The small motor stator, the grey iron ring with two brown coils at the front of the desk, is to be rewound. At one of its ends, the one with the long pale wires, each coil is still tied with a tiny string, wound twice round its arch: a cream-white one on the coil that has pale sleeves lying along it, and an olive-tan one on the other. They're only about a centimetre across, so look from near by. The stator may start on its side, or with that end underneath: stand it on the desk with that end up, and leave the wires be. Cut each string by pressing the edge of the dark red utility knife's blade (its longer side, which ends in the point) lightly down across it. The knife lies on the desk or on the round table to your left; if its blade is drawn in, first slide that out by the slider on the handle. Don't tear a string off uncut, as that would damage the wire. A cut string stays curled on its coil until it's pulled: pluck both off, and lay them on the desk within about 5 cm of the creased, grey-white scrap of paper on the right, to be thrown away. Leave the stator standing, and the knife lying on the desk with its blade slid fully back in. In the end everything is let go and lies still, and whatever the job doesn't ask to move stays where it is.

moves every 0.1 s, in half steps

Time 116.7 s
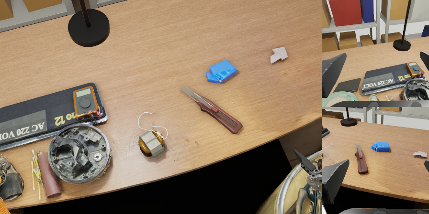C567 R581700322445527579582499557099e623650177 L414664302494527596600500506098e452677153

R471508507499484498500
R442516516500470494500
R457510515500476494500
R455514513499476496500
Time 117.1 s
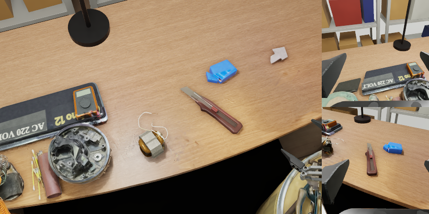C567 R572702324434530569572497570099e630653185 L414664302494527596600500506098e452677153

R442518516497468495500
R457512515499476496500
R457512515499478496500
R441520513498468493500
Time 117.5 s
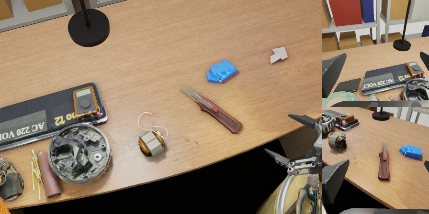C567 R562705327423533555557496582099e639657199 L414664302494527596600500506098e452677153

R457512513501476496500
R457514515499476496495
R441522513498468493495
R459510516502478494500
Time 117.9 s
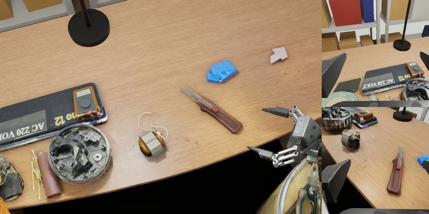C567 R551707330415536539540494592095e645661217 L414664302494527596600500506098e452677153

R458514511499478496500
R441520511498468493500
R459512516500476494500
R458516511498476493500
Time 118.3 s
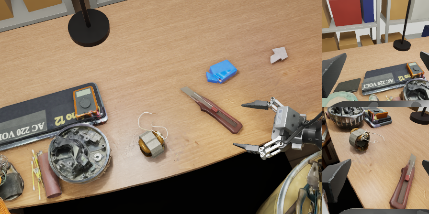C567 R542710331411540523522494597094e647664233 L414664302494527596600500506098e452677153

R442522509498468493500
R457512513501478496500
R458516511499478496500
R443522503498468493500
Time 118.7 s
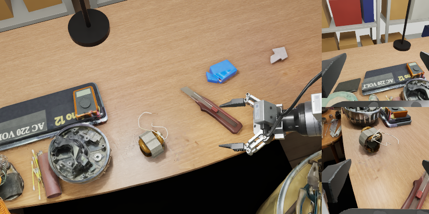C567 R532714332410543505502494600094e643668249 L414664302494527596600500506098e452677153

R458512511499478496500
R454514508499478496500
R441524503498468493500
R452512508499476496500
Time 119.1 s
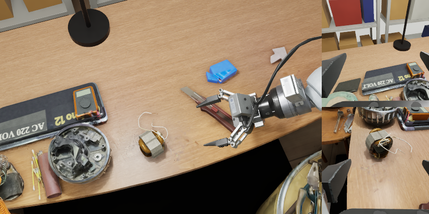C567 R521717333412547487483495598094e634673266 L414664302494527596600500506098e452677153

R456514509499478496500
R445522504498470493500e442502592
R451512506499478496500e461492577
R463512507499480496500
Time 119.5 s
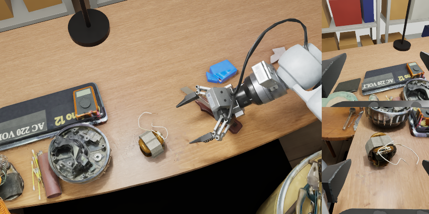C567 R512720333418550472466497594094e625673280 L414664302494527596600500506098e452677153

R462516502497476495500
R455512505499478496500
R471510507501486496500e475476553
R481514503499488498500e485470550
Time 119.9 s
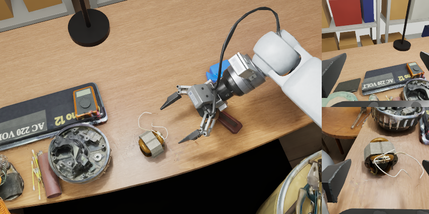C567 R505722333423551461454498589094e616672290 L414664302494527596600500506098e452677153

R491520504499488496500
R489518501499488496500
R487512501499490496500
R489510503501492498500e486474536
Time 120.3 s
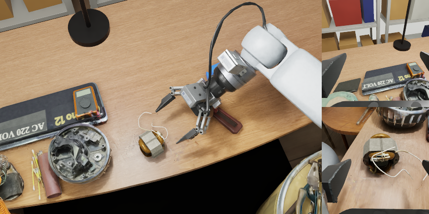C567 R502725333428552455447500585094e611670296 L414664302494527596600500506098e452677153

R489510503501490498500e490468539
R497516503499490496500
R496510501499494498500
R496506501e496486515
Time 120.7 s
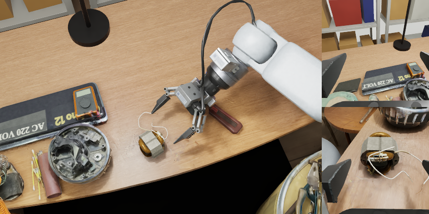C567 R501727333431553451443501582094e609666301 L414664302494527596600500506098e452677153

Re503486513
R503502503
hold
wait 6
R493518488502500501500
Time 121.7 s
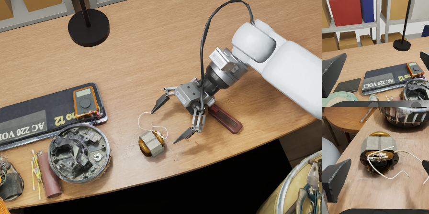C567 R501727333431553451443500582094e609665303 L414664302494527596600500506098e452677153

R490534477501498502500
R490540468
R484532475e499498504
R480520480e500490508
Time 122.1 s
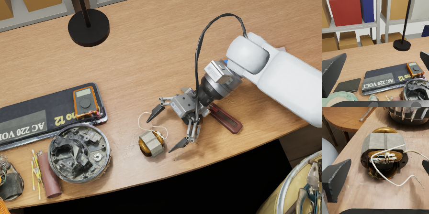C567 R498733329430552451442499582094e608666302 L414664302494527596600500506098e452677153

R487516486
R489510489
R486508490
R487510488
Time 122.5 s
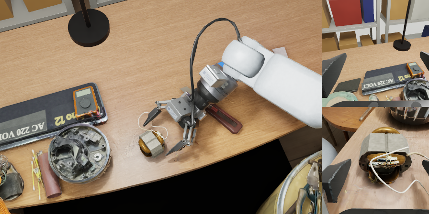C567 R496735328431553451442499581094e607666303 L414664302494527596600500506098e452677153

R487512486e498492506
R489512487e500490508
R496508493
R499502498502500501460
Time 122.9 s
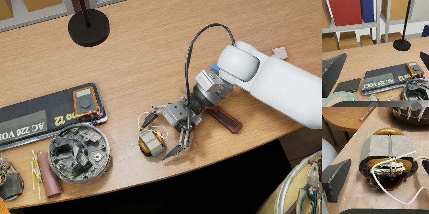C567 R494737326431553451442499581090e607665304 L414664302494527596600500506098e452677153

R498500499501500502460
R501502498500500500460
R501504498498500499473
R501502498500500500472
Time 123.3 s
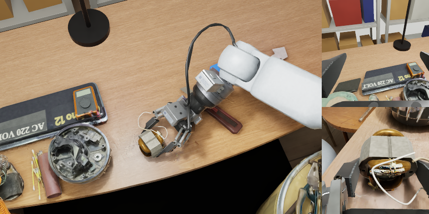C567 R494737326430553451442499581068e607665304 L414664302494527596600500506098e452677153

R501502498500500500472
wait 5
R501492498511492497490
R502482499522484495490
R502480501530478496490
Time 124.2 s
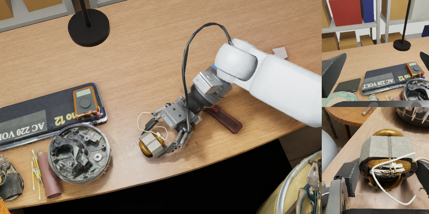C567 R494736325436559452436493577068e608663305 L414664302494527596600500506098e452677153

R497478503532476498490
R493476502533476499490
R493476504533476499490
R493474504532476498490e502466523
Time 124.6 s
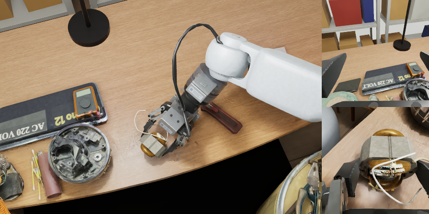C567 R495736325446572457424480562068e608659308 L414664302494527596600500506098e452677153

R489472503531476500490e500466523
R491472504533474501490
R491474502533474499490
R489474503532476498490
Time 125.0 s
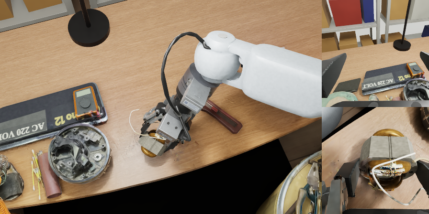C567 R496734326456583466414471542068e609654311 L414664302494527596600500506098e452677153

R489474503531476500490
R488478505531476500490
R487480503532476498490
R484482504533476499490
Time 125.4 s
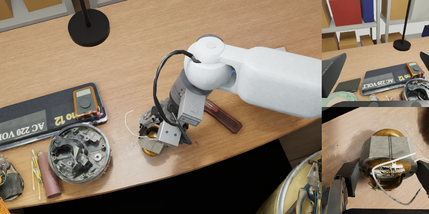C567 R496733327463591479408467520068e608651313 L414664302494527596600500506098e452677153

R479480503531474500490
R481484501531474500490
R482486504532474498490
R484490500532476498490
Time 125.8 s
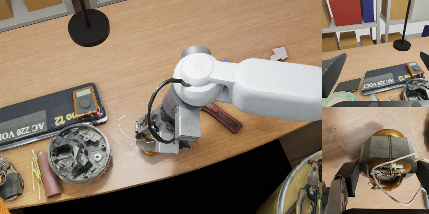C567 R494733329468595495405468496068e606649315 L414664302494527596600500506098e452677153

R484490500532476498490
R488494497530474498490
R488494499532474498490
R490496499532474498490
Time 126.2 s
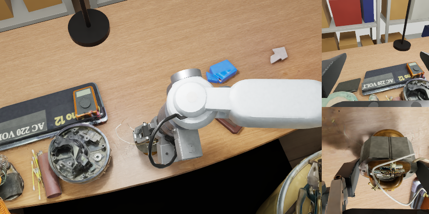C567 R494734330471595511407475473068e605648315 L414664302494527596600500506098e452677153

R489496495530476498490
R489498495530476498490
R488498497532476498490e497510497
R490498497532474498490e497510495
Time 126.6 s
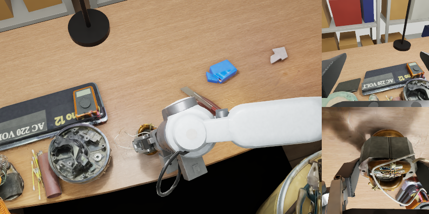C567 R494735330471591528412486454068e604649315 L414664302494527596600500506098e452677153

R492502492530474498490
R493504494526478497490
R493506494521482497490
R493502496519486499490
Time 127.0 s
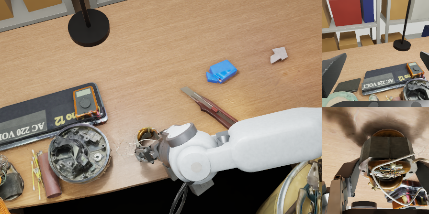C567 R493737330469586540420499440068e604651315 L414664302494527596600500506098e452677153

R493498496508492500490
R493496496
R495496497
R494496498
R494496498
R494496498
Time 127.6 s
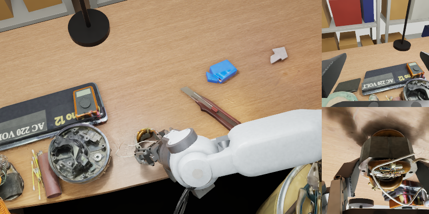C567 R493738330468585541421500439068e604651315 L414664302494527596600500506098e452677153

R496496499
R498496499
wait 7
R499502502
R499504502504500501490
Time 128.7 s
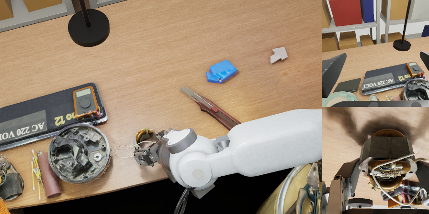C567 R493737329468585541421500438068e604651315 L414664302494527596600500506098e452677153

R500506500
R503510495
R501508496501500498521
R501506496501500498521
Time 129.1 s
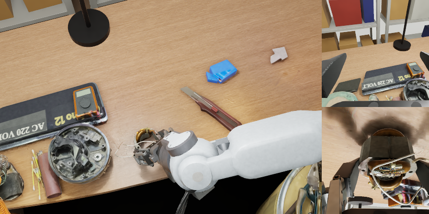C567 R492737330467584543422501438075e603651315 L414664302494527596600500506098e452677153

R501506496500500500518
R505508497500500500507
R505510495
R505508497
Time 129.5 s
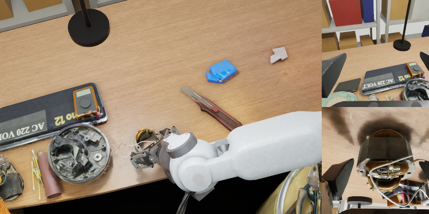C567 R492738330467584543422501438088e603651315 L414664302494527596600500506098e452677153

R504504499
R502502499
hold
hold
R506486493
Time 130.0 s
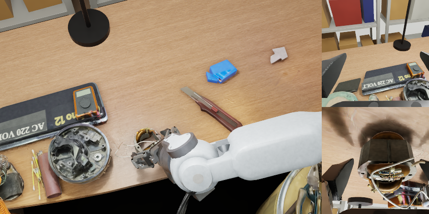C567 R493738329467584543422501438088e604651315 L414664302494527596600500506098e452677153

R512470487
R513460483
R509458484
R510458484
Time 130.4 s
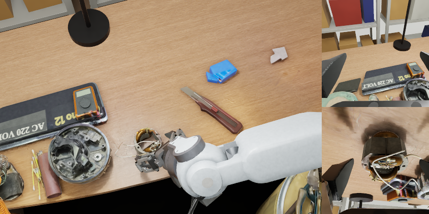C567 R495733326467584543421501438088e606649314 L414664302494527596600500506098e452677153

R510458484
R513428497497498497500
R514400508493496494500
R527420540497494495500
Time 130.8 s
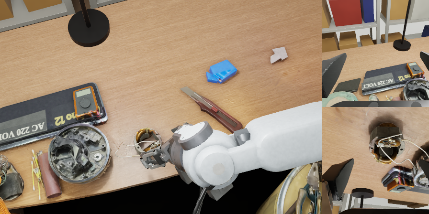C567 R500719325470587538423501436088e611642316 L414664302494527596600500506098e452677153

R543466547495494495500
R561494549492496492500
R538492537495496495500
R539494539495498495490
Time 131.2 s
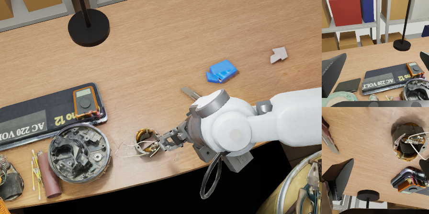C567 R509717332472590532426501433087e620634314 L414664302494527596600500506098e452677153

R547498540492494492490
R562498556494496490493
R537496539497498495500e519458499
R540498538495498495491e516454500
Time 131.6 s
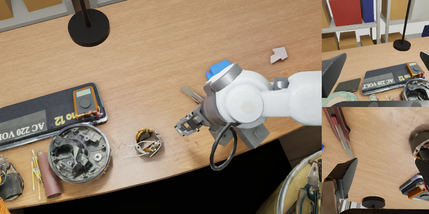C567 R518717339476593527429501430078e625628313 L414664302494527596600500506098e452677153

R551500541492496492491
R566500555492498490494
R542498538495498495500
R540510536496496493491e494432513
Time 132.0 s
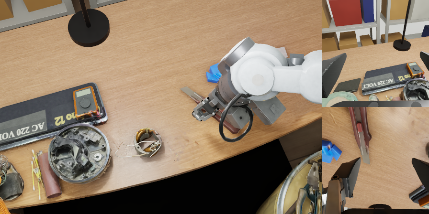C567 R527717346480595522430501428071e629623311 L414664302494527596600500506098e452677153

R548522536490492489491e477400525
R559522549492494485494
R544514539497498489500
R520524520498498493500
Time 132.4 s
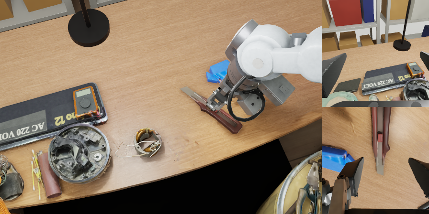C567 R536722352485598514434501425063e624607316 L414664302494527596600500506098e452677153

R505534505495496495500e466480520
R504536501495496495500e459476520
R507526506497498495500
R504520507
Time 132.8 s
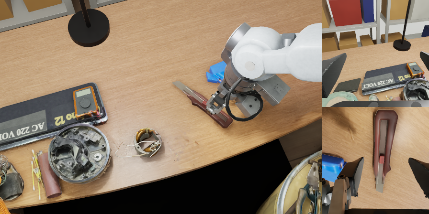C567 R537729352488599511435500424063e618604319 L414664302494527596600500506098e452677153

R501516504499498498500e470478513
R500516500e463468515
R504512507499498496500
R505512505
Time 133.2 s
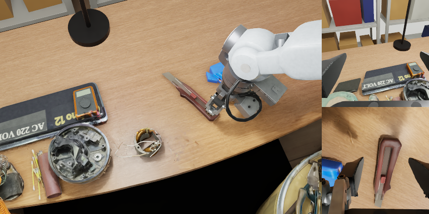C567 R537732352489599510436500423063e613601321 L414664302494527596600500506098e452677153

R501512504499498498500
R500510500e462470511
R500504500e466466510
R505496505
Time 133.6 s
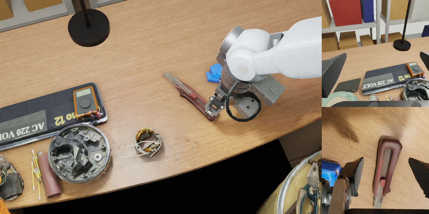C567 R537734352490599509437500422063e608598322 L414664302494527596600500506098e452677153

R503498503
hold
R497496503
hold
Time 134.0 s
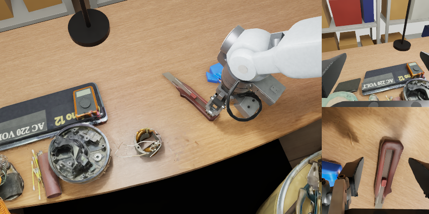C567 R537733352490599509437500422063e607597322 L414664302494527596600500506098e452677153

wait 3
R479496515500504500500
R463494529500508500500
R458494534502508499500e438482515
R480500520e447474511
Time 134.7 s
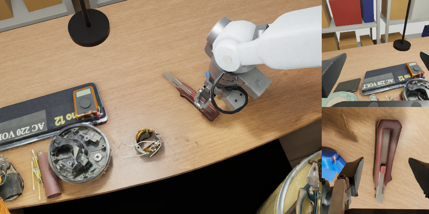C567 R530732356490599509433500425063e600596325 L414664302494527596600500506098e452677153

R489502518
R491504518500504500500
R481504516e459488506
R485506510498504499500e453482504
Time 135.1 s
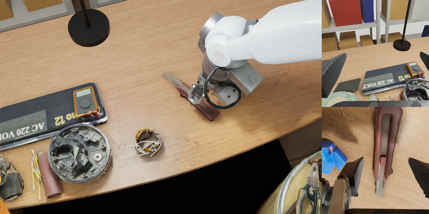C567 R527733359490599509432500427063e593594326 L414664302494527596600500506098e452677153

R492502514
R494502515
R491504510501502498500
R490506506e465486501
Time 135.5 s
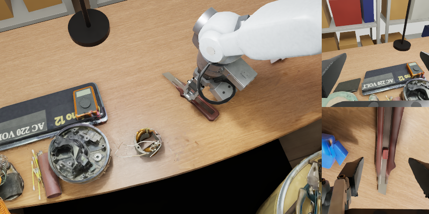C567 R525733362491599509431500428063e588592326 L414664302494527596600500506098e452677153

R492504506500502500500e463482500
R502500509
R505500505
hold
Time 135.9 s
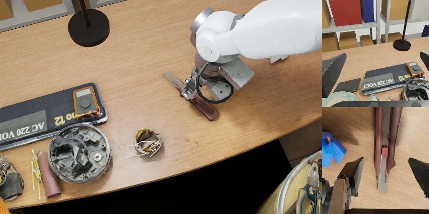C567 R524733362491599509430501428063e584591326 L414664302494527596600500506098e452677153

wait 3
R500506500500500500495
R500512500500500500495
R501514498
R501516496e477496500
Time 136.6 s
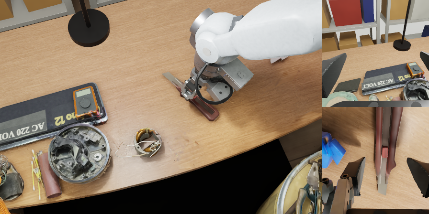C567 R524735362491599510430500429058e583591326 L414664302494527596600500506098e452677153

R501516498e473496501
R504510501
R503510503
R499514498
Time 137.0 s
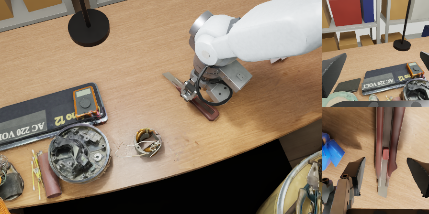C567 R524737363491599510430501429058e580591326 L414664302494527596600500506098e452677153

R499514496
R501514496
R501516498
R501514498e487504501
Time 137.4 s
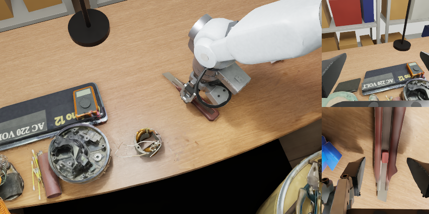C567 R523739363491599510430501429058e579593327 L414664302494527596600500506098e452677153

R501514498e487504501
R502514499
R502512499
R501512496
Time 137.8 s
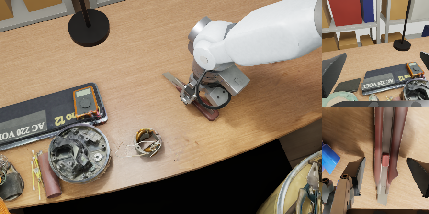C567 R523741363491599510430501429058e578594327 L414664302494527596600500506098e452677153

R501508498
R501508496
R501508496
R501510496
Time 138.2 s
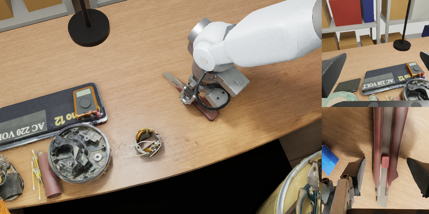C567 R523742363491599510430501429058e577594327 L414664302494527596600500506098e452677153

R502510499
R502508499
R501508498
R501510498
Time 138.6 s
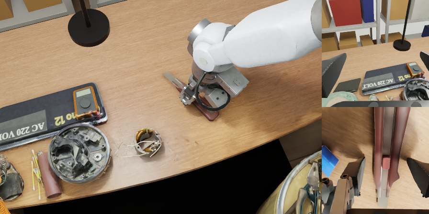C567 R523743363491599510430501429058e577595327 L414664302494527596600500506098e452677153

R501510496
R500500500
hold
hold
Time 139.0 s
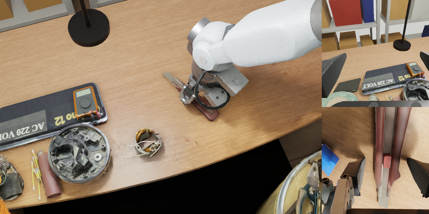C567 R523743363491599510430501429058e577595327 L414664302494527596600500506098e452677153

hold
R500500500
hold
R500500500502500501460
R499500498502500501460
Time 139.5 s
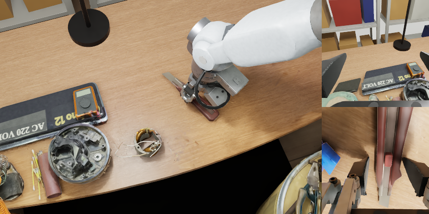C567 R523742364491599511430501429042e577595327 L414664302494527596600500506098e452677153

R499502496500500500467
R501502496498500499480
R501502496498500499480
R501502498500500500480
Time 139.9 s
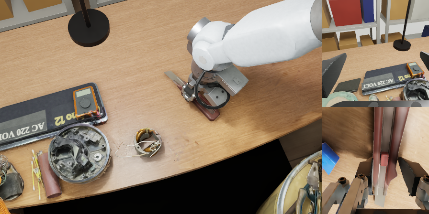C567 R523742364491599510430501428036e577595327 L414664302494527596600500506098e452677153

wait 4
R501464498504498501490
R500426500506494500490
R500428508517482498490
R500454508528474497490
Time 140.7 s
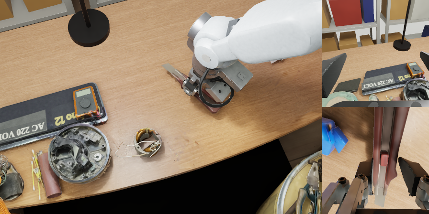C567 R522732364490598518437508423036e579586325 L414664302494527596600500506098e452677153

R505476491526472495490
R503476490526472495490
R500474494526470495490e514484493
R499476489526470495490e516490496
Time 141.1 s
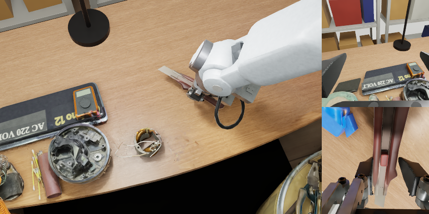C567 R523727363489593535455527415036e580581324 L414664302494527596600500506098e452677153

R497478487526472497490
R497478487526472497490
R500480485528472495490
R498482483528472495490
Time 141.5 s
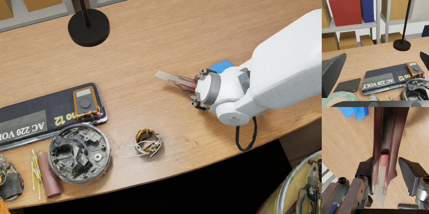C567 R522723361482585550474545415036e579580323 L414664302494527596600500506098e452677153

R500486477526472495490e505508503
R501486480526472495490e511514505
R500490475524472494490
R498490475526472495490
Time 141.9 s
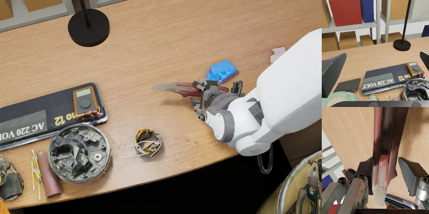C567 R521720358475575560491560421036e579581324 L414664302494527596600500506098e452677153

R499492473526472495490e494526509
R501496471524472494490e503532511
R503494474524472494490
R502492476526472495490
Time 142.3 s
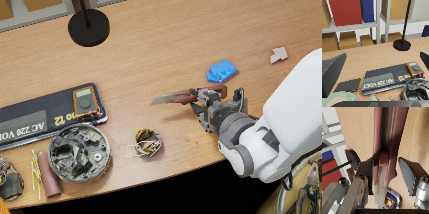C567 R520717353461562568511577437036e577588326 L414664302494527596600500506098e452677153

R500496475526472495490e499540510
R500498475526472495490e511546511
R503502480526474495490
R501506482526472495490
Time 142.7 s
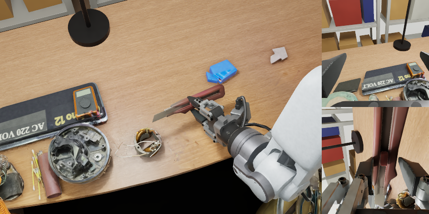C567 R519717347448550570525587456036e576596327 L414664302494527596600500506098e452677153

R498512483520480495490e525550507
R501516490511492497490e546546506
R499512496504498501490
R493508496506496502490
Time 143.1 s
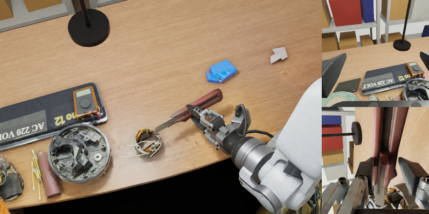C567 R519720344444546569529589465036e580604328 L414664302494527596600500506098e452677153

R495506497506496500490e518524501
R494508492504494499490e523524500
R495506497506496502490
R496506499
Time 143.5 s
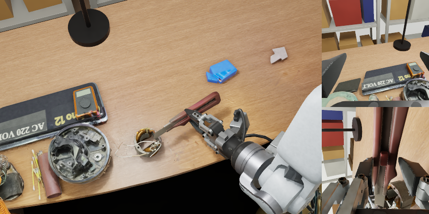C567 R518721343442544569531590468036e582609329 L414664302494527596600500506098e452677153

hold
R497496503
R497494505
R497494503
R497494503
R497494503
R497496503
R499496504
R499498504
hold
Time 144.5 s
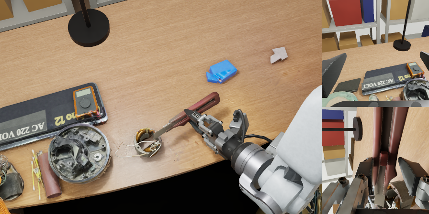C567 R518722343442543569530590469036e582610329 L414664302494527596600500506098e452677153

hold
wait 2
R496506491
R494512484
R494516482
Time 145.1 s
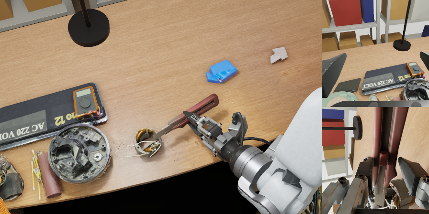C567 R517723341442543569530590470036e582612329 L414664302494527596600500506098e452677153

R493516486
R495514488e513520499
R496512491e517518498
R503514497
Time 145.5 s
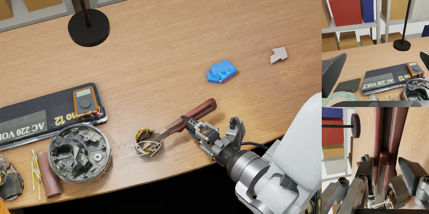C567 R516725339442543569530590470036e583615328 L414664302494527596600500506098e452677153

R505516497
R507516498
R507512498
R504508499
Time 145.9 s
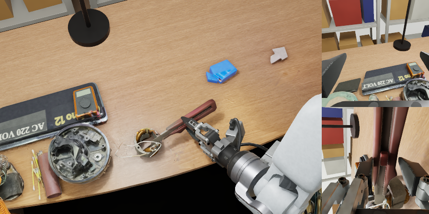C567 R516726340441542569530591470036e583617328 L414664302494527596600500506098e452677153

R505506497
R505506497
R505506497
R505506497
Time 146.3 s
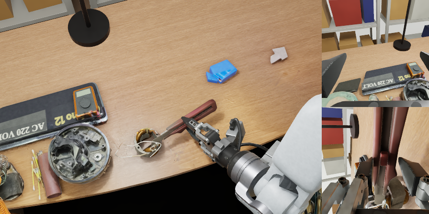C567 R516726340442542569530590470036e583617328 L414664302494527596600500506098e452677153

R503504497
R502504499
R502504499
hold
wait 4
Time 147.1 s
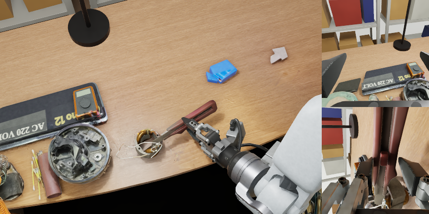C567 R516727339442543569530590469036e583617328 L414664302494527596600500506098e452677153

hold
hold
hold
hold
R500488506
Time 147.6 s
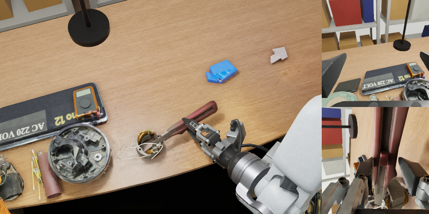C567 R517727339442543569531590469036e584617328 L414664302494527596600500506098e452677153

R501480513
R500476523499500502490
R497474526498500506490
R491488527495502511490
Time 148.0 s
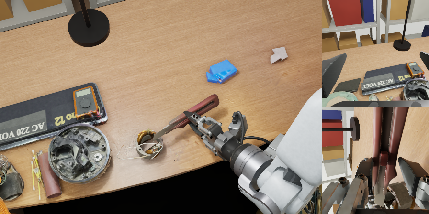C567 R517724343442544568529590467036e585613328 L414664302494527596600500506098e452677153

R486502521493502512490e526506497
R485504519495502511490e530514498
R491500512498502508490
R487500509498500508490
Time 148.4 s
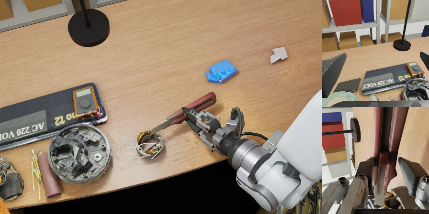C567 R516726345440543567523590463036e589614328 L414664302494527596600500506098e452677153

R487502509497500510490
R488502513497502510490e522514495
R489504511495502509490e526514497
R489502511496502507490
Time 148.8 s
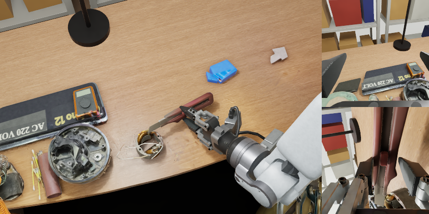C567 R515728347439542567518590460036e592616327 L414664302494527596600500506098e452677153

R490496508
R493494504
R493494502
R493494502
R493494502
R493494502
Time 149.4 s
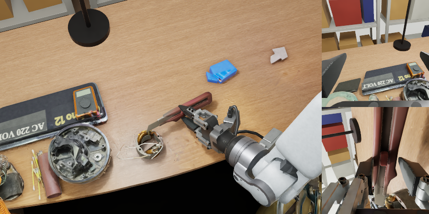C567 R514728347438542567517590459036e592617327 L414664302494527596600500506098e452677153

R495496503
R498496501
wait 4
R500506500
R500512500
R501512498
R499512498
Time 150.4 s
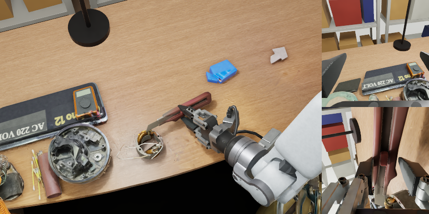C567 R513729348438541567517590460036e592618327 L414664302494527596600500506098e452677153

R499512498e514518495
R503516497e518520494
R510518501
R509518498
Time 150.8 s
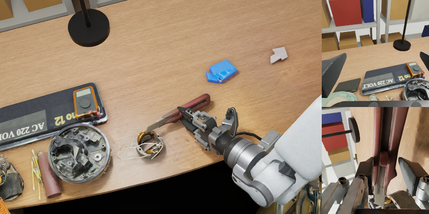C567 R513730348437541567516590460036e594620327 L414664302494527596600500506098e452677153

R506510500
R506510500
R506508500
R507508498
R507508498
R507508498
R507508498
R504508499
R504506499
R505506497
R505506497
R501488498
R498470499
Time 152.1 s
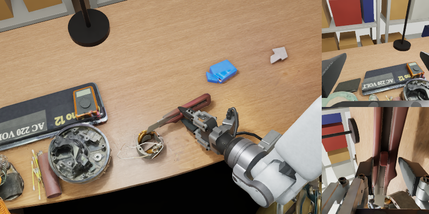C567 R514730347438542567517590459036e594619327 L414664302494527596600500506098e452677153

R496460501488506499490
R495452503480512497490
R487450503476514498490
R485456500474516497490
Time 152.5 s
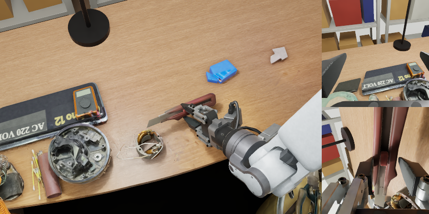C567 R515725347447556564517580443036e597607326 L414664302494527596600500506098e452677153

R489466503472516497490
R491470504472516497490
R495478509474516497490
R500486508474516497490
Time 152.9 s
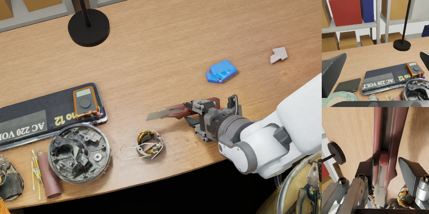C567 R517724346459573555513564424036e600597325 L414664302494527596600500506098e452677153

R501494511474516495490
R498498514474516495490
R494500515474518495490
R492504514474518495490
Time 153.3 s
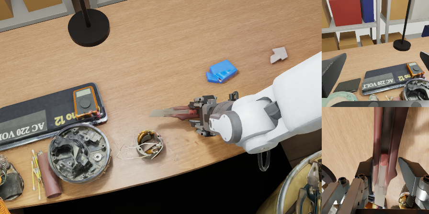C567 R520727345470586541505544410036e600593324 L414664302494527596600500506098e452677153

R486506515474516495490
R488506515474516495490
R487506517476516496490
R489508518477516494490e457484505
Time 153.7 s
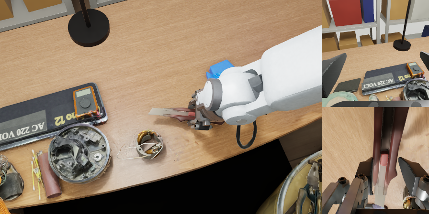C567 R519731344479595524495523403036e597592325 L414664302494527596600500506098e452677153

R490512516475518493490e447484506
R491512518475516493490
R494518521479514494490
R493522517485512496490
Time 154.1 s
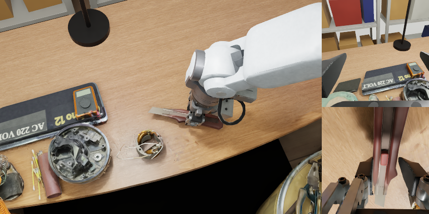C567 R519736345486599507484504401036e588592326 L414664302494527596600500506098e452677153

R493520512488508497490e453500504
R491510510496504499490e456486501
R496506515
R496506514
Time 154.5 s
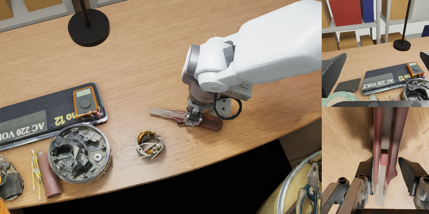C567 R519739345487599503481500402036e582592327 L414664302494527596600500506098e452677153

R494510509
R495508505e479496501
R494506507e478492498
R495504509
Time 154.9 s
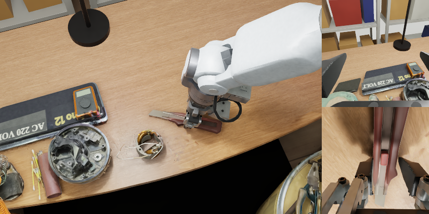C567 R519742345487599503481500402036e580593327 L414664302494527596600500506098e452677153

R495502509
R495504505
R493500504502500501514
R492500506502500501514
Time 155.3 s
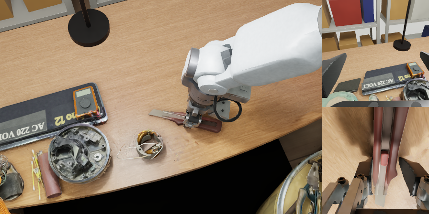C567 R519742345487599503481500402041e579593327 L414664302494527596600500506098e452677153

R495500505502498501512
R495498505
R495498505
R495498505
R497498505
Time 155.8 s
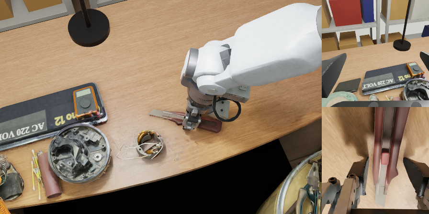C567 R519742346487599503481501402049e579593327 L414664302494527596600500506098e452677153

R497498503
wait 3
R498474499
R498450499
R506462502500504508476
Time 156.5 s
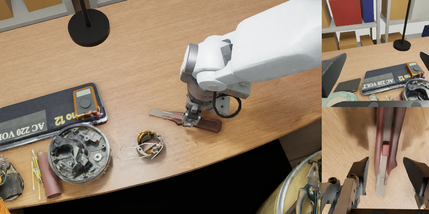C567 R518737346486599504482501402046e580590326 L414664302494527596600500506098e452677153

R516486500500508515476
R521502497500506508460
R509500496499502502470
R499498498500500500483e492494498
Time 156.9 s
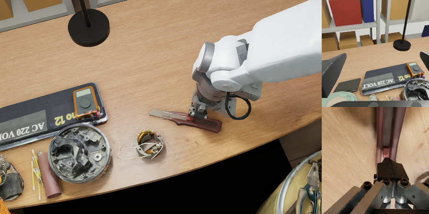C567 R520736346481598505479500402000e586589326 L414664302494527596600500506098e452677153

Re492494500
hold
hold
R502510501
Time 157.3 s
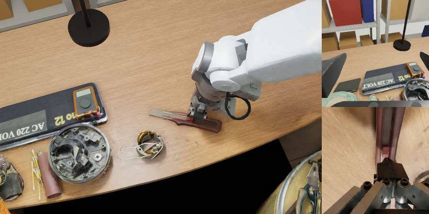C567 R520736346481598505479501402000e585589326 L414664302494527596600500506098e452677153

R502516501
R502518499
R505514497
R507512496
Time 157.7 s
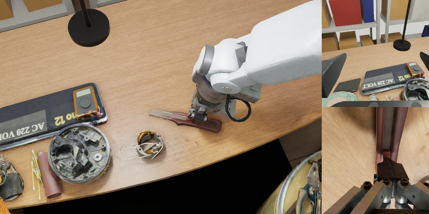C567 R520739346481598505478501402000e585590326 L414664302494527596600500506098e452677153

R510514494
R510514492
R512514493
R512514493
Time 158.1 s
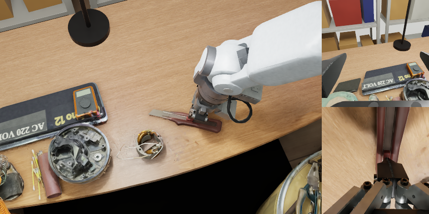C567 R521739346480598505479501402000e586591326 L414664302494527596600500506098e452677153

R512514493
R512514493
R512514493
R512514493
R512514493
R512514493
R512514493
R523518483
R533524476
R544524475
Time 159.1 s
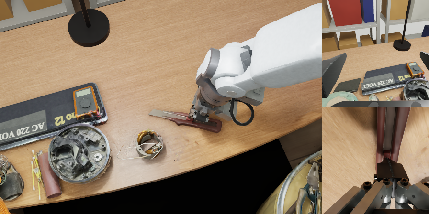C567 R521739346478597507479502402000e587591326 L414664302494527596600500506098e452677153

R552522475495500495500
R557522472494500492500
R557524472494500492500
R555522473496500493500
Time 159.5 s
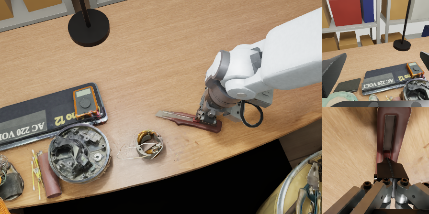C567 R525739345478597507479502402000e590590325 L414664302494527596600500506098e452677153

R554522475496502493500
R550522474494502492500
R548522476494500492500
R545522477496500493500
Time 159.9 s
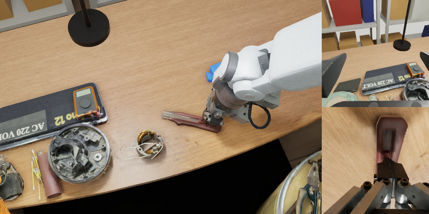C567 R529739344478597507479502402000e593589325 L414664302494527596600500506098e452677153

R545522477496500493500
R544522476496500493500
R539522477496502493500e512510501
R535522478494502492500e510512501
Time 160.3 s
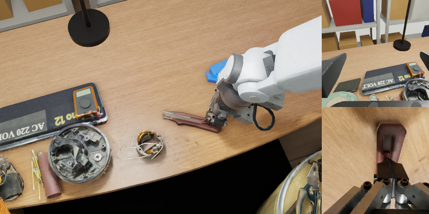C567 R531739344478597507479503402000e595589324 L414664302494527596600500506098e452677153

R533524478494500492500
R530522479495500495500
R530522479495502495500
R530522479494502492500
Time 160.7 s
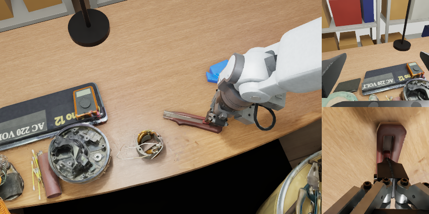C567 R531739344478597507479502402000e596589324 L414664302494527596600500506098e452677153

R530524479494500492500
R530524479496500493500
R528522479496500493500
R528522479496500493500
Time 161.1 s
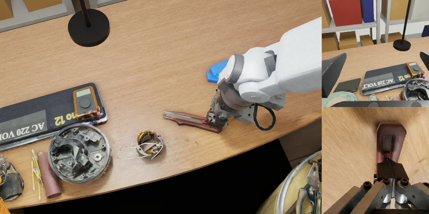C567 R531739344478597507479502402000e596589324 L414664302494527596600500506098e452677153

R528522479494500492500
R528522479494500492500
R530522479496500493500
R530522479495502495500
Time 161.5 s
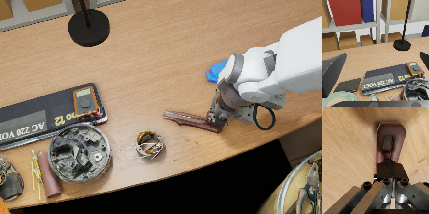C567 R531739344478597507479502402000e596589324 L414664302494527596600500506098e452677153

R528522479495502495500
R528522479494500492500
R528522479494500492500
R528522479496500493500
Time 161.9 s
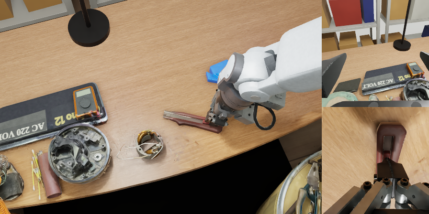C567 R531739344478597507479502402000e596589324 L414664302494527596600500506098e452677153

R528522479496500493500
R528522479496500493500
R528522479493500494500
R528522479493500494500
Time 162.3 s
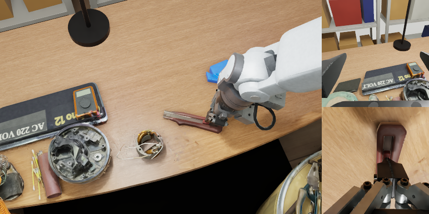C567 R531739344478597507479502402000e596589324 L414664302494527596600500506098e452677153

R528522479496502493500
R528522479496502493500
R528522479496500493500
R528522479493500494500
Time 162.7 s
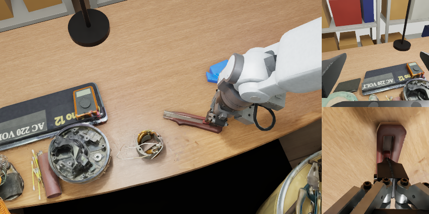C567 R531739344478597507479502402000e596589324 L414664302494527596600500506098e452677153

R528522479493500494500
R528522479496500493500
R528522479496502493500
R528522479496502493500
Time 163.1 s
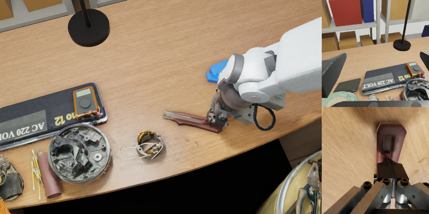C567 R531739344478597507479503402000e596589324 L414664302494527596600500506098e452677153

R528522479493500494500
R528522479493500494500
R528522479496500493500
R528522479496502493500
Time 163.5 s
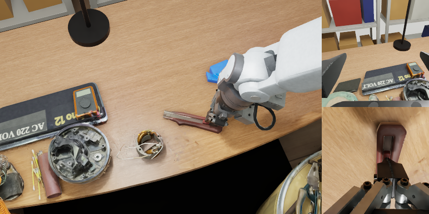C567 R531739344478597507479502402000e596589324 L414664302494527596600500506098e452677153

R528522479494502492500
R528522479493500494500
R528522481495500495500
R528522479496500493500
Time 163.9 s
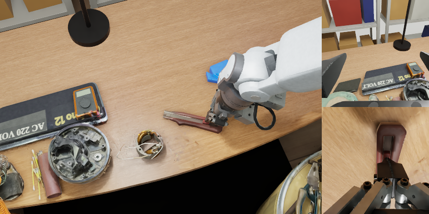C567 R531739344478597507479502402000e596589324 L414664302494527596600500506098e452677153

R528522479496500493500
R528522479496500493500
R528522479494500492500
R515508490494500492500
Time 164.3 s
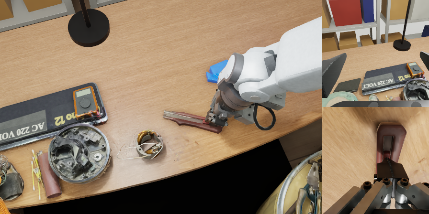C567 R531739344479597507479502402000e596589324 L414664302494527596600500506098e452677153

R500492500495502495500
R502464501497512497514
R498436501500520500506
R491432502503528503505
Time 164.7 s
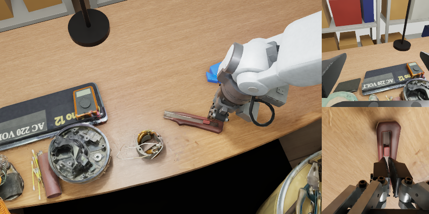C567 R532731344482598508468501405006e598585322 L414664302494527596600500506098e452677153

R489444495503532503500
R482456489501534502500
R472462490501534502500
R460472487501534502500
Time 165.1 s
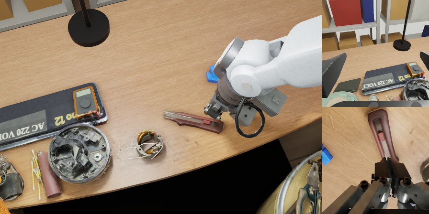C567 R529723343483598514444502417004e601581320 L414664302494527596600500506098e452677153

R452478485503534503500
R444486479501532504505
R444492477501532502505
R443492481501534502506
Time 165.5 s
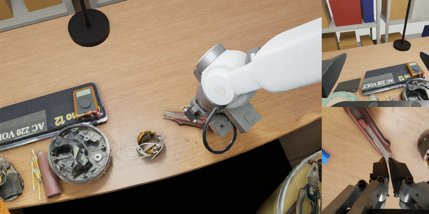C567 R520720341486597519426503433008e595582322 L414664302494527596600500506098e452677153

R442492478501532502500
R443492481501534502500
R441490482501534502500
R442494485503534503500e455532513
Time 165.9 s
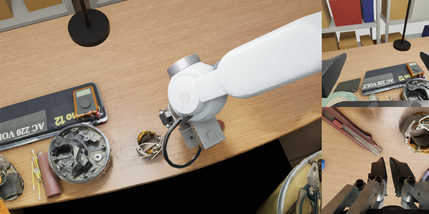C567 R508717338491596525410502457011e583585324 L414664302494527596600500506098e452677153

R444496485503534503500e457540513
R449510480501534504500
R454518486501532504500
R474518489500520500500
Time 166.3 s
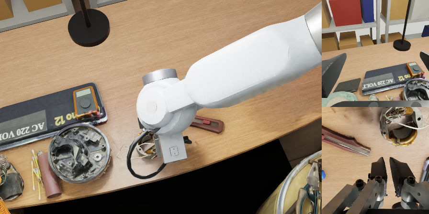C567 R499719335495596528402501479011e575592327 L414664302494527596600500506098e452677153

R481518495500510500500e486538507
R485518496500508500500e494542507
R486522492499508502500
R486516496499508502500
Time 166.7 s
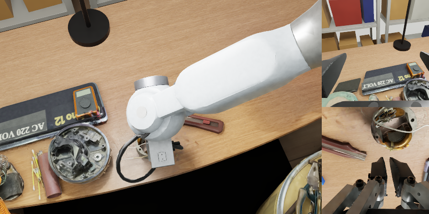C567 R497722334496596528401500485011e573598328 L414664302494527596600500506098e452677153

R489514495
R488514497500506500500
R489514495e497536503
R489514493500504500500e501540504
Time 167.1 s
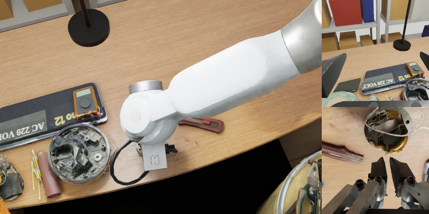C567 R495725334497596529401501488011e571602328 L414664302494527596600500506098e452677153

R493510494
R496504499
hold
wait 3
R500506500500502500500
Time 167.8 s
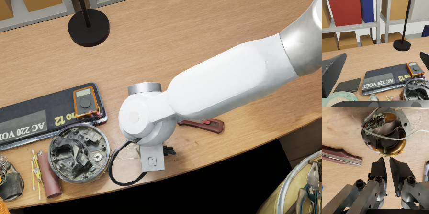C567 R494726333497596528401500490011e571605328 L414664302494527596600500506098e452677153

R499512502
R502514501500504500500
R502510501e508524502
R500508500e510524501
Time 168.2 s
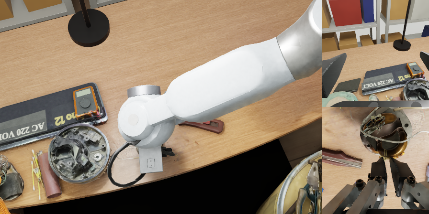C567 R494728334498596529400500492011e571608328 L414664302494527596600500506098e452677153

R501506498
hold
R504504501
R502504501
R502506501e510520501
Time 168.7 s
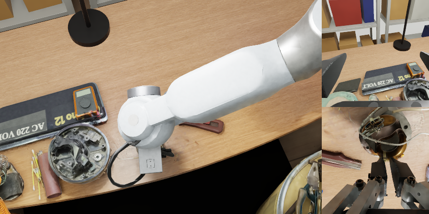C567 R494729334498596529400500492011e572610329 L414664302494527596600500506098e452677153

R500500500
R500500500500500500500
hold
hold
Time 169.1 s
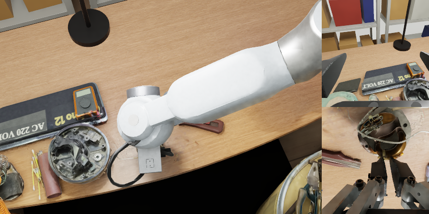C567 R494728334498596529400500492011e573612329 L414664302494527596600500506098e452677153

R502502499500500500489
R502502499500500500489
R501500498500500500494
hold
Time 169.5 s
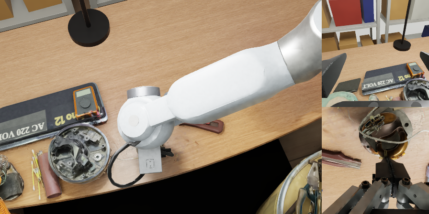C567 R494729334498596530400500492003e573611329 L414664302494527596600500506098e452677153

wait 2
R500494500
R500488500
R499466502
R499444504
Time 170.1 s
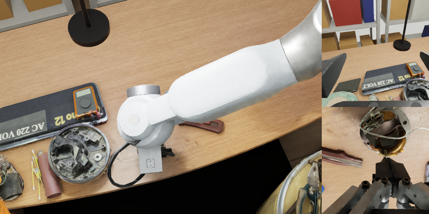C567 R494725333498596529400501492003e573610329 L414664302494527596600500506098e452677153

R497458505
R497484503
hold
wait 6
R523496521
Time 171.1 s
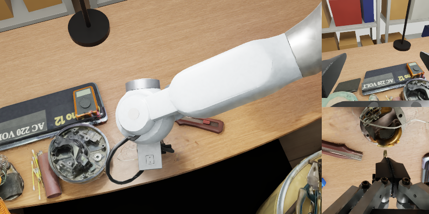C567 R494721334498596529400500492003e575607329 L414664302494527596600500506098e452677153

R548492538
R560490547
R533496523
R533500525
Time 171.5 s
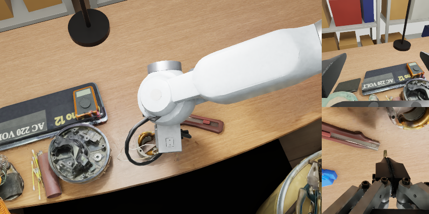C567 R503720341498596529400500492003e585605328 L414664302494527596600500506098e452677153

R545500535
R562500548
R558504545e563508490
R559506543e561512489
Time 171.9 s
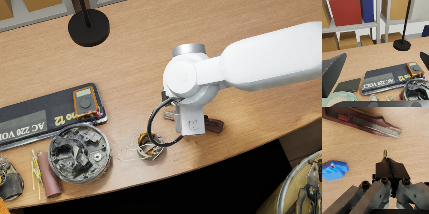C567 R515720350498595530400500491003e596604327 L414664302494527596600500506098e452677153

R558510540
R533506525
R536506528
R544504537
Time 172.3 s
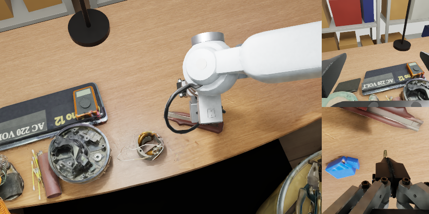C567 R523721357497596529400500491003e603605325 L414664302494527596600500506098e452677153

R562506548
R536504528e530510489
R536504528e530512489
R543508532
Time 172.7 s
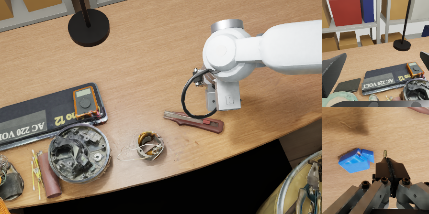C567 R532721364497596529400500491003e611605322 L414664302494527596600500506098e452677153

R560508547
R536506526
R537504531
R544506537
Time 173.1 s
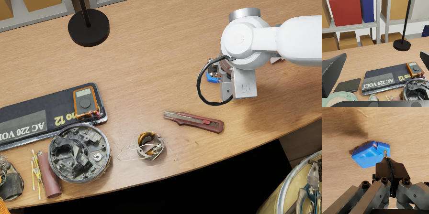C567 R540723370497596529400500491003e616606320 L414664302494527596600500506098e452677153

R564508548e536514483
R538504529e523514490
R535506526
R542506536
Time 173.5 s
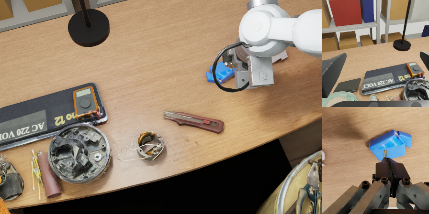C567 R549723377497596529400500491003e621607317 L414664302494527596600500506098e452677153

R562508548
R540508527
R538506527
R545508535
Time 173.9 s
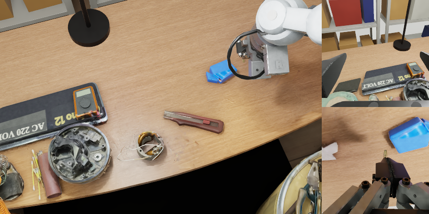C567 R558724384497596529400500491003e624607315 L414664302494527596600500506098e452677153

R564510548e520516489
R540508527e512514493
R535516526
R539526533
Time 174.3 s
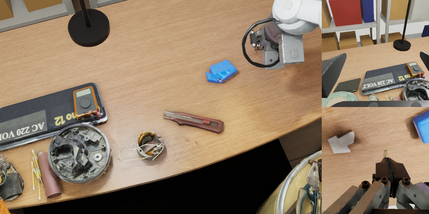C567 R567726392497595530400499491003e626609314 L414664302494527596600500506098e452677153

R554530537
R538522520
R523526514
R516532510
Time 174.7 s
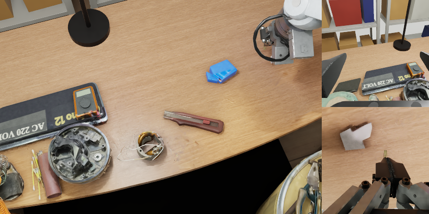C567 R573730397497595530400500492003e626611314 L414664302494527596600500506098e452677153

R518534509
R514528508
R511522505
R508520502e487496509
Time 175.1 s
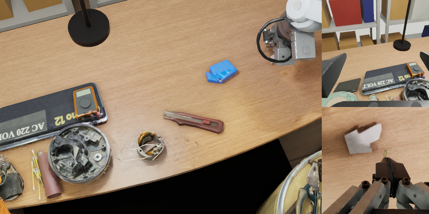C567 R576735398497595530400500492003e625613315 L414664302494527596600500506098e452677153

R506518502e485494508
R507514506
R506512508
R505514505
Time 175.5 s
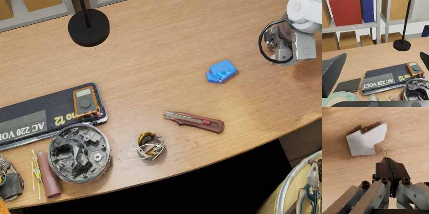C567 R578737400498595530400500492003e623613316 L414664302494527596600500506098e452677153

R502512501
R501508498
R499504498
R497504497
R497504497
R499504498
R499504498
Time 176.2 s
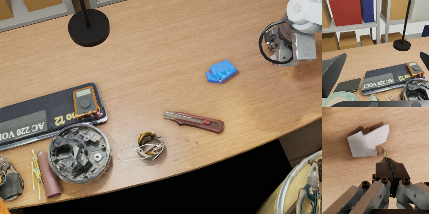C567 R578738400498596530400500492003e622613316 L414664302494527596600500506098e452677153

R499502498
hold
hold
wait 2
R494506498
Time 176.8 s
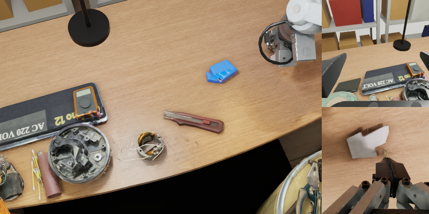C567 R578738399498596530400500492003e622613317 L414664302494527596600500506098e452677153

R488510497
R493508496500500500514
R501502498500500500512
R502500501500500500509
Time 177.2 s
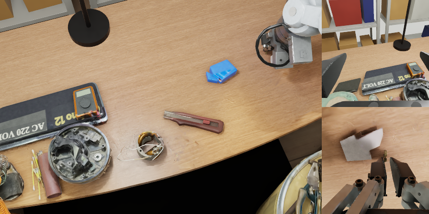C567 R576740399497595530400500491012e622614317 L414664302494527596600500506098e452677153

hold
hold
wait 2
R497456495499496498500
R490412491499492498500
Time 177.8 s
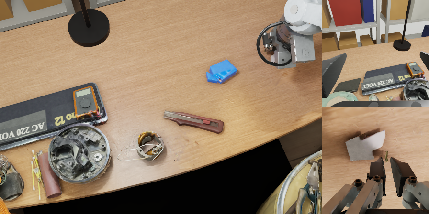C567 R577735398499596528401502489013e623612316 L414664302494527596600500506098e452677153

R454404477502490501500
R427426454502486501500
R422456442500486500500
R434466451500488500500
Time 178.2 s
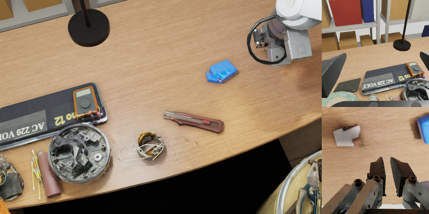C567 R566722390497596529402503482013e626605314 L414664302494527596600500506098e452677153

R441472451500490500500
R460480471500494500500
R459488468500492500500
R455490459501492498500
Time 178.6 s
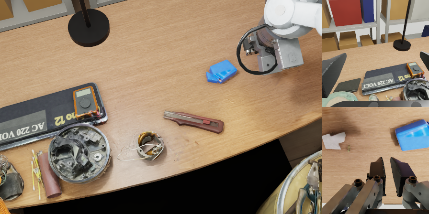C567 R558719382497596529403504477013e625603314 L414664302494527596600500506098e452677153

R440490447500490500500
R459492466500492500500
R464494465500494500500
R456492457500492500500
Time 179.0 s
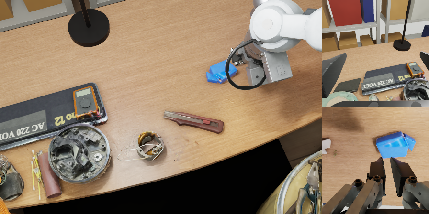C567 R550719374496596528404504472013e623603315 L414664302494527596600500506098e452677153

R440492445499488502500
R461494467500494500500
R464496465500494500500
R456494457500492500500
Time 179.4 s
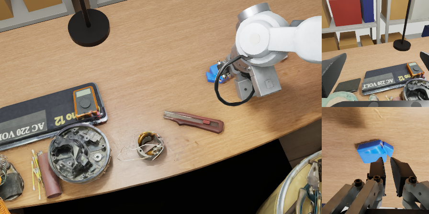C567 R542718366495596528406504467013e621602317 L414664302494527596600500506098e452677153

R443494441500488500500
R464496464500492500500
R465498462499494502500
R458498456499492502500
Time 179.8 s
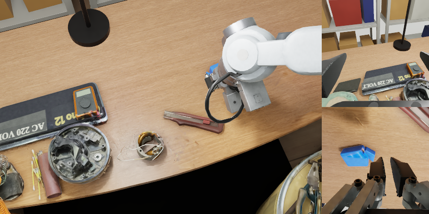C567 R534717358493596528407504462013e617602319 L414664302494527596600500506098e452677153

R444498439498488501500
R464498464498494499500
R464498464500494500500e483514508
R458496456500492500500e480518511
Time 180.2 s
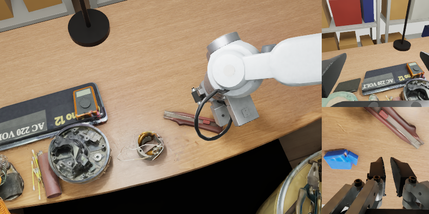C567 R527717351492596527409504459013e613603321 L414664302494527596600500506098e452677153

R444496439498488501500
R464496464499494502500
R466498464499494502500
R459498454500492500500
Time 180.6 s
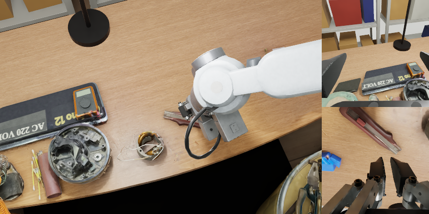C567 R519717343490596526411503454013e609605323 L414664302494527596600500506098e452677153

R446496440499488502500
R467498462499492502500e480516507
R468502465499494502500e480520507
R456502455499492502500
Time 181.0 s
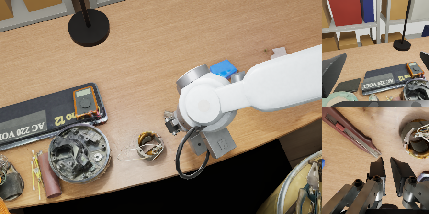C567 R510717333487596525414502448013e602607325 L414664302494527596600500506098e452677153

R448502445499488502500
R469502463500492500500
R480514476498496499500
R482524483499496502500
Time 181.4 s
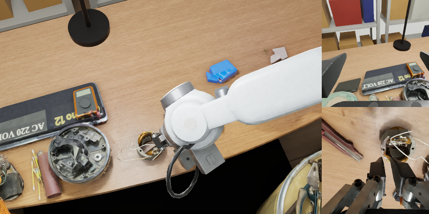C567 R503719326485596524417501444013e596610327 L414664302494527596600500506098e452677153

R482526483e485530502
R490522485e487528503
R489516489500498500500
R489512493
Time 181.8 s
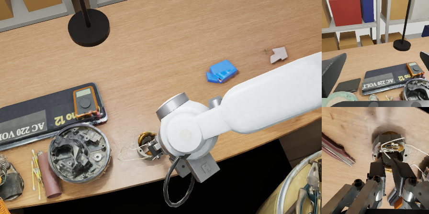C567 R501722323484596524418501442013e593614327 L414664302494527596600500506098e452677153

R492512492
R494512492
R494512492500498500500
R493512494
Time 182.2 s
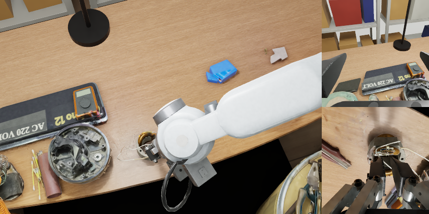C567 R500725322484596524419501442013e591615328 L414664302494527596600500506098e452677153

R495508495
hold
hold
hold
R498504499500498500500
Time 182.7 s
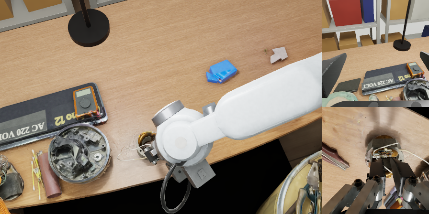C567 R499726321484596524419501441013e591616328 L414664302494527596600500506098e452677153

R499508502
R499510502
R500510500498498499500
R500508500
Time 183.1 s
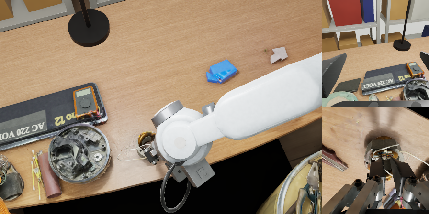C567 R499727322483596523420500440013e590617328 L414664302494527596600500506098e452677153

R502506501
R500506500
R500506500
R500504500
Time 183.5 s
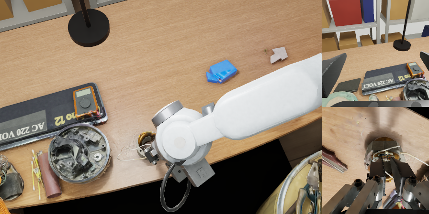C567 R499728322483596523420500440013e590617328 L414664302494527596600500506098e452677153

R501504498
R501504498
R500500500
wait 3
R500500500500500500486
R500500500500500500486
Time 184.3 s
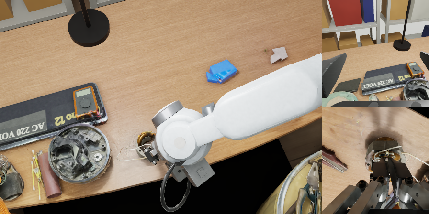C567 R499728322483596523420500440005e590617328 L414664302494527596600500506098e452677153

R500500500500500500493
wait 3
R500494500
R500488500
R500466500
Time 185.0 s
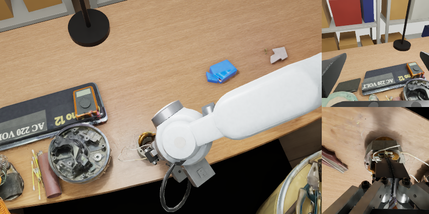C567 R499727321484596523420500440003e590616328 L414664302494527596600500506098e452677153

R498444501
R497458503
R497484503
hold
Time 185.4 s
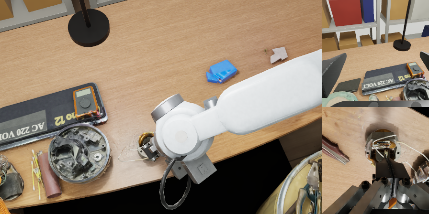C567 R499721322483596523420500440003e593613327 L414664302494527596600500506098e452677153

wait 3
R523494523
R542490544
R551490557
R533494538
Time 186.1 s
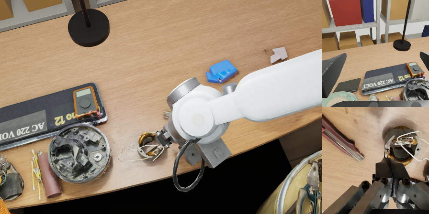C567 R506720329483596523420500440003e601611326 L414664302494527596600500506098e452677153

R535498538
R543500547e554506483
R555500558e562506477
R534500536
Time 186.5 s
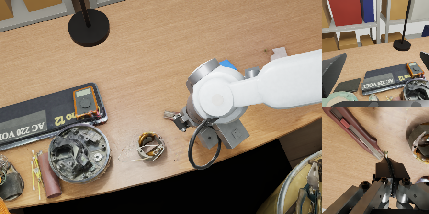C567 R515720338484596523420501440003e611611322 L414664302494527596600500506098e452677153

R534502536
R541504546
R554506560
R537504541
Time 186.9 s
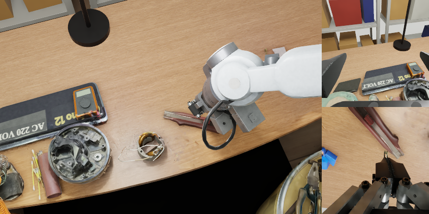C567 R523721346483596523420500440003e618610319 L414664302494527596600500506098e452677153

R537502539
R543502547
R557504559
R537504541
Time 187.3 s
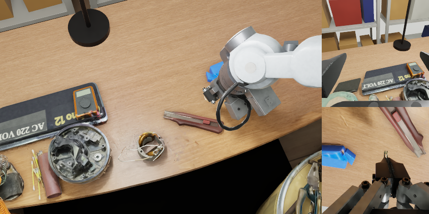C567 R532721355483596523420500440003e623609316 L414664302494527596600500506098e452677153

R537504539e510480494
R543504547e510476492
R558504561
R541504542
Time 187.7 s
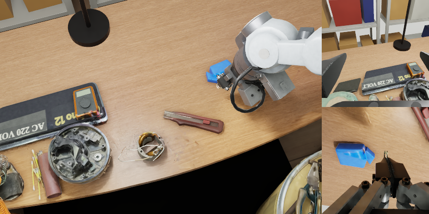C567 R540722363483596523420500440003e626606314 L414664302494527596600500506098e452677153

R539504539
R545504547e503478495
R559504559e503474497
R542502544
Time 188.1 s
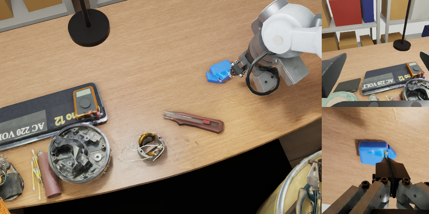C567 R547723371483596523420500440003e627604313 L414664302494527596600500506098e452677153

R539504539
R545504547
R559504559e491478502
R543504540e484470506
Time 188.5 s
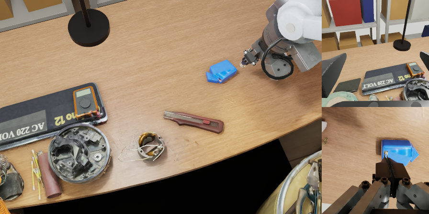C567 R556724380483596522420499440003e627602313 L414664302494527596600500506098e452677153

R543502542
R545504547
R557504559
R539506539e478484511
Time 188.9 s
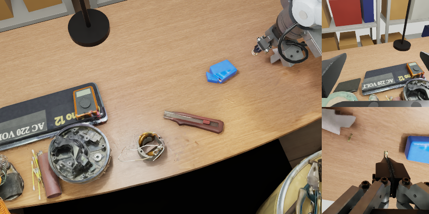C567 R565724389483596523420500440003e625600314 L414664302494527596600500506098e452677153

R540514538e471484515
R546518545
R556522554
R538518537
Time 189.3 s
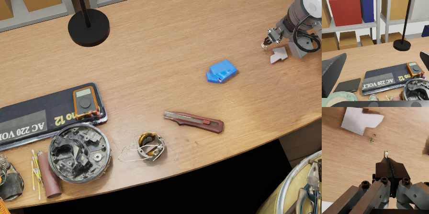C567 R572727396483596523420500440003e621600316 L414664302494527596600500506098e452677153

R526524526
R518530519e469506516
R519534515e466506518
R519526513
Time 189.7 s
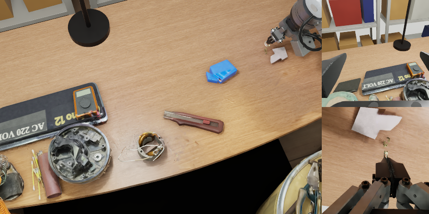C567 R576733401483596523420500440003e616602319 L414664302494527596600500506098e452677153

R515520512
R508518508
R506514508
R506514508
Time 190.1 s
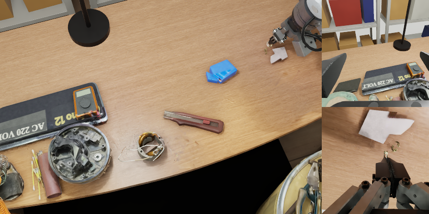C567 R578736403483596523420500441003e614604320 L414664302494527596600500506098e452677153

R506512508e481502509
R505514505e479500509
R505508505
R503502505
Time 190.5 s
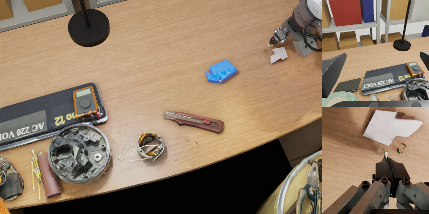C567 R579738404483596523420500441003e612604322 L414664302494527596600500506098e452677153

hold
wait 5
R498508499
R496514501
R496510499500500500514
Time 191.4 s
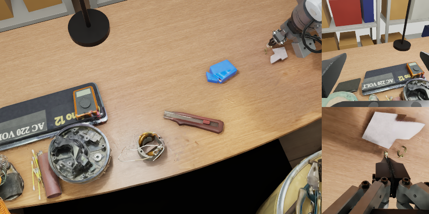C567 R579740404483596523420500440003e611605322 L414664302494527596600500506098e452677153

R498500501500500500512
R499498502500500500509
hold
hold
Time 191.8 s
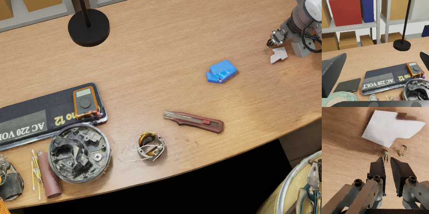C567 R579740404483596523420500440013e611605322 L414664302494527596600500506098e452677153

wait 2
R498458499
R501414498
R503388503502500501524
R507392498502500501524
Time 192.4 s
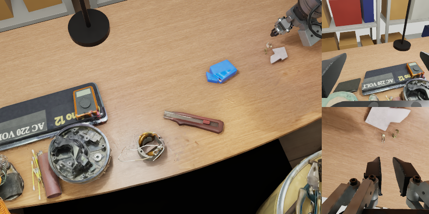C567 R579724403484596523420500440026e615595319 L414664302494527596600500506098e452677153

R506394491502500501538
R506394491500500500526e516426469
R503436495500500500516e502450484
R504478501502500501505
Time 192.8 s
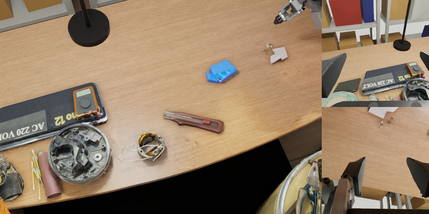C567 R580707402483596523420500440058e619584314 L414664302494527596600500506098e452677153

R505504495
R504502499
hold
hold
hold
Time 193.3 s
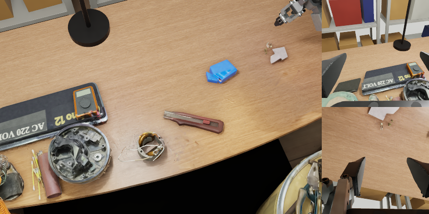C567 R580708402483596523420500440058e619584314 L414664302494527596600500506098e452677153

hold
hold
hold
hold
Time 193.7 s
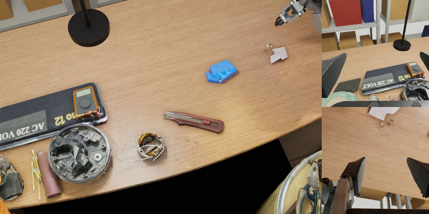C567 R580708402483596523420500440058e619584314 L414664302494527596600500506098e452677153

hold
hold
hold
hold
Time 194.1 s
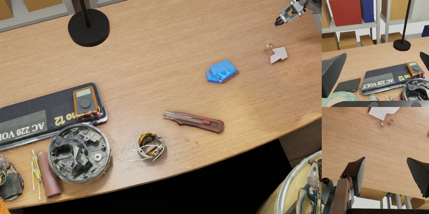C567 R580708402483596523420500440058e619584314 L414664302494527596600500506098e452677153

hold
hold
hold
hold
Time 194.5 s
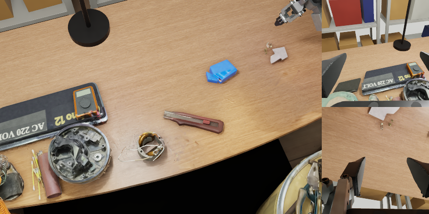C567 R580708402483596523420500440058e619584314 L414664302494527596600500506098e452677153

done
